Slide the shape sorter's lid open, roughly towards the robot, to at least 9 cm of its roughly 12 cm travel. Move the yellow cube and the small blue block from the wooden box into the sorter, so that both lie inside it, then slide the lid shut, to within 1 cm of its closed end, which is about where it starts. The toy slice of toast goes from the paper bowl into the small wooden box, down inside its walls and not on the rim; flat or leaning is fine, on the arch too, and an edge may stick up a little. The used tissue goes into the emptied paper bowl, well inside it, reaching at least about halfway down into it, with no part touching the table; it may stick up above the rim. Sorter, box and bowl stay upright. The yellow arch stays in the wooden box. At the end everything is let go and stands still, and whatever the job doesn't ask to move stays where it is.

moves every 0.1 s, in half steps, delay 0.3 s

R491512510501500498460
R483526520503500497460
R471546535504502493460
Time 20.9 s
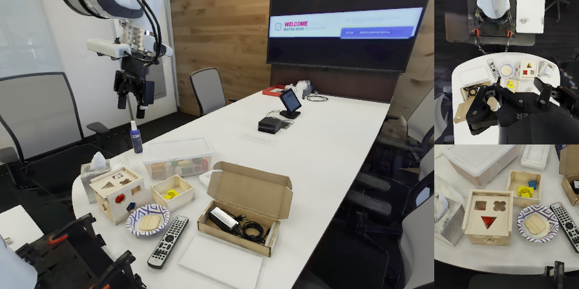C527 R437555401476596485424491565088e394447316

R458562548505502491460
R457558543505504491460
R454560547505504491460
R456562549507504492460
R456562549507506490460
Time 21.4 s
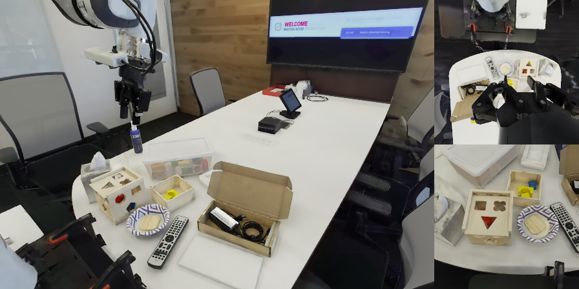C527 R433562406480597487423493564049e394447319

R455566553507506490469
R453568552507506490479
R455568551507504490488
R455570551505504489500
R457570552505504489500
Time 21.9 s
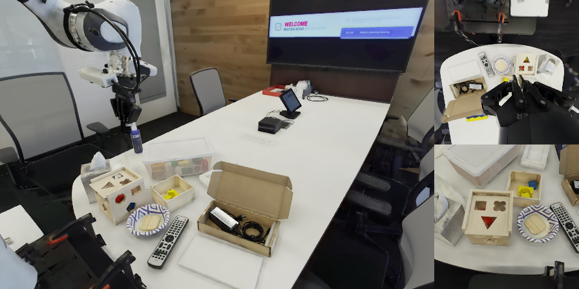C527 R425574415486599491424495565003e396448325

R461568551506502487500
R461572551506502487500
R462574549506502487500
R463574547506504487500
R468580544505504489500
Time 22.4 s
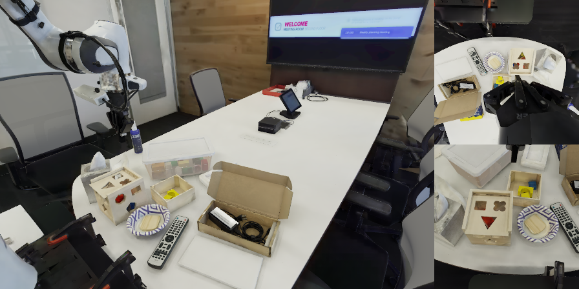C527 R417586424492600496424496565000e398450335

R470584543505504491500
R475584540505502491500
R483580537502502494500
R493572531
R501562525
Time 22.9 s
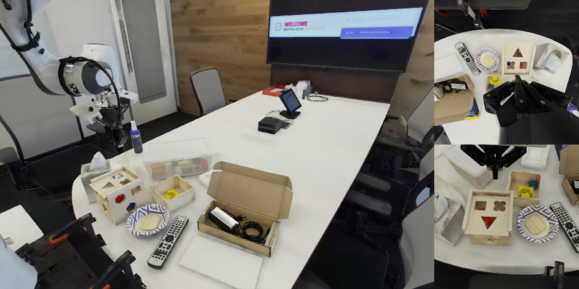C527 R409601430498600500425499566000e402455346

R504550522
R504540520
R505526518
R505520516
R506518514
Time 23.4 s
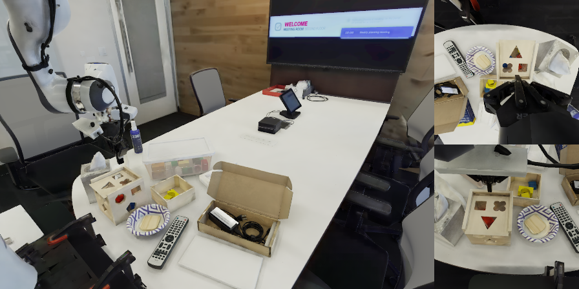C527 R407612433498600499425499566000e404460356

R505520512
R505522510
R505522510
R505520510
R505514510
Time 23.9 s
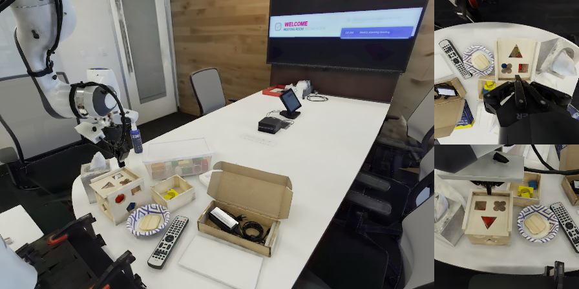C527 R407616433498600499425499566000e405463359

R507508512
R507504512
R507502511
R505502510
R506502508
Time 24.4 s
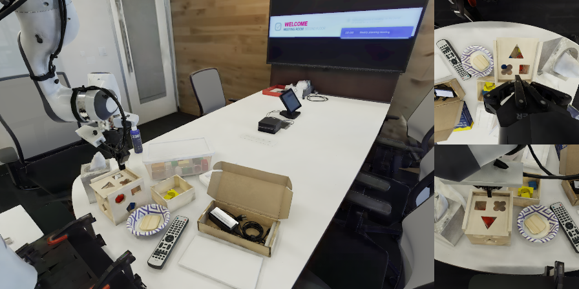C527 R407618433498600499425499566000e405464361

R504502507
R503502505
hold
hold
hold
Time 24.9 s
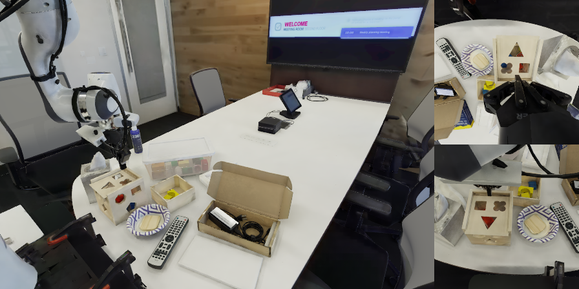C527 R408618434500600500425500567000e405464362

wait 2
R499512502
R500530506
R500546506
R500558506
R499556504
R499550504
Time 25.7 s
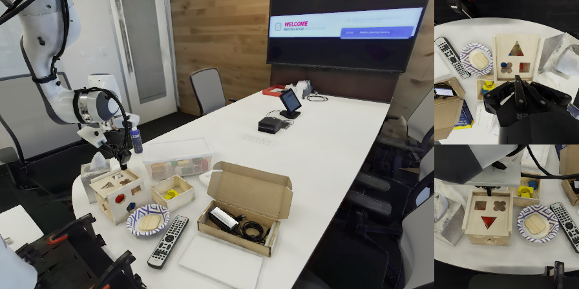C527 R408621435500600500425500567000e405466364

R501536504
R501524504
R499514502
R496516499
R490516493
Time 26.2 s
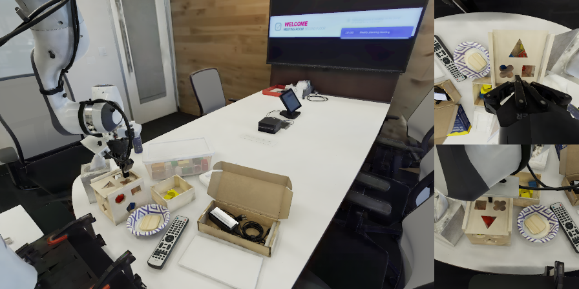C527 R409628436500600500425500567000e406471369

R484518485
R469518470
R456518453
R441516432
R431512416
R428508407
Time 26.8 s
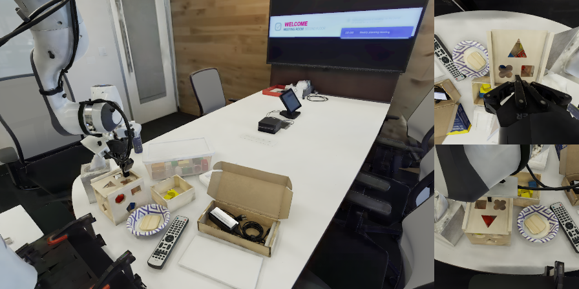C527 R407628436501600501425500567000e404470368

R429506405
R434506407
R441504413
R454502425
R465502437
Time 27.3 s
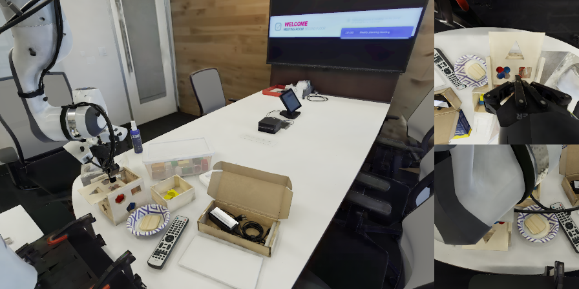C527 R396628425500600501425499566000e399467366

R479500454
R490500465
R496500472
R499500475
R501472477
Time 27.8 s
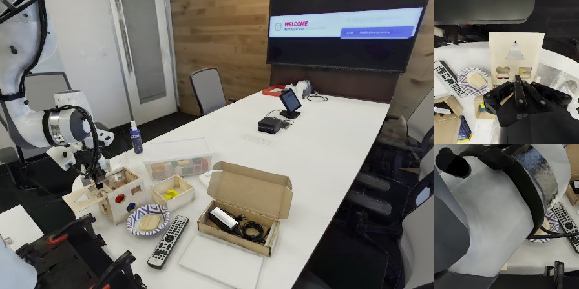C527 R390628418500600501425499566000e395465364

R504444480
R524426497
R543414511498502499500
R564426524
R574444533498502501500
R574464537
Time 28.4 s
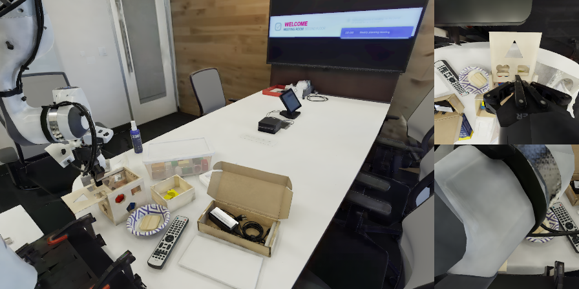C527 R391622420500600502426499567000e396463361

R549482525495500503500
R540488525494500505500
R533494523493500504500
R532498524494500505500
R531502522494498505500
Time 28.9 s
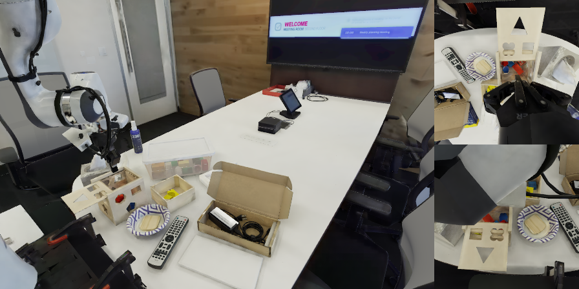C527 R405615427502600503428499569000e400460357

R526504516494498506500
R516508509494498506500
R511506505494498506500
R507506504494498505500
R507504504494498505500
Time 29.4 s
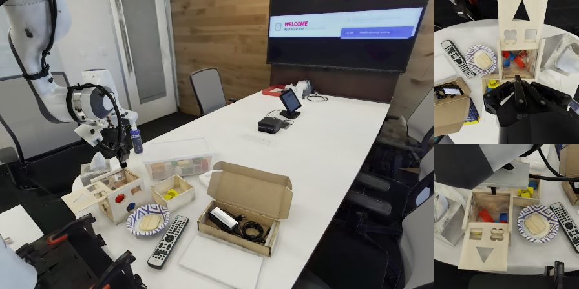C527 R411615432502600503428500570000e402461358

R509502505494498505500
R513502506494498505500
R515502505494498505500
R510502501494498505500
R506506495494498505500
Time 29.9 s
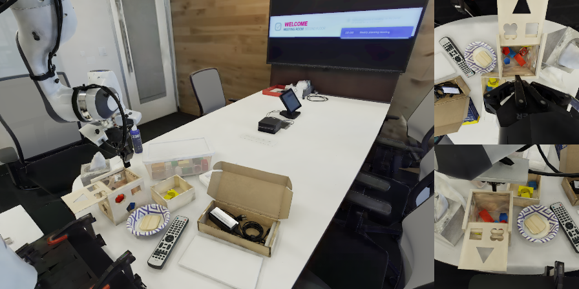C527 R413616434502600502428500570000e404463360

R502508492494498505500
R500510492494498505500
R500500500500500500500
R500500500
hold
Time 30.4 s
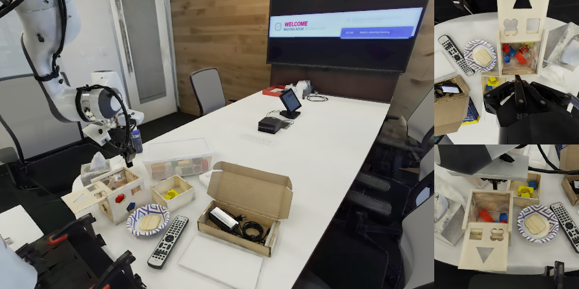C527 R414617435502600502429500570000e404464361

hold
hold
hold
hold
hold
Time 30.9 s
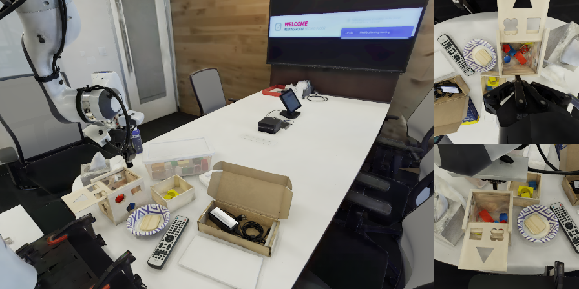C527 R414617435502600502429500570000e404464361

R520500498499502502522
R541502496499502502522
R568504496499502502520
R589506496499502504511
R593508497
R595512498
R595512498496500505500
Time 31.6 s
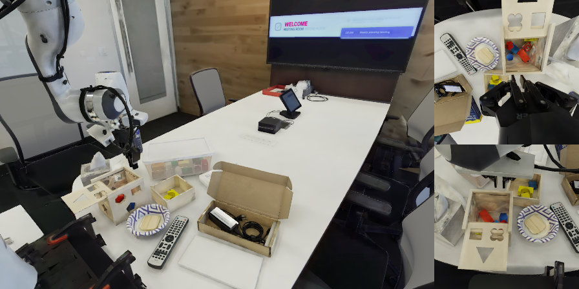C527 R421617435503600502430501571022e407464361

R592514499496500505500
R570510498496500505500
R570512498494500505500
R572512497494500506500
R585512497494500506500
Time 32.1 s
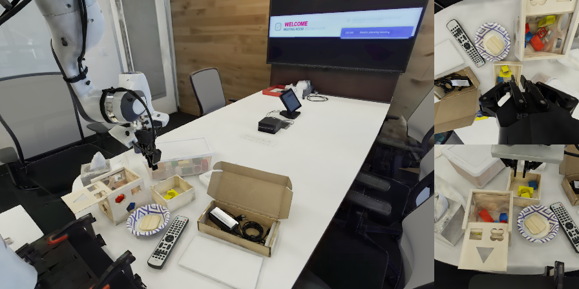C527 R440618434503600503432500573022e414467361

R568510498496498507500
R570522496496500507500
R570532498496500507500
R574542497496500507500
R554536500496500507500
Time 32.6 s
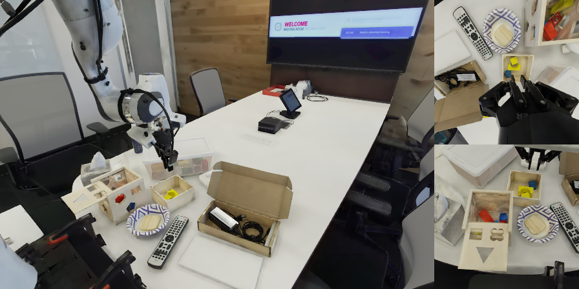C527 R453620434503600502433501574022e420470362

R542546500496498507500
R527552502498498508500
R520554502498498506500
R520552502498498506500
R520544504
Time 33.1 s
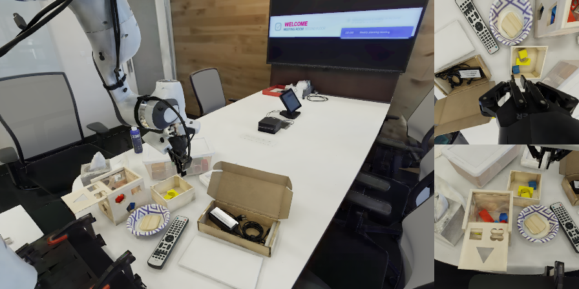C527 R464626433502600501434501575022e426476364

R517536507
R513530506
R508526507
R507524504
R505524504
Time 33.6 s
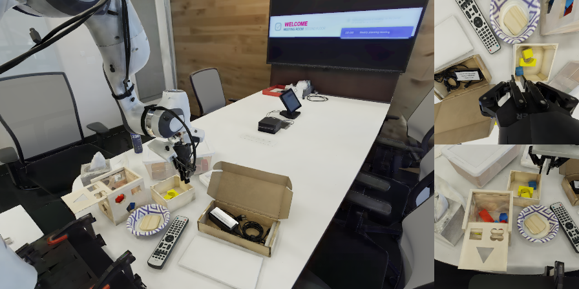C527 R466634432501600499434502575022e429481367

R507524504
R505520504
R505514504
R505508504
R505504504
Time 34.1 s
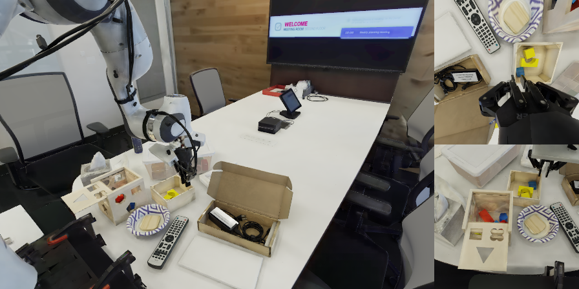C527 R466638433501600499434501575022e430484369

R505504504
R504504501
R501504502
hold
R494500505
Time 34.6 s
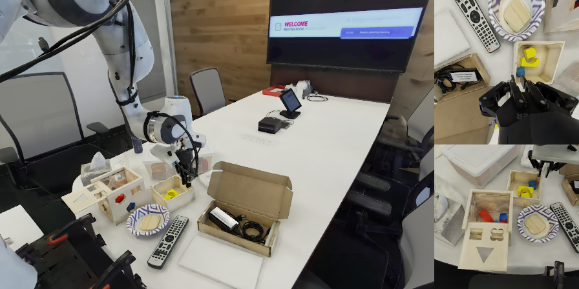C527 R467638433501600499434501575022e431485369

R494500505
R496498501
hold
hold
hold
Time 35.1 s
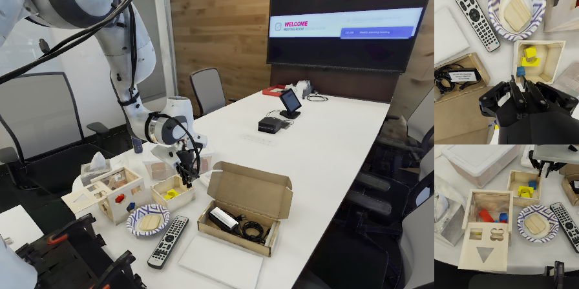C527 R467639433500600500433500574022e432485369

R501510498
R500520500
R500536500
R501550502
R501560502
R503564503
R508560502501498498487
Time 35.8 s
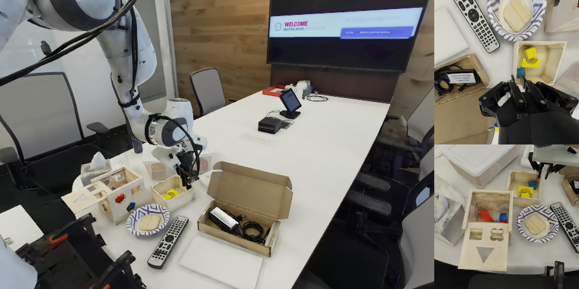C527 R466642433499600500433500575022e432488370

R511554504501498498487
R514546502501498498489
R515538500
R513532500
R512528502
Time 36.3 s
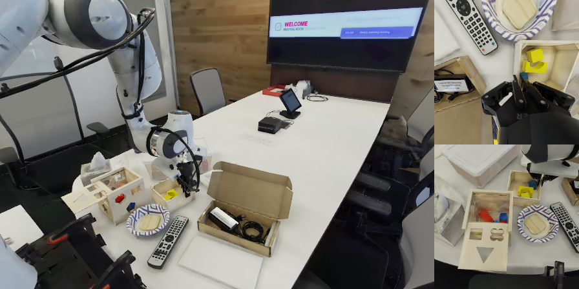C527 R466652433498600500433499574009e435495373

R510522503
R508518502
R505512506
R501508509
R498504512499500496510
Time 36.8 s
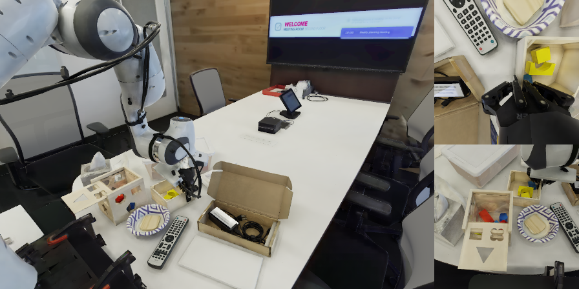C527 R466657432498600500433498574009e436499374

R493502517499500496510
R488502519499500496519
R486502519499500496511
R489504515499502496523
R493504510499502498514
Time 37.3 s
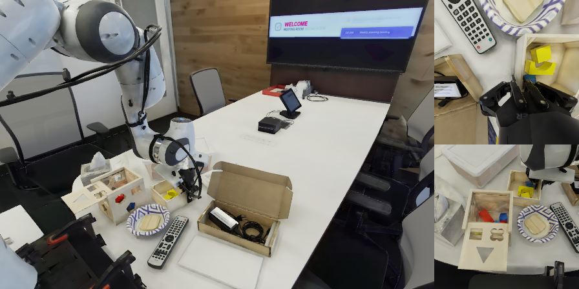C527 R466658434498600501433498574020e436500375

R498500506497504497512
R499498504497504497505
R499478502
R498460499
R497426495
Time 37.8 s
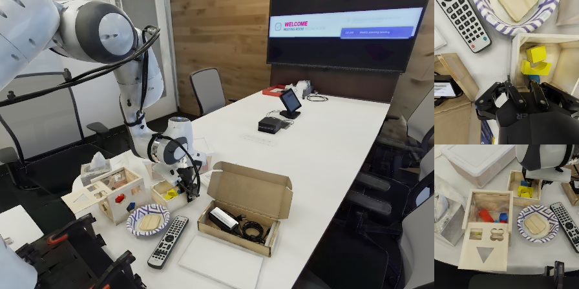C527 R464657436498600501432498573043e435500375

R492398491
R485392489494502498505
R474396488494502498505
R465426498497502497500
R459454504
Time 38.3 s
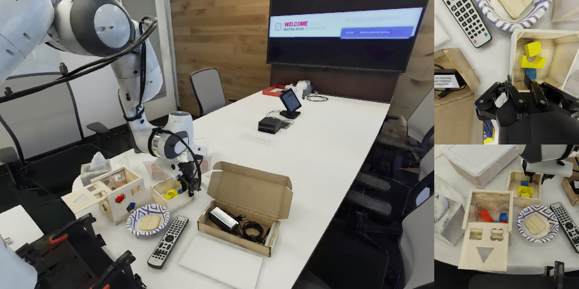C527 R466649439499600503432498573044e433496374

R455476509497502497500
R462488509497502497500
R472490502497504497500
R483492501497504495500
R487492502497504495500
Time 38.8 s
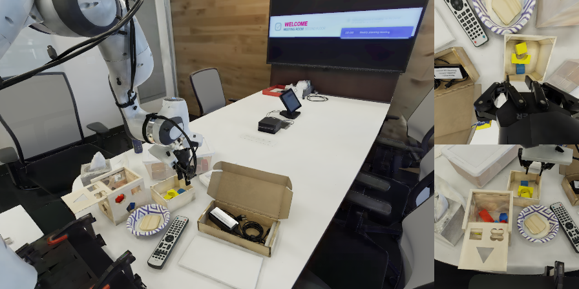C527 R461641443500600504431497572048e430489373

R488492505498504493500
R489492507498504493500
R491494510498504493500
R495494509498504493500
R500494506500504494500
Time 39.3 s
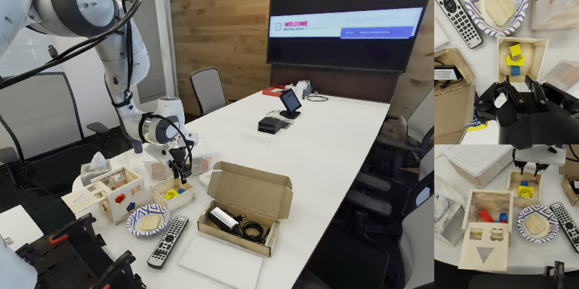C527 R458641444500600504431497572048e428489374

R503496503498504493500
R506496500498504493500
R506496500498504493500
R504496499498504493500
R504496499498504493500
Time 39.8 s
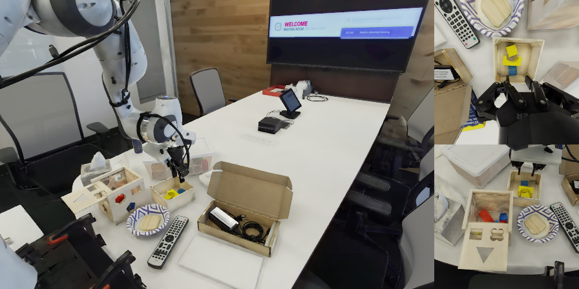C527 R456640446501600504430498572048e426489375

R502496499
R502496501
R502496499
R503496497
R503496497
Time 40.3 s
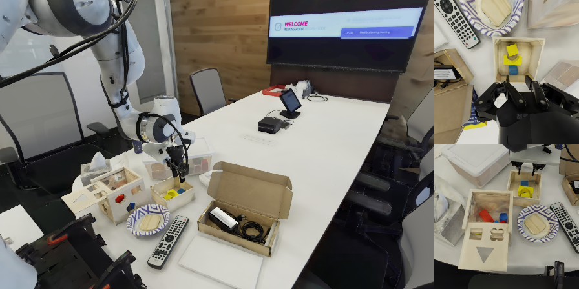C527 R457640446503600503432500573048e424489376

R503496497
hold
hold
hold
R497500497
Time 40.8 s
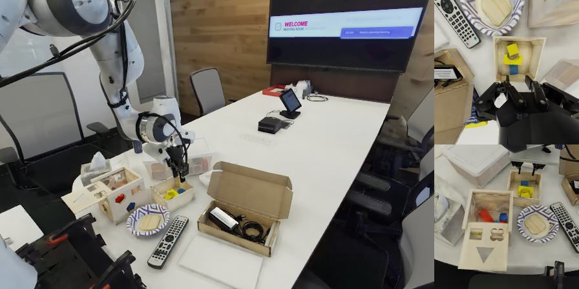C527 R457640446504600503432501573048e424488376

R497500495
R497500495
R497500495
R497500497
hold
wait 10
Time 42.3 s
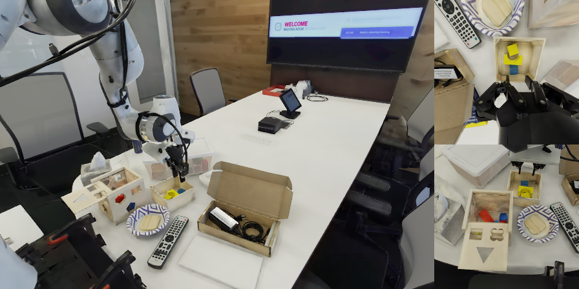C527 R457640446504600503432500573048e424489376

R500518500
R500536500502502501500
R499558502
R500574506502504501500
R503572511
R505570516
R509562519
R509556519
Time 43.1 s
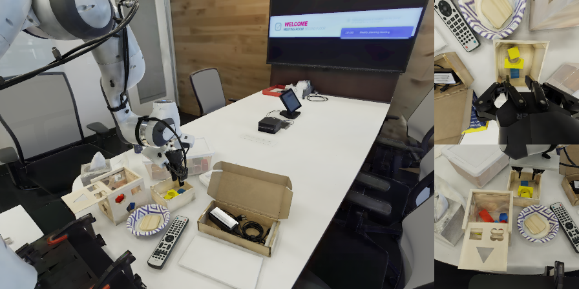C527 R456646443503600502432500574048e425491377

R511548520
R511544518
R509540517
R510538516
R510540516
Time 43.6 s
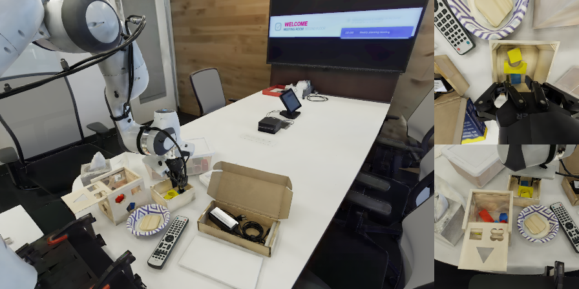C527 R455653443503600502433500574048e426497379

R510540516
R510534516
R510528516
R510524516
R510520516
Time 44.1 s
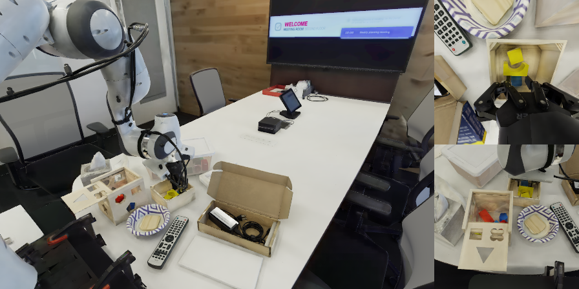C527 R455656443503600502433500574048e426500380

R510520514503502497460
R509518511502502499460
R508514507501500498460
R507508504501500498464
R504504501501500498470
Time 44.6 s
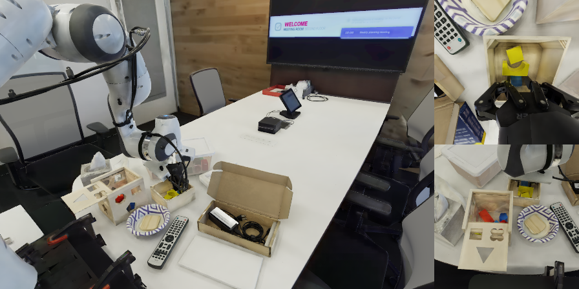C527 R456658445503600503433499574036e427502381

R502504499500500500470
R502504499500500500470
R502504499
R501504498
R501504498
R501504498
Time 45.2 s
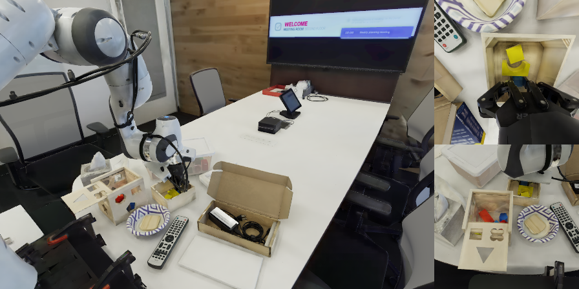C527 R456659446503600504433499575030e427503381

R501504498
R501504498
R501504498
R501504496
R501504496
R501504498
R501504498
R501504498
R496500493
R493494489
R489476488
R488456486
R484430483
R483402480
R483374480
R482356478
R481340473
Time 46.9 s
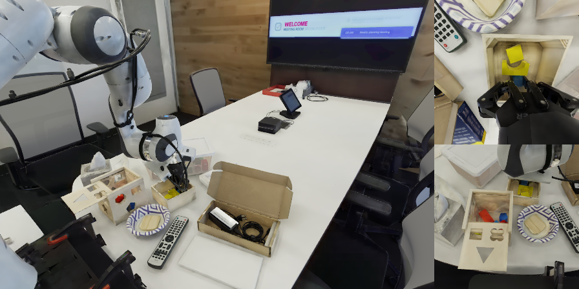C527 R457655446504600505434499575030e426499380

R480328471493498502490
R469340465493498502490
R456354459493498504490
R431388452494484505490
R414416447494472505490
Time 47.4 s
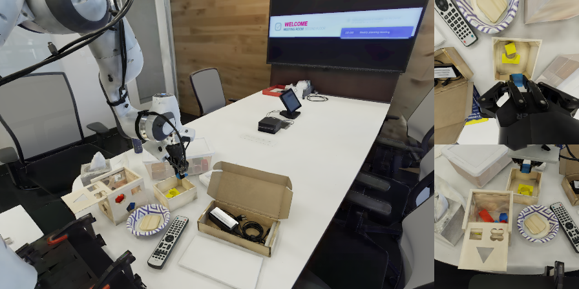C527 R458632448505600507434498575030e423485374

R397446441497462503490
R389462439497458503490
R400470444498460501490
R402474445500458500490
R403472447502456499490
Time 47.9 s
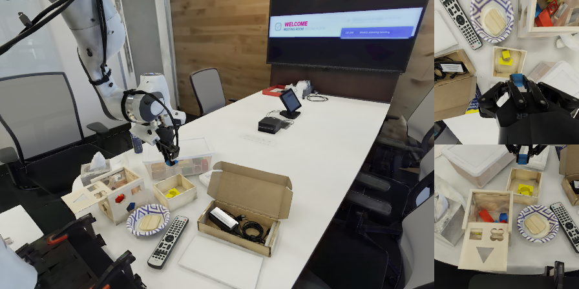C527 R446620445502600507425497566030e417473366

R411472450502460499490
R409472449502458499490
R407470449502456499490
R412470452503460497490
R411472450503458497490
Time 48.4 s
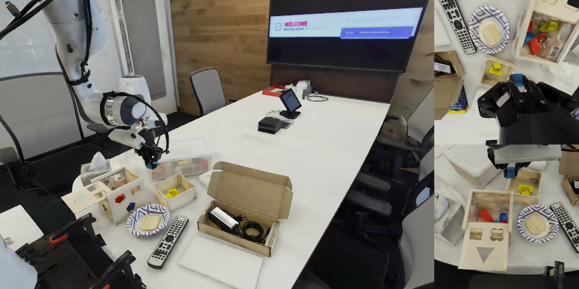C527 R429621440499600508412495548030e414469364

R407472449503456497490
R417472452503460497490
R425480456503462497490
R433490459503462497490
R450516466501472496490
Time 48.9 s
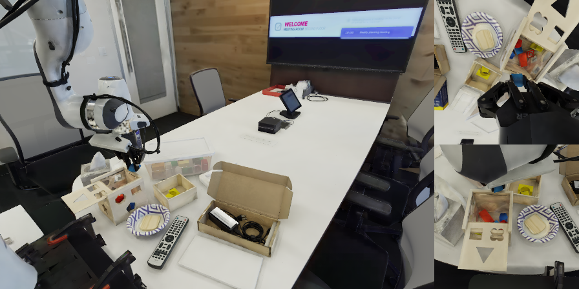C527 R413620436497599510404494527030e410466362

R463540472501480498490
R477564480499486498490
R489576488499490498490
R495562494499492498490
R497554503501494498490
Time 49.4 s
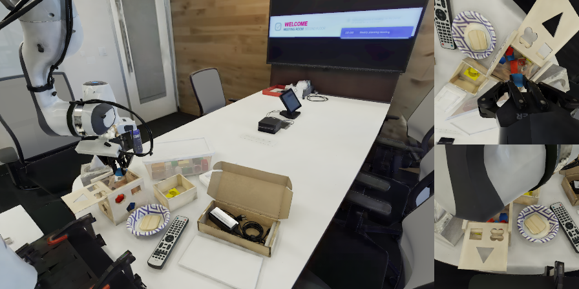C527 R403625432495599511401494513030e408468365

R496544505
R496536505
R494530505
R495518503
R495512503
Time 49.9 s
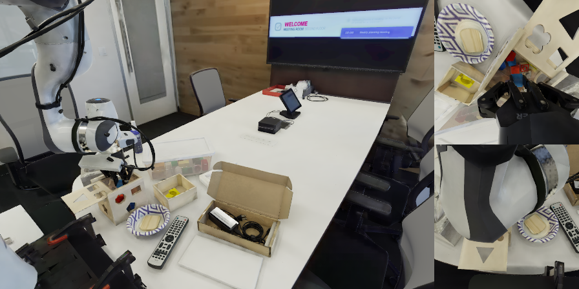C527 R403637432495599510401494513030e408476373

R496508501
R496508501
R496508501
R496510501
R494508500
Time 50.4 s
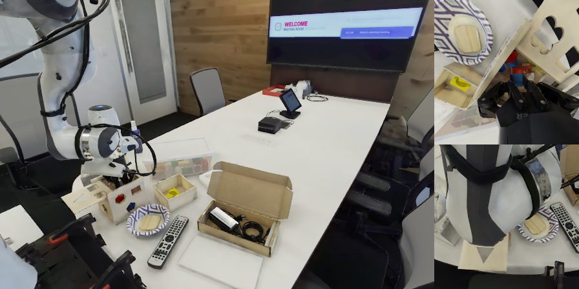C527 R403642432495599511401494512030e408480377

R494502498
R494496498
R494492498
R494490498
R495488496
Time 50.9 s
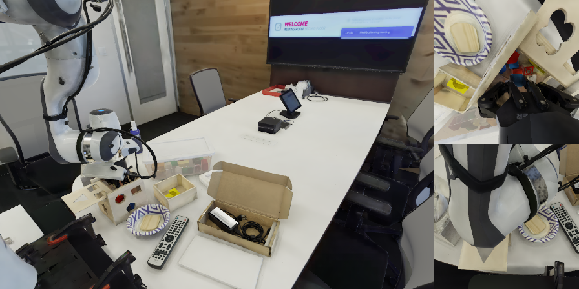C527 R403645433495599511401494512030e407483378

R497490497
R497490495
R499490496
R501490496
R501490496
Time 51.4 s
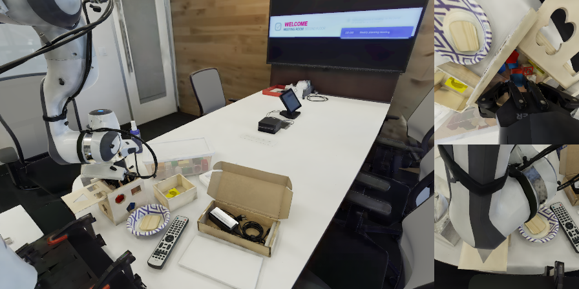C527 R402645433496599511401495510030e407483379

R500492494
R500494492
R500498494
R499500496
hold
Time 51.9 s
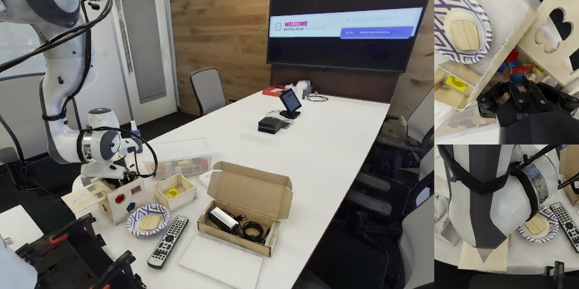C527 R403644433496599511401495510030e407482378

hold
hold
hold
R500500500500500500514
R500500500500500500509
R500500500500500500509
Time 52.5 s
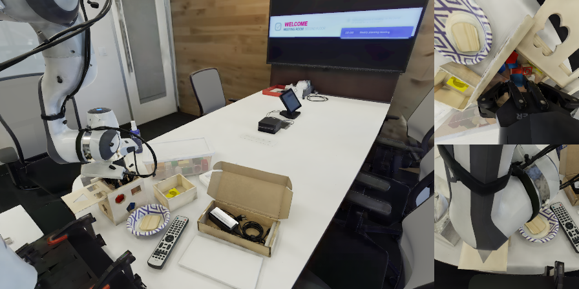C527 R402643432496599511401495510030e407482378

hold
hold
hold
hold
hold
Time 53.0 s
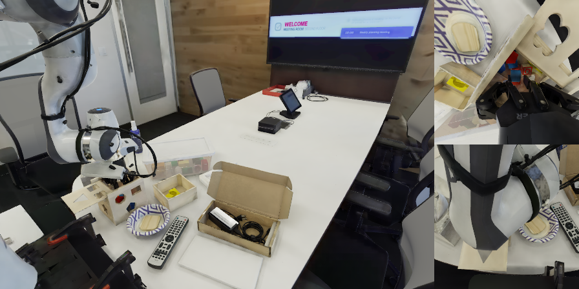C527 R402643432496599511401495510039e407481377

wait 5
R501480496
R502462494
R501438490
R503420484
R501406484492504500500
R501400484486508498500
R512404489480514496513
R521412494480518498513
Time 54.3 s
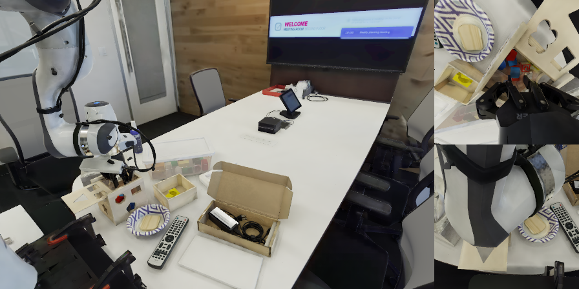C527 R403635432497599511401496510039e406475372

R545438497484528499511
R568462504489536501500
R561484506493532502500
R570500509494532500500
R576506511494534500500
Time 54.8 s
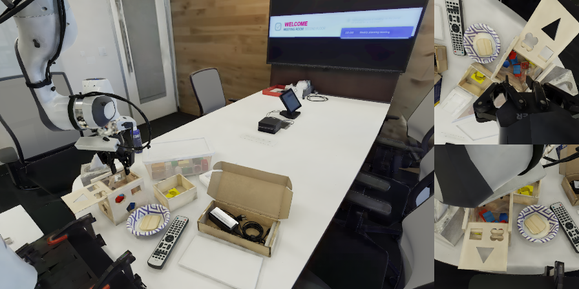C527 R409620430502600500403502523052e404465362

R579508516496536501500
R587510518495538503500
R590514519495538503500
R590518521495536503500
R590524521494540500500
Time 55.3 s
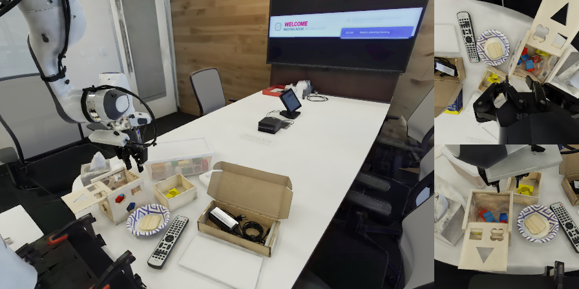C527 R424618430503600497410504543052e407464361

R590532521494542500500
R566532522495534503500
R552550522497524503500
R544566520497518503500
R530582518497512503500
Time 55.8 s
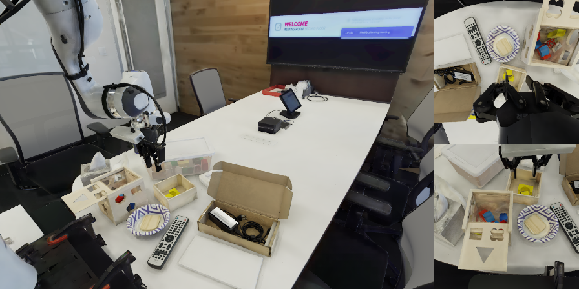C527 R441618431504600493423508563052e411467363

R520588517499508504500
R511584518501504504500
R508576521
R508564521
R506554521505502504500
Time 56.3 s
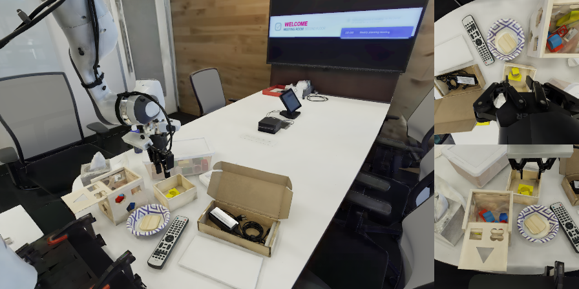C527 R446627431503599490427510568052e414473368

R506546521505504504500
R507544519505504504500
R505542518505502504500
R505542516
R504542516
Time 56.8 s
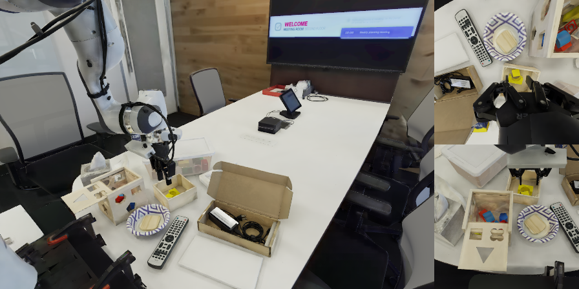C527 R446634431503599489427509568052e416478372

R504538516
R504532516
R505526516
R505524516
R504522516
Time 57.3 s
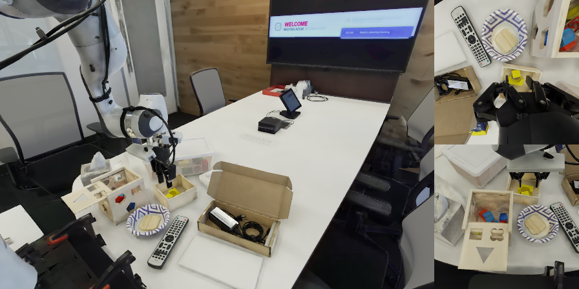C527 R446637431503599489427509568052e417481374

R502522513
R499516510
R498510508
R497502503
R498496501
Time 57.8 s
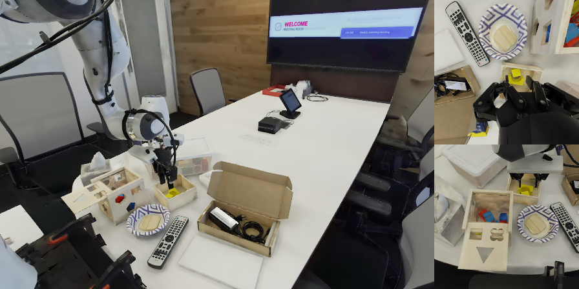C527 R447640433502600491428508569052e418482375

R498494499
R499494498
R499496498
R499496496
R499496498
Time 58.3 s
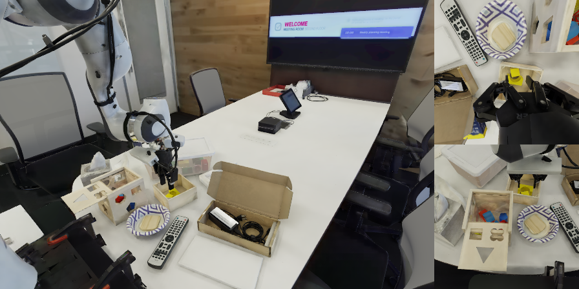C527 R447641434501600492428507569052e418484375

R499496498
R499496496
R499496496
R499496498
R499496496
R499496496
R499496496
R499496496
R499498496
R499498496
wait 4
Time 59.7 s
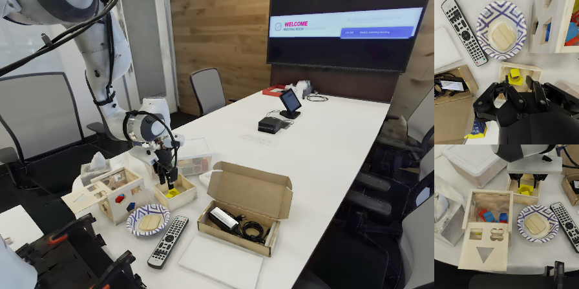C527 R447640433501600492428507569052e418483375

hold
R500516500498500499500
R500532500496500501500
R500552500495500503500
R501566502493500502500
R504562507
R505560512
R506554514
R506550514
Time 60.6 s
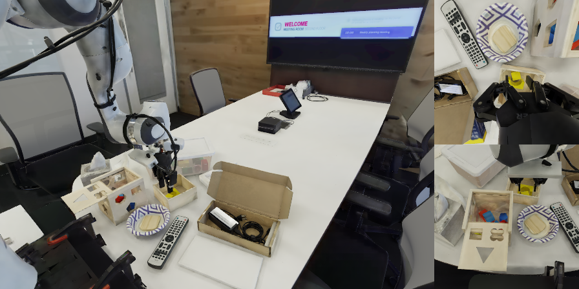C527 R446645431500599489428508569052e419486376

R506544514
R506542514
R506540514
R506540514
R506542514
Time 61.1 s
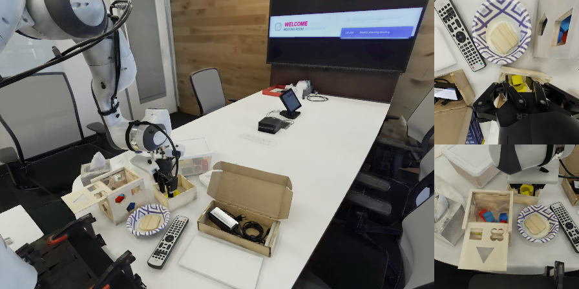C527 R446650431500599488428508568052e420490379

R506540514
R506534514
R505528516
R505524516
R505522516
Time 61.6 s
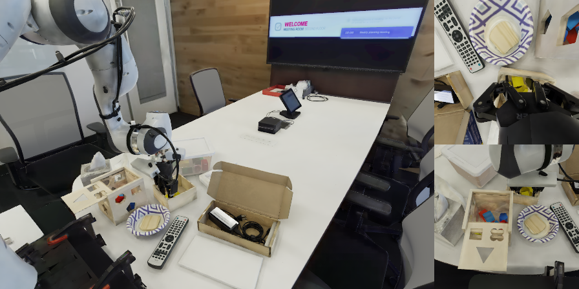C527 R446653431500599487427508568052e420493380

R506522514502500499460
R505520512502500499460
R503516509502500501460
R503508505500500500460
R501502502500500500469
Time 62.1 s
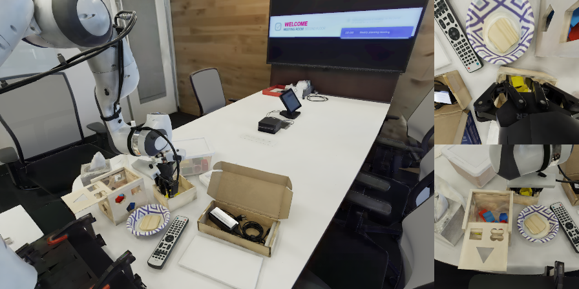C527 R446655432500599488427508568040e421494381

R500502500500500500470
R499502498500500500470
hold
hold
hold
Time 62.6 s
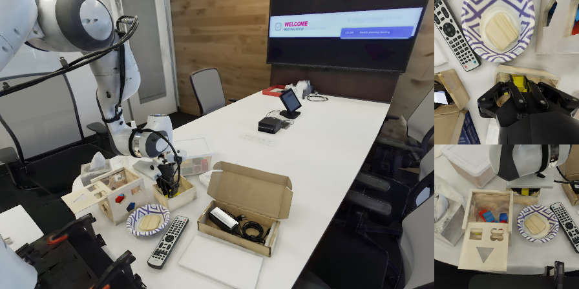C527 R446656433500599489428508569030e421495381

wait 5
R499482498
R499462496
R497436495
R498410493
R497380491
R494360486
R491340481
R490328478
R477342474
R464358472495498503490
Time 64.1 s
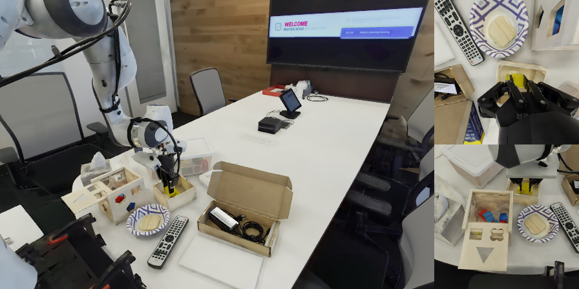C527 R448642436501600491428507569030e419486376

R440392469494484506490
R421420470491472508490
R404446471491462510490
R396462470491460510490
R410470473491464508490
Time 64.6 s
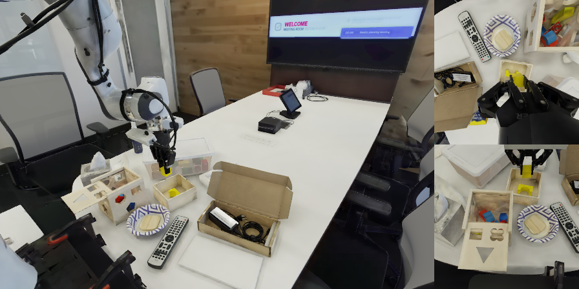C527 R443622436500599490424506565030e414473368

R413470471492464506490
R414470474492462506490
R425468473494466506490
R420468474493464504490
R418468473493460504490
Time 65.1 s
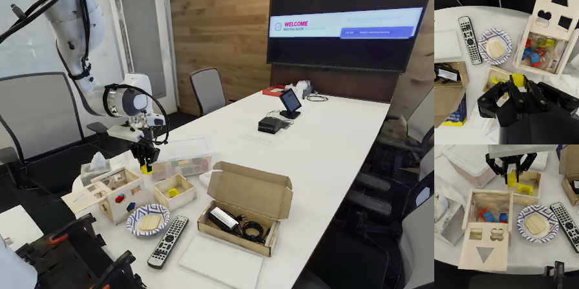C527 R426621435496599487411502545030e411470366

R428468474493464504490
R433476473493464502490
R442484472493464502490
R457508470494472500490
R471532470494482498490
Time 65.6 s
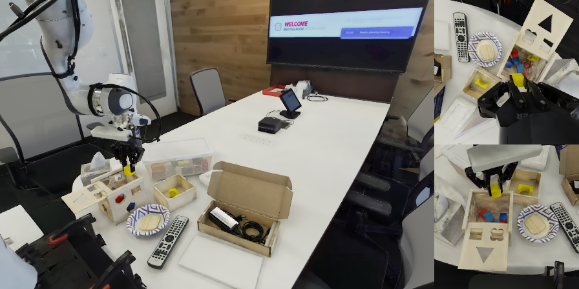C527 R410621434493598484403497526030e408469367

R488558471497490497490
R497570476499494496490
R503558482499494496490
R507550485500496494490
R507538492500496494490
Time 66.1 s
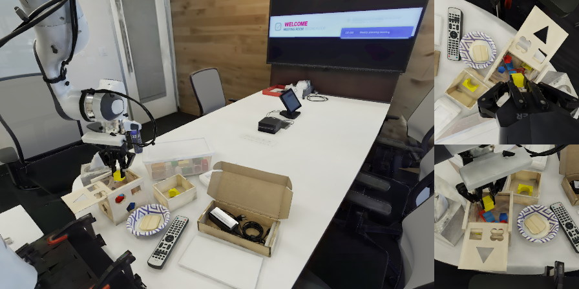C527 R402628430492598481401495516030e407472369

R507530496500496494490
R509526499500498492490
R510514503500498492490
R510512503502498492490
R510508503502498492490
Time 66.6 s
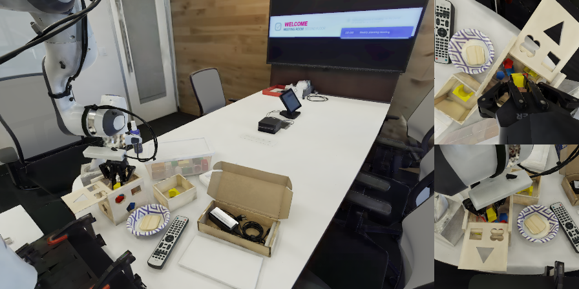C527 R402638427492598480401495515030e408478374

R510508503500498492490
R510510501500498494490
R508510500500498494490
R508510502500500492490
R510504503500498492490
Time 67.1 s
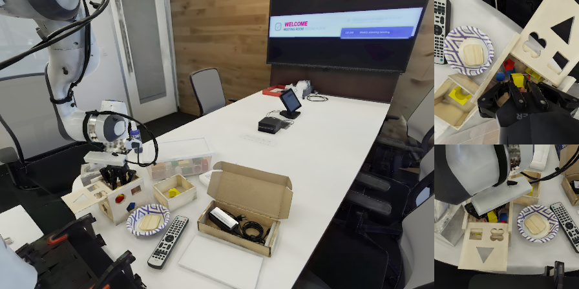C527 R402642426492598480401495514030e408481376

R509498505500498492490
R509492505502500492490
R510490507502500492490
R509490505500500492490
R508490502
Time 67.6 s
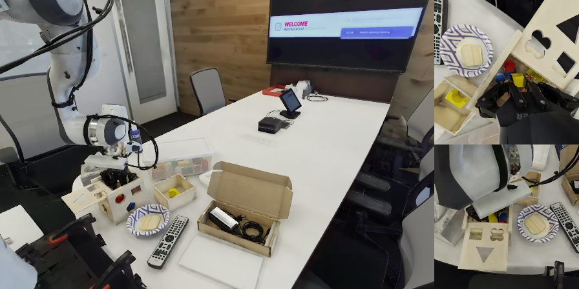C527 R402644426492598480401495514030e408482378

R504490501
R502490499
R503490497
R501490496
R502492494
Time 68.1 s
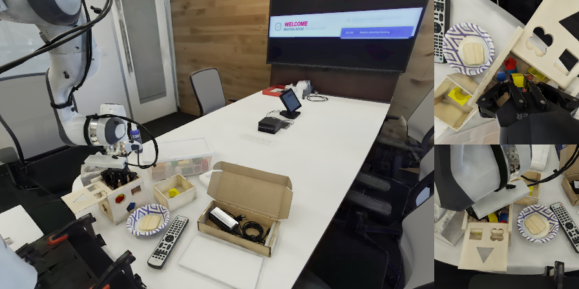C527 R403644427495598481401498514030e407482378

R500494492
R499496489
R499498491
R500500494
hold
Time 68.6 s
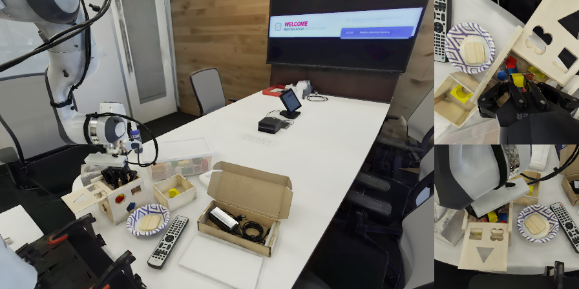C527 R403643427496598481401499514030e407482378

hold
hold
hold
R500500500501500502514
R500500500501500502509
R500500500501500502509
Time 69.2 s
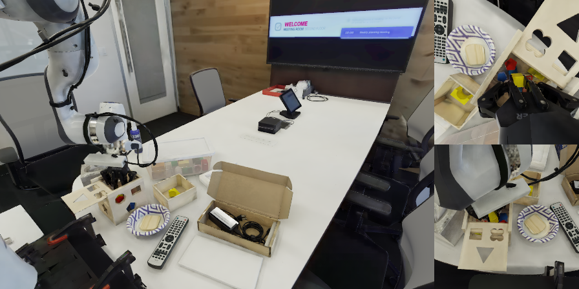C527 R403643426496598480401499514030e407481377

hold
hold
hold
hold
R495500503
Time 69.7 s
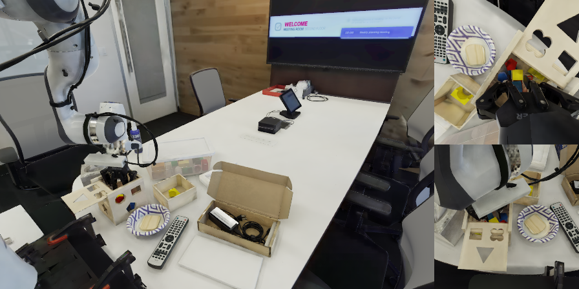C527 R403643426496598480401499514039e407481377

R495500503
R495500503
R497500503
hold
hold
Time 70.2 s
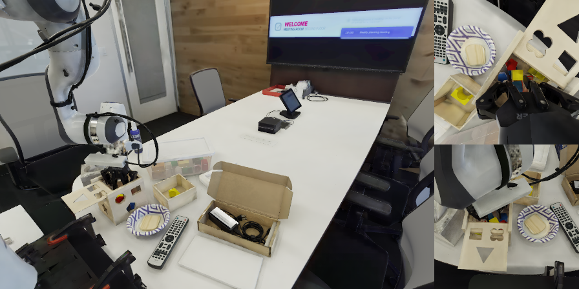C527 R403643426495598480401498514039e408481377

R501482504
R500462506
R501438509
R502422507
R503416503503500497500
R502418499510500495500
R496420493521502494500
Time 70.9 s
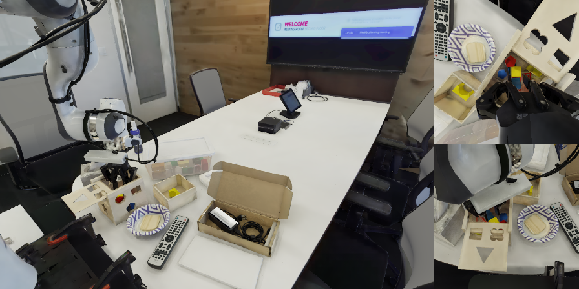C527 R403637429495598482401497514039e407477374

R488420490530502492500
R473434479525502493461
R457448470516502495461
R436464462510500495464
R421478457506500495473
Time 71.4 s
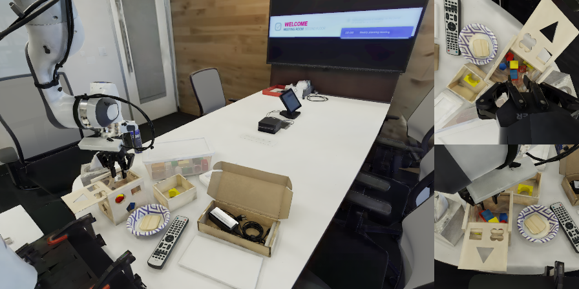C527 R403623430497600496401498513037e404467365

R421486459503500497482
R419490457501502496491
R421492457499502496500
R419492457498502493500
R440492469500502494500
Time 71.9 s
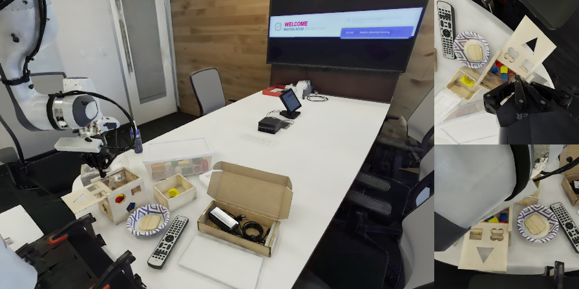C527 R390620422498600499401498511000e398461359

R440492469499502491500
R442492465497502491500
R435494459493502488500
R451494468495502488500
R450492466493502488500
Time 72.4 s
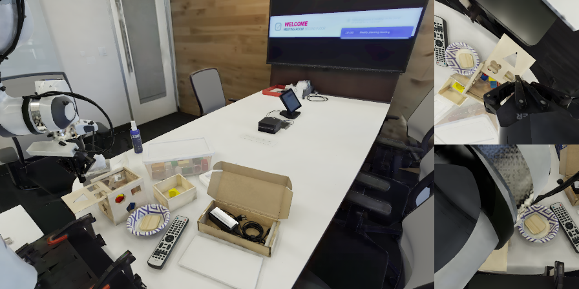C527 R376619415500600497400500510000e391459356

R447492461492502485500
R438492456490502484500
R454492467494502486500
R450496466494502486500
R448502463492502485500
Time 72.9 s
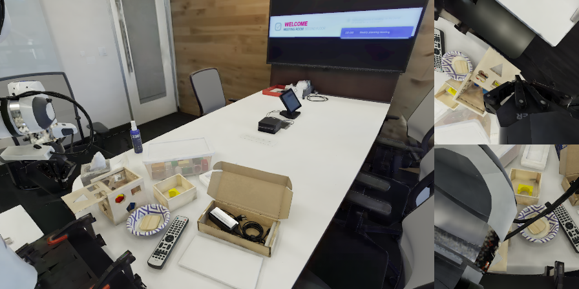C527 R363619406504600493400505508000e384458354

R461502471492502485500
R470526481495502488500
R480548490497502491500
R493574496498504493500
R501592502500504494500
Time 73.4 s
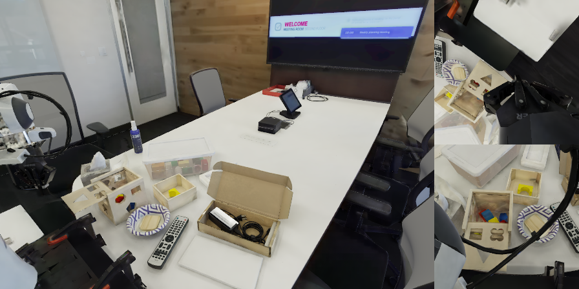C527 R354620399509599489401510507000e379459354

R512584514499504496500
R522568523
R529542534
R534524540
R540514548
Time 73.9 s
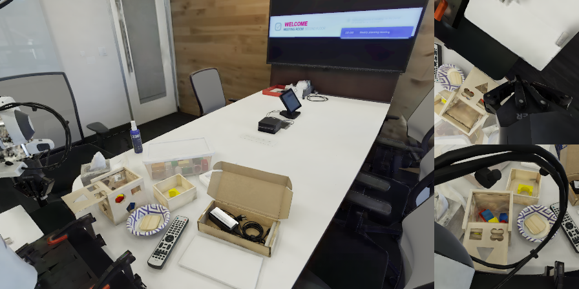C527 R355630395511599487401512508000e376463360

R546510556
R555510567
R561512575
R564514578
R566516579500498494500
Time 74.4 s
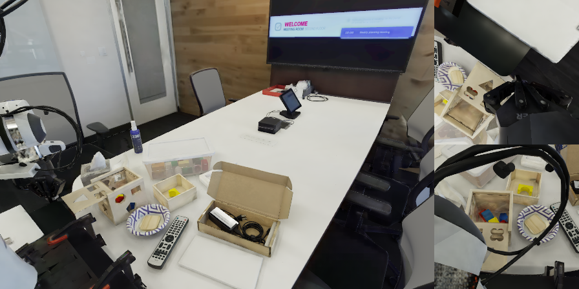C527 R362631401510599488401512509000e378466364

R566516579498498493500
R566516577498496493500
R562516571497496495500
R559516568497498495500
R541516550495498494500
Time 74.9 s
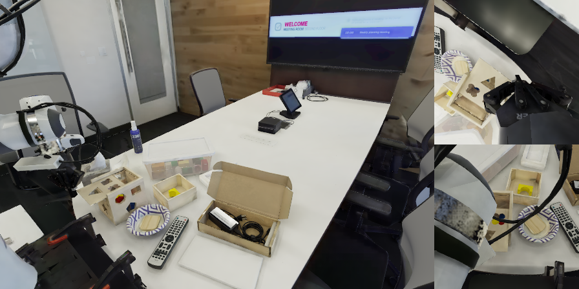C527 R372631413510599489401511510000e383467366

R526516533495498494500
R513514521495498494500
R509514513495498494500
R501498502497498495500
R495482494497498495500
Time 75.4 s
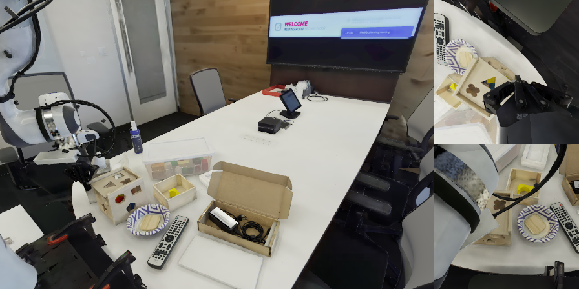C527 R378631420510599490401511509000e387469369

R495466488499498498500
R495452482502498501500
R513434479510494509500
R530424476516492517500
R554428475517492520540
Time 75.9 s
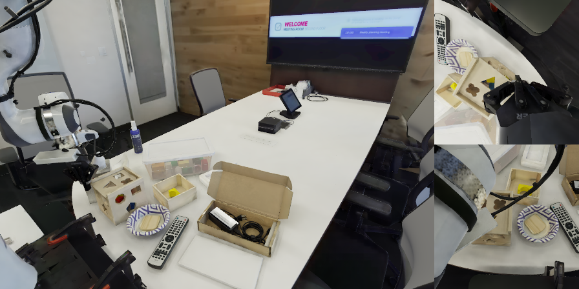C527 R377630420511599490401512508000e388467367

R571436472517494520540
R583456467513498512540
R586472466508498507540
R577482467505500504540
R574488470504500501540
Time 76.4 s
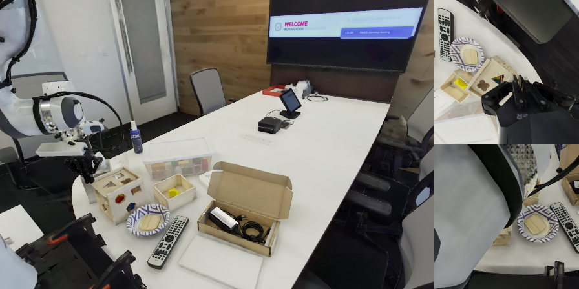C527 R387620417501600498400501504020e396460358

R575490473504500501540
R580492472504500501532
R586492472504502501523
R590492473504502501515
R589492475504502501506
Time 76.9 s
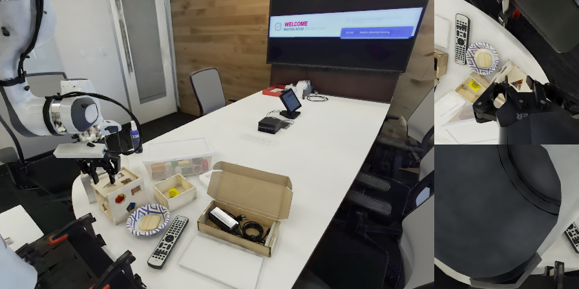C527 R403619411500600498400500503062e403458352

R589494475
R589496475
R582498477
R577518482
R569536487
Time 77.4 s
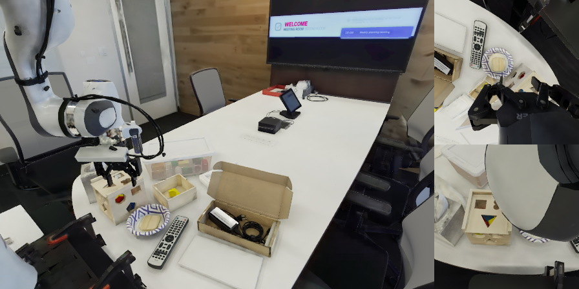C527 R421619405499600498400499504077e410458349

R548538494
R530554503
R521560513
R516562515
R514560517
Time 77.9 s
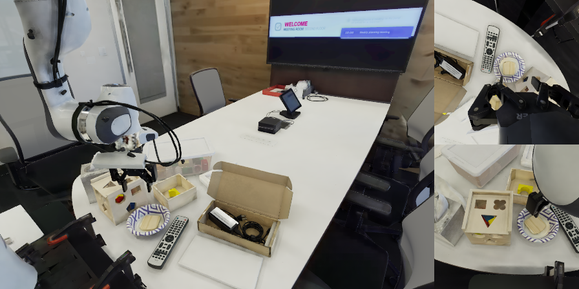C527 R432622400499600499400499505077e416460350

R511554518
R511544518
R511538518
R512532516
R510530516
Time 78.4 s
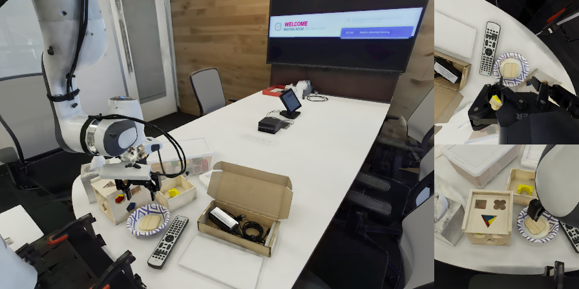C527 R433631401498600499400498504077e420466356

R510530514
R509528513
R509522511
R509516511
R509512511
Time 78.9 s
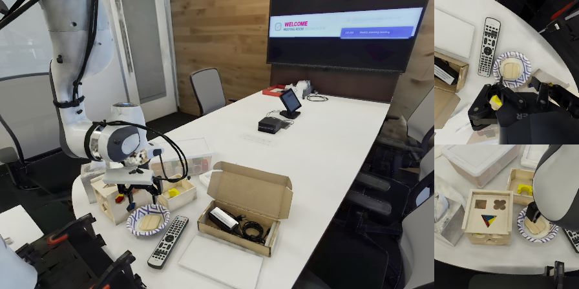C527 R434635402497600499400497504077e422469359

R509510511
R509508511
R506508508
R502506507
R499504504
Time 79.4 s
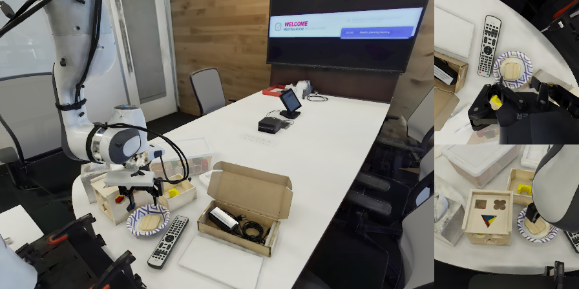C527 R435636402498600500400498503077e422470361

hold
hold
hold
hold
R500520500
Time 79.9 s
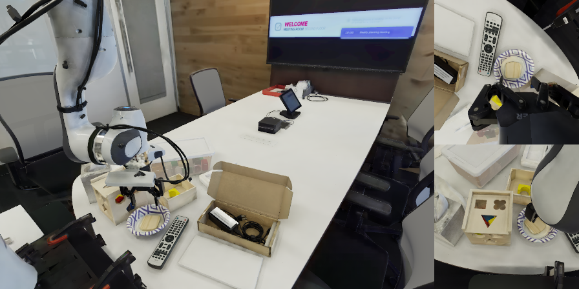C527 R435637403499600500400499504077e422471363

R500540500
R499568502
R499586504
R498582506
R498576506
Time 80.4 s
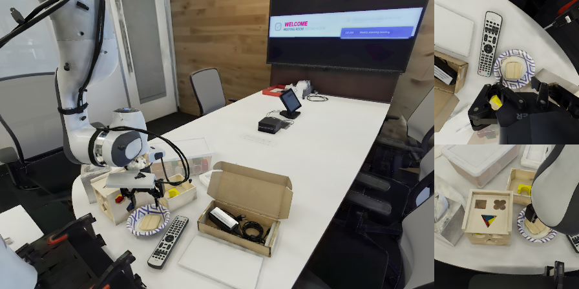C527 R435640403499600500400499504077e422474365

R500566506
R501554504
R501544504
R501536504
R501528502
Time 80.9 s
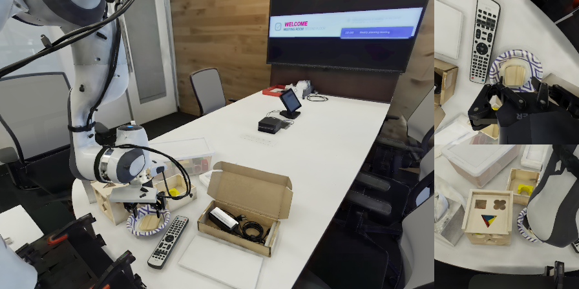C527 R434653403499600500400499504077e425485373

R499524502
R499524502
R499522502
R500522500
R500516500
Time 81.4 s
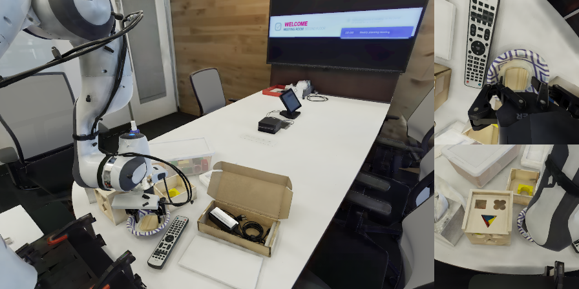C527 R434658403499600500400499503077e426490376

R500510500
R499506502
hold
R499502502499502498460
R498502499499502498460
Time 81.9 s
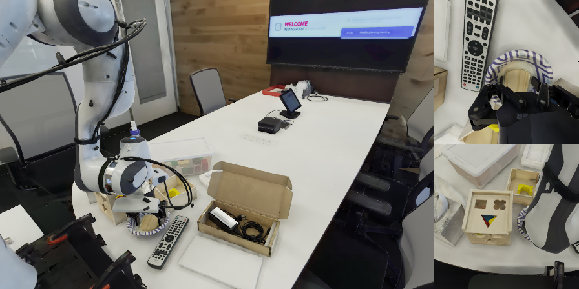C527 R434661403499600500400499503077e426493377

R498502499500500500460
R498500499500500500460
R499502496500500500460
R499502496500500500460
R499502496500500500460
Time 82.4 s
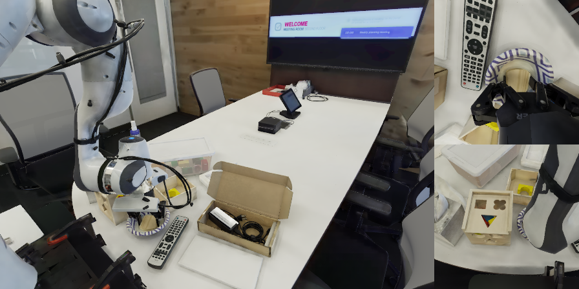C527 R434661403500600500400500504063e425493378

hold
hold
hold
hold
hold
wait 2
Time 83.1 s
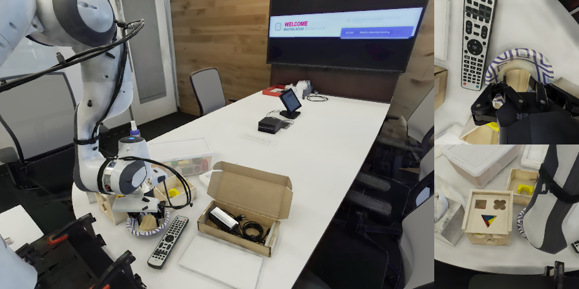C527 R434661403500600500400500504063e424492377

R499482496
R497460495
R499424496
R499388496
R505362504
R508350507
R521372527
R535402544
R533434535
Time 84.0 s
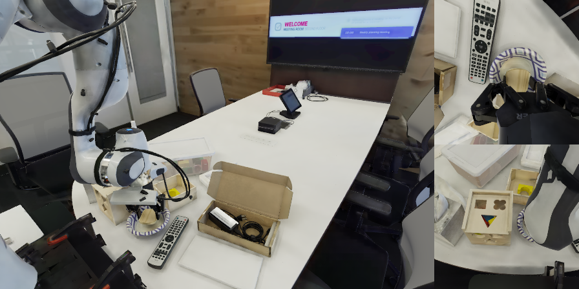C527 R435649405501600501400501505063e423484373

R538462547
R543478559
R548486575
R539490564
R537496570497502503490
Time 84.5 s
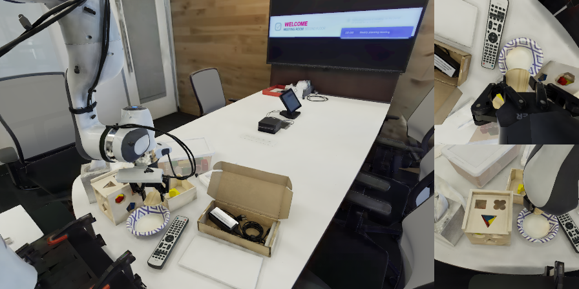C527 R441638413501600501400501505063e423475366

R535500576497506503490
R540500589497508503490
R532498573499506504490
R531498576499508504490
R528500580497510503490
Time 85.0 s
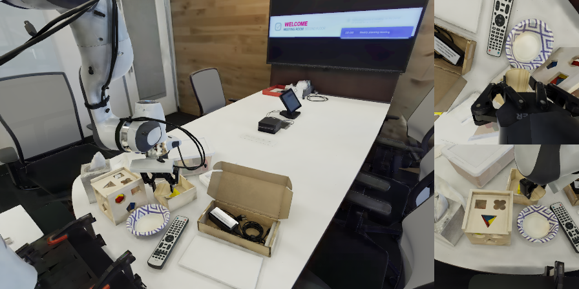C527 R447638425501600501400501507063e425479368

R524496566497508503490
R517512553497508503490
R513528540497506503490
R508540523497506503490
R505542516
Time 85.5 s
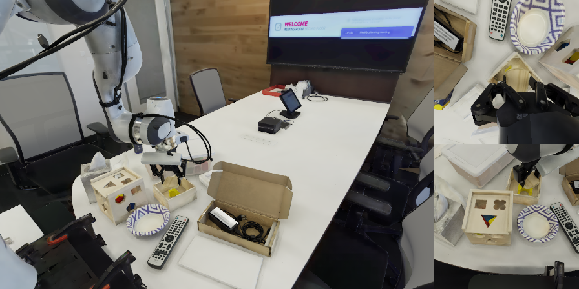C527 R452640437501600501401501510063e427485371

R504536514
R506524514
R507514517
R509508517
R510506516
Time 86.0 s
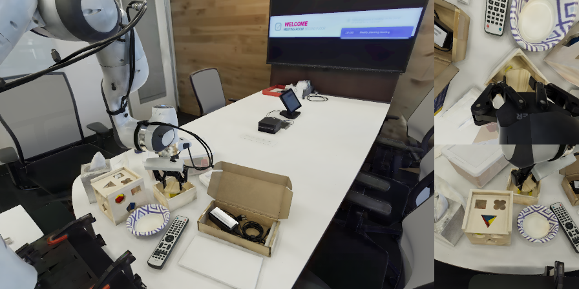C527 R451649438499600499401499511063e429491375

R510506516
R509506513
R510506514
R510500514
R510498514
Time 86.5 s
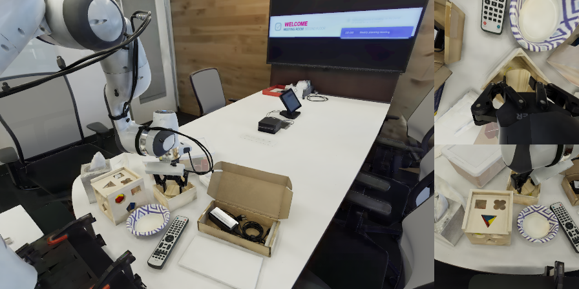C527 R451653438498600499401498511063e430494376

R509498513
R509498513
R509498511
R509498511
R509498511
R506498506
R505498504
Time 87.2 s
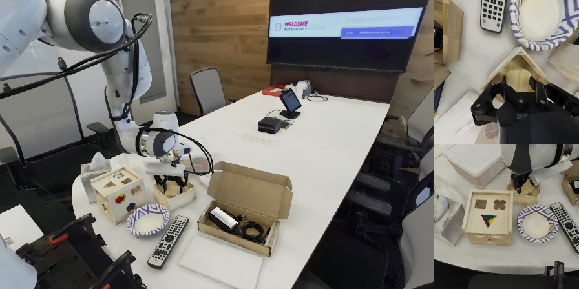C527 R452653439499600500401499512063e430495376

hold
hold
R501498496
R501498496
R501498496
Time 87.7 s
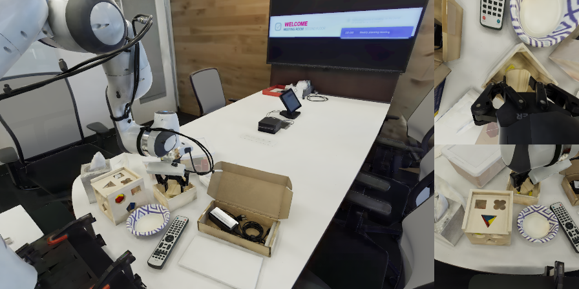C527 R452653440499600500401499513063e430496377

R501498496
hold
hold
hold
hold
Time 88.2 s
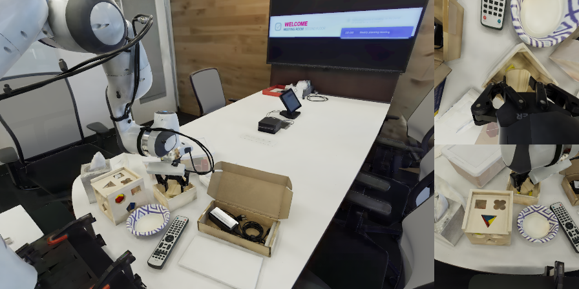C527 R453653440499600500401499513063e430496377

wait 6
R499498498500500500514
R499498498500500500512
R499498498500500500512
R498498499500500500506
hold
R498496501
R498496501
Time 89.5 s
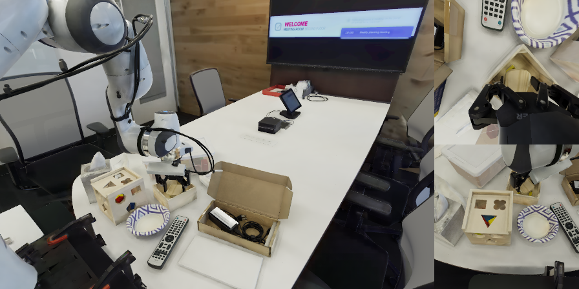C527 R453653439499600499401499513075e430496376

R498496501
R498496501
R498496501
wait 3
R499484498
R499470498
R497446495
R496430493
R489416495499502498461
R482408497497506495461
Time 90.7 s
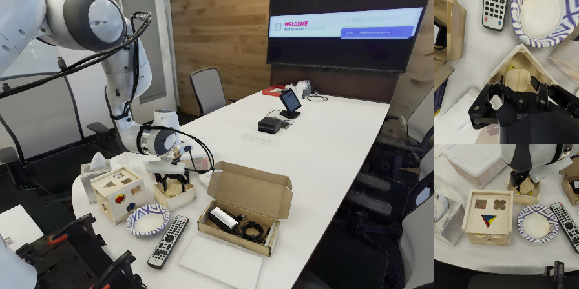C527 R453650440500600500401500512074e429493375

R455412511495510488464
R433420521494514479473
R418436529492516477482
R413448532493516475492
R421456534492516477500
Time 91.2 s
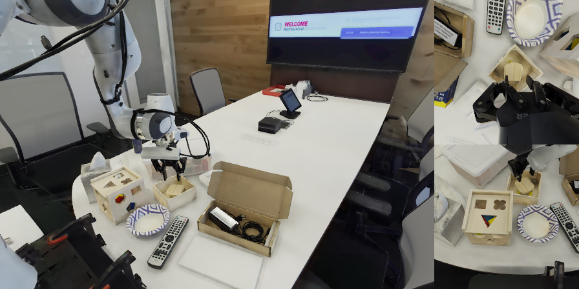C527 R449635442505600499402505517044e421483373

R454472521495512482500
R461480526495512484500
R461486532495512484500
R449486543495512482500
R458492542496508486500
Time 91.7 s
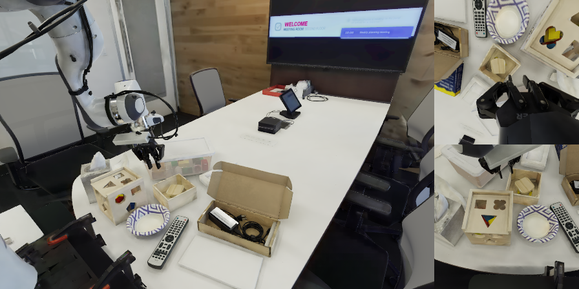C527 R432626448518598495405519525036e402477375

R452498548496508484500
R451506552495508484500
R444512560495510482500
R457518552496506486500
R452522554496506484500
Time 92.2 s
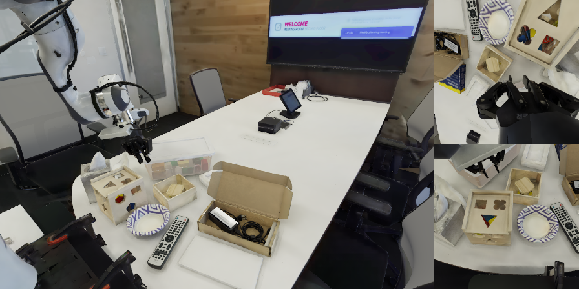C527 R421622453526596491409527532036e392477376

R451522558495508484500
R443520564493510481500
R455520557496506486500
R448522560496506484500
R446524559495508484500
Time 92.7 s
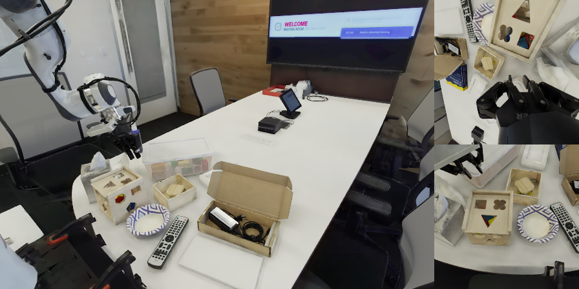C527 R409621460533593487414536537036e384482379

R436524564495510482500
R449524558496508486500
R443534556495506488500
R439542555495506488500
R430546558495508488500
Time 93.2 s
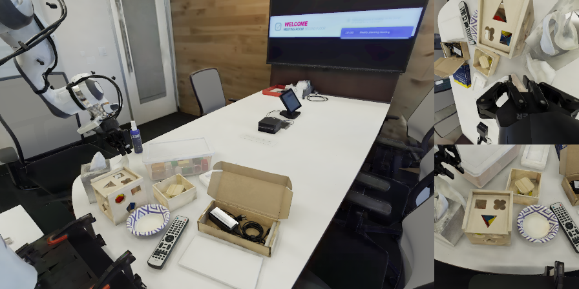C527 R397620468541589483420545541036e376490383

R444546548496506493500
R442556539
R447564530
R451564525496502505500
R454562521496502505500
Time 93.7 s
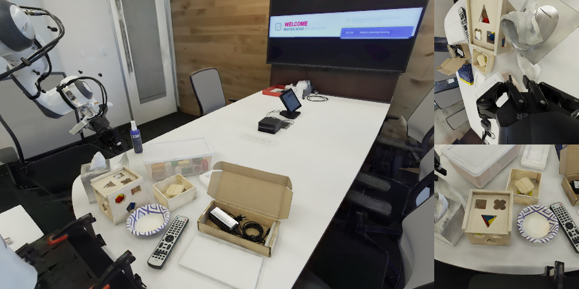C527 R387622475548586481426551543036e370501386

R457556518496502507500
R464548514496500507500
R467544511496500507500
R470542508496502507500
R469542505496502507500
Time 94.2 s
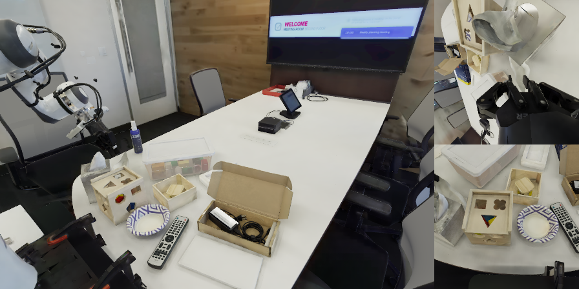C527 R381628478549585481426552543036e367510388

R467544505496502507500
R468544503494502506500
R468544503494502506500
R472542502495500509500
R479538502495500509500
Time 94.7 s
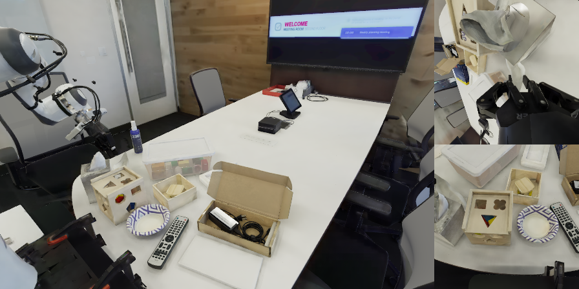C527 R378630479549585481427552543036e366514389

R481534500495502509500
R484532499495502509500
R484532499495502509500
R486532498495502509500
R490528499496500507500
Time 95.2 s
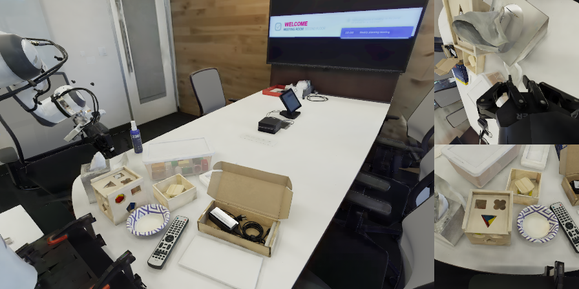C527 R377631480549585481427552543036e366517389

R493518502496498505500
R496508505
R498500506
R499496504
R500494500
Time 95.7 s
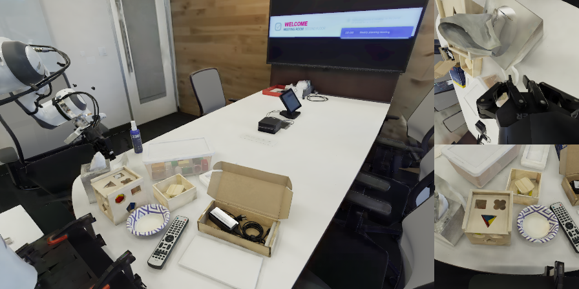C527 R375635479547586479426551543036e366520390

R501496498
R499498496
R499498496
R501498496
R501498496
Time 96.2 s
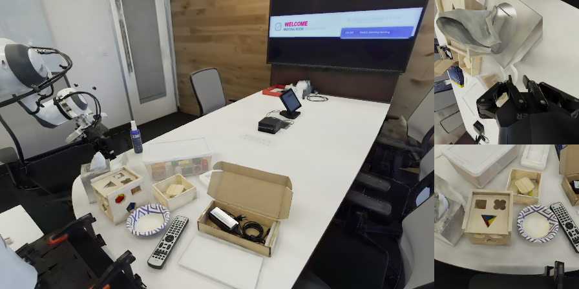C527 R375635480546586479425551542036e366521390

R501498496
R501498496
R501498496
R501498496
R501498496
R501498496
hold
R500496500
R500496500
R500496500
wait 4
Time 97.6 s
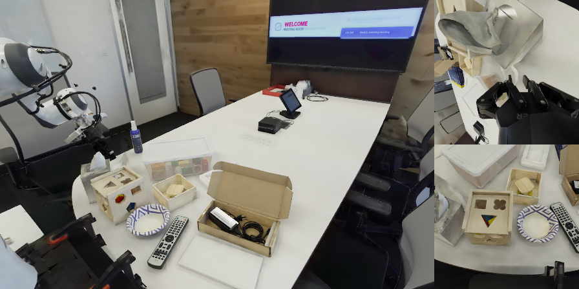C527 R375635479546586478425551542036e366520390

R501502504
R501502504
R509514505504498501500
R515528507506496502500
R515526505
R520528502
R520526502
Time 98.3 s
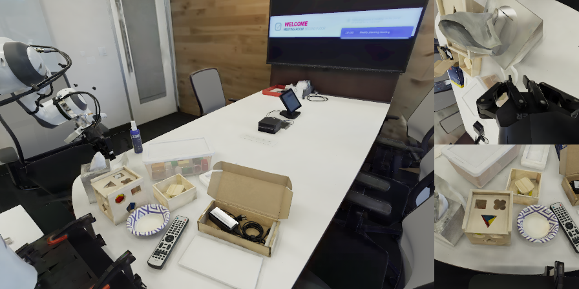C527 R375636480546587480424550542036e366520390

R520526502
R519522506
R519522506
R517524507
R519526508
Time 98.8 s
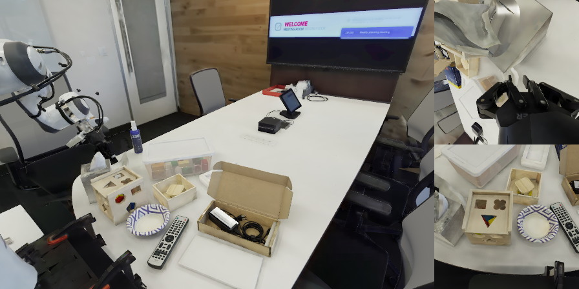C527 R377640478546587480424550542036e367520390

R519528508
R516526509
R514522510
R511518512
R511516512
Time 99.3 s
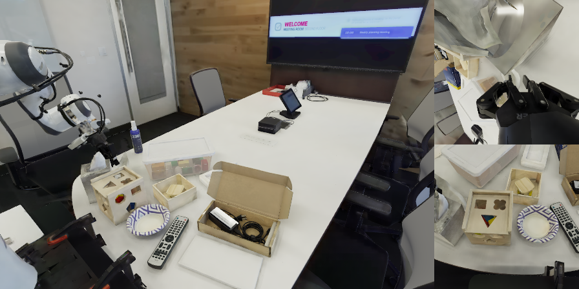C527 R379642477545587480424549542036e367520390

R511514512
R509512511502500499464
R505510510501500498464
R501504509501500498467
R498502508500500500476
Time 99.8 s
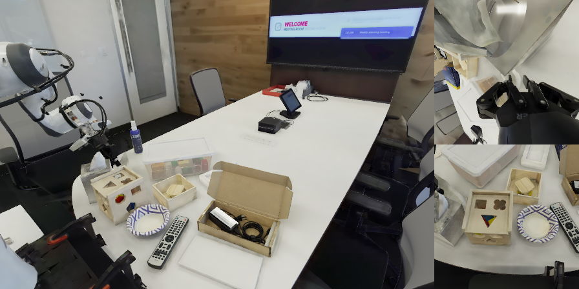C527 R380644478546587481424550542033e368521390

R497500503500500500484
R494502498500502500489
R495506494498502499491
R495506494498502499492
R495506494499502502492
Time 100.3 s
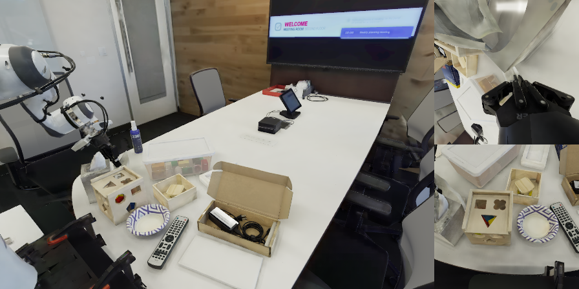C527 R381643480547587482424550542008e368523391

R495506494
R495506494
R495506494
R501486496
R507468498
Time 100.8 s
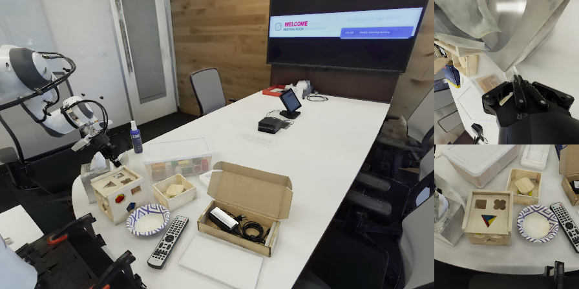C527 R381643480547586481424550542008e368523391

R515446500
R521424500
R525398495497502503493
R527374487496504505495
R529348480494504506495
R532330472493506510495
R532322464492508512495
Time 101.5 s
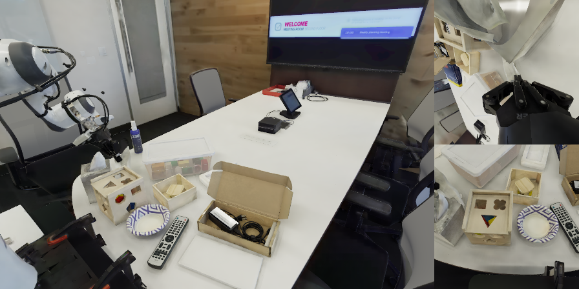C527 R383635483546587483425548545005e370517390

R521368458492506512495
R518372455492506512495
R529396440491508516495
R543406427492510519495
R560430414493514523495
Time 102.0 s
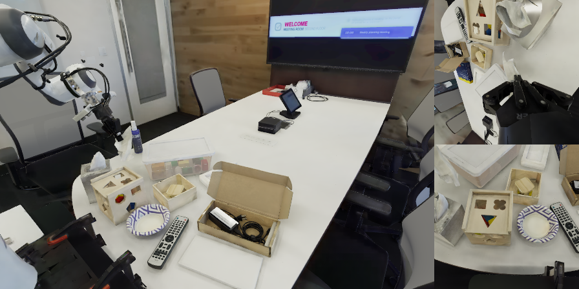C527 R388609484542589481426545549005e374501387

R569452404494514525495
R570470400496514526495
R544480417498508520495
R540486418498508520495
R538486417500510521495
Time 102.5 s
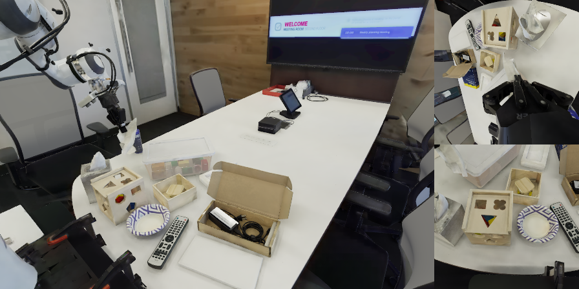C527 R400599476532592475427540555005e380489383

R546488412501512523495
R537484426500508521495
R542482423502510521495
R545482422502510521495
R551484415503512524495
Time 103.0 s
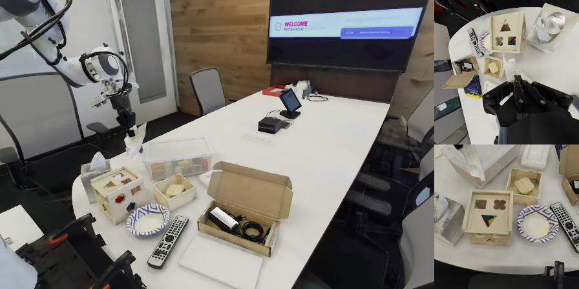C527 R411600466522593472429535561005e387481379

R537484428502508520495
R539482426502510520495
R540482424504510520495
R548484418504512522495
R538484430505510518495
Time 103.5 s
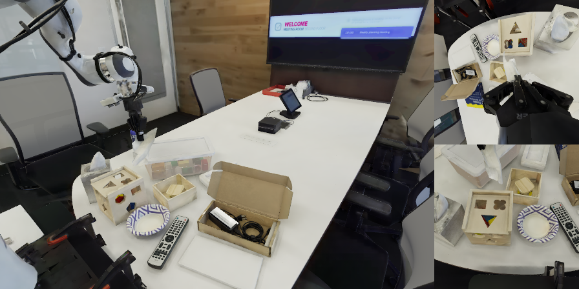C527 R422600456511595470431529566005e394475375

R541484427505510518495
R542484425504512520495
R548486418504514520495
R537484432505510516495
R537492428505512518495
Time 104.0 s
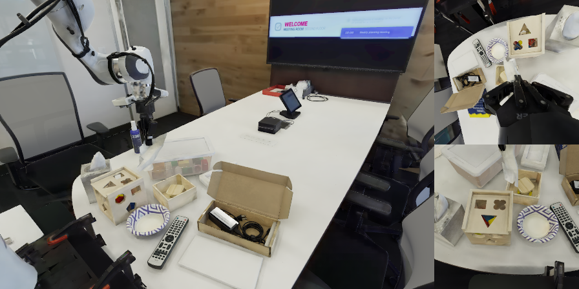C527 R433601446500595469435523572005e401472371

R532498422506514521495
R535506414506516523495
R526502428505512518495
R518510428506516521495
R508520425507522525495
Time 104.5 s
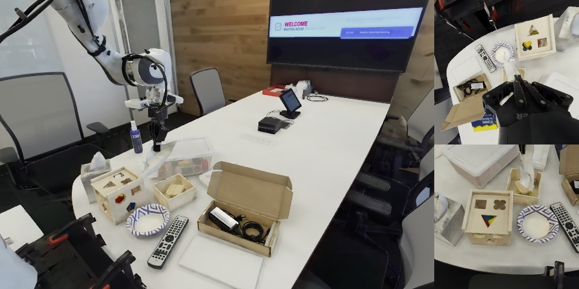C527 R443603436487594470440517578005e407470368

R499518435508520523495
R496530432507522525495
R487542431506526529495
R482542442505522525495
R476552442504524526495
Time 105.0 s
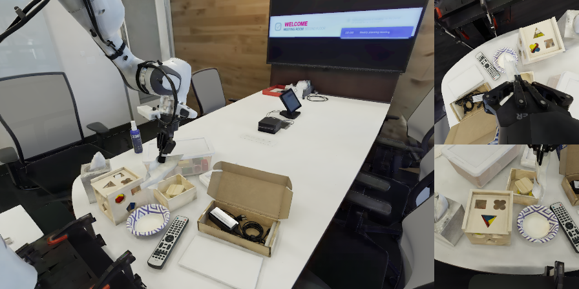C527 R447608424471592473449509586005e414471366

R469556444504524526495
R466556448505524525495
R468554448506522523495
R470546455506520521495
R474536463505518518495
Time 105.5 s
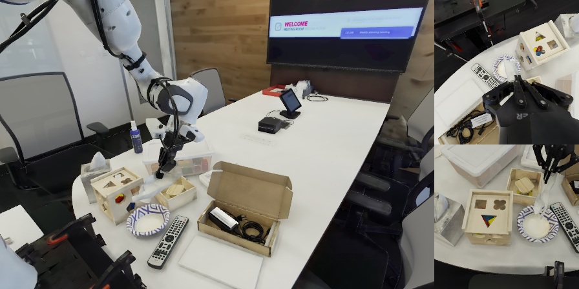C527 R444619415452585479463502593005e421475366

R476526468506516514495
R479518473505514512495
R483508480506510508495
R484504483505508506495
R486502483505506504495
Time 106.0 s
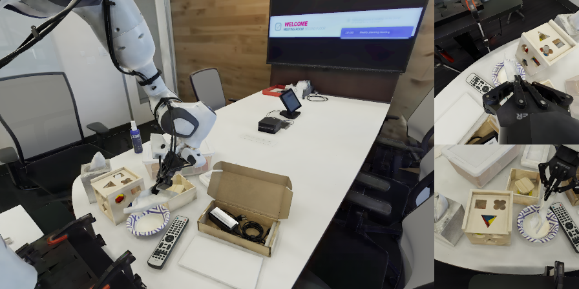C527 R441628408441579485473498596005e427480367

R484502483505506506495
R485504481505508506495
R486506479505508506495
R487504479505508506495
R488500484505506504495
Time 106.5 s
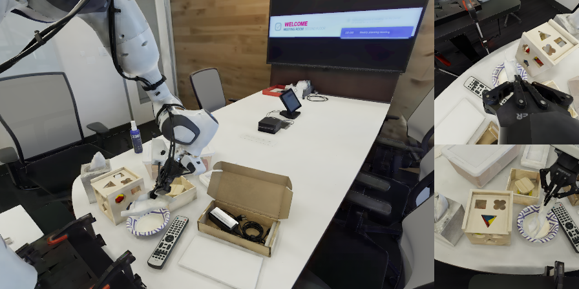C527 R439631407438577487477498597005e429482368

R491494487506504502495
R490490491506504502495
R492488491
R492488491
R495488490
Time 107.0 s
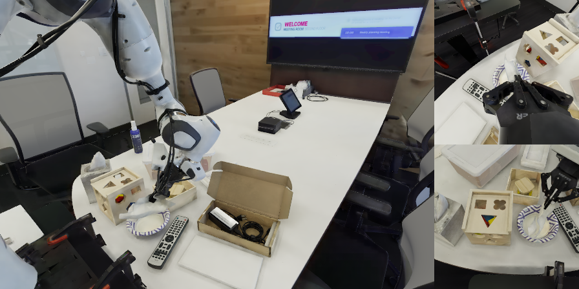C527 R439633405436576489479497598005e431483368

R496488493
R497486495
R496488499
R498492499
hold
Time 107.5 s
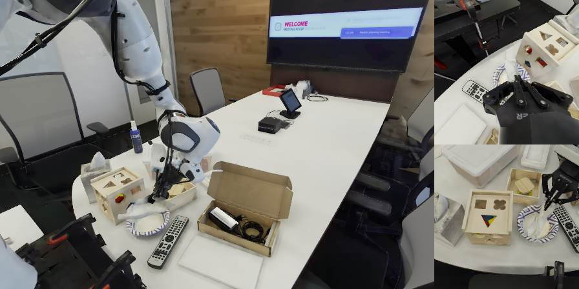C527 R438633404435576491481495598005e431482367

hold
R502506501
R502506501
R502506501
R502506501
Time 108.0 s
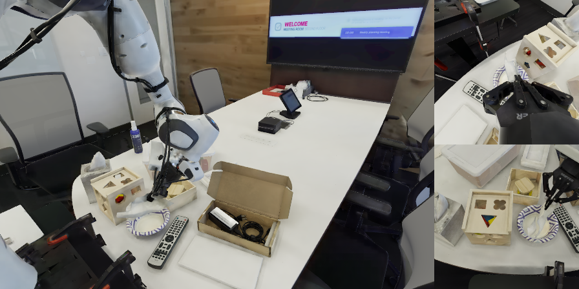C527 R438631404436576492481494598005e431481366

R502506501
R502506501
R502506501
R502506501
R501504502
R501502502
R503502503
R503500505
R503500503
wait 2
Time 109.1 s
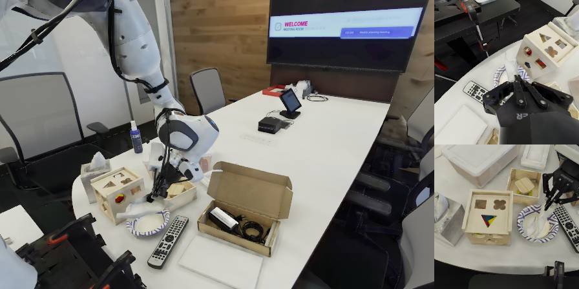C527 R438632404436576492481495598005e431481366

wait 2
R498514499
R498528499
R498546499
R498558501
R499558504
R499554504
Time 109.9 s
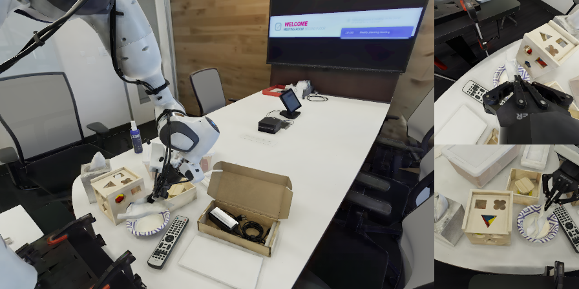C527 R438634404435576491481495598005e432483367

R503536505
R502520507
R504506507502500499530
R502500507502500499530
R503498505502500499528
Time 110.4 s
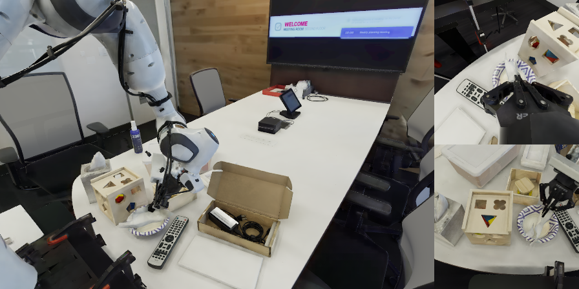C527 R437643403435576490480496598005e433489370

R501498504502500499519
R510486503502500501511
R520474504
R532456504
R539440502
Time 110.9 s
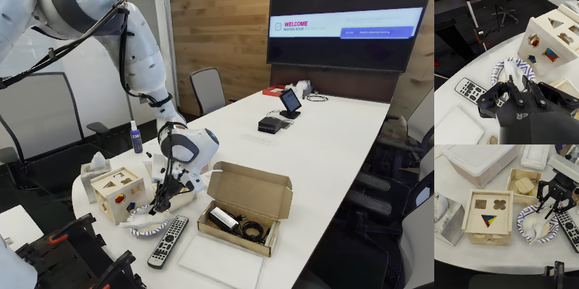C527 R438643404436576491480496598034e434489370

R535428496499498496526
R530422490499496491526
R519410487498496479524
R510398480497496470515
R503390476497498461506
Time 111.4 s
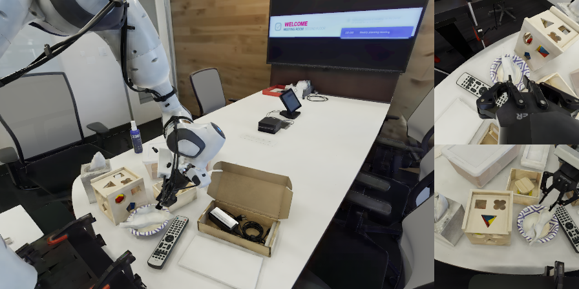C527 R445637408438578495482492598045e433485367

R497386476498498458500
R491400474497500461500
R490416472497500468500
R488444469496500478500
R491468468495500488500
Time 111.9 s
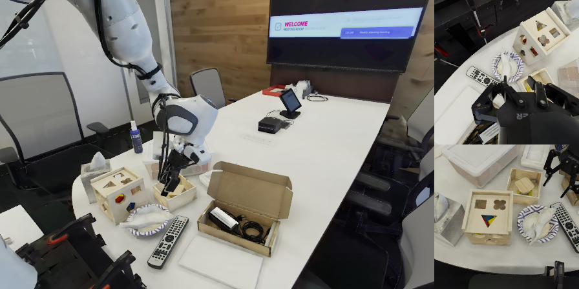C527 R449621410455589496479493598060e425472361

R494484471494502492500
R497492474494502494500
R498492479493500496500
R497492482495500496500
R496490486
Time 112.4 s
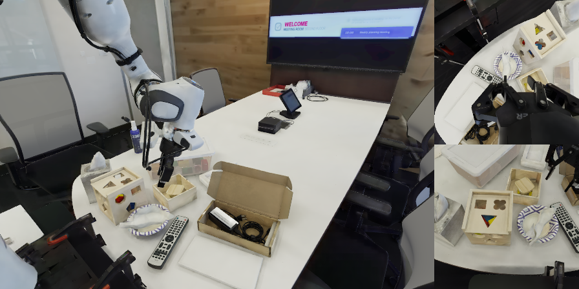C527 R448616408461592497479494598060e418464356

R494490492
R497492495
R499496498
hold
hold
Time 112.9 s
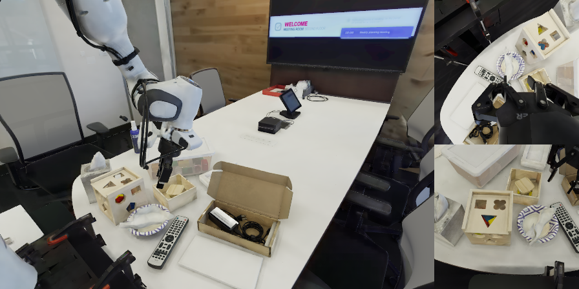C527 R448614406463593495479497598060e417464355

R502504501
R501504502
R501502502
R501502502
R501502502
R501502502
R501502502
R501502502
R501502502
R501502502
R501502502
R501502502
R501502502
R501502502
R501502502
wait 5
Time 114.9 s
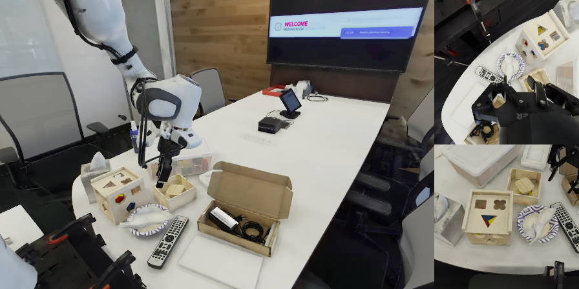C527 R448614406463593495479497598060e417463355

hold
hold
hold
hold
hold
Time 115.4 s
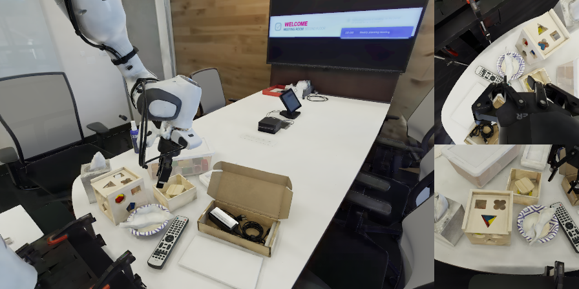C527 R448614406463593495479497598060e417463355

done
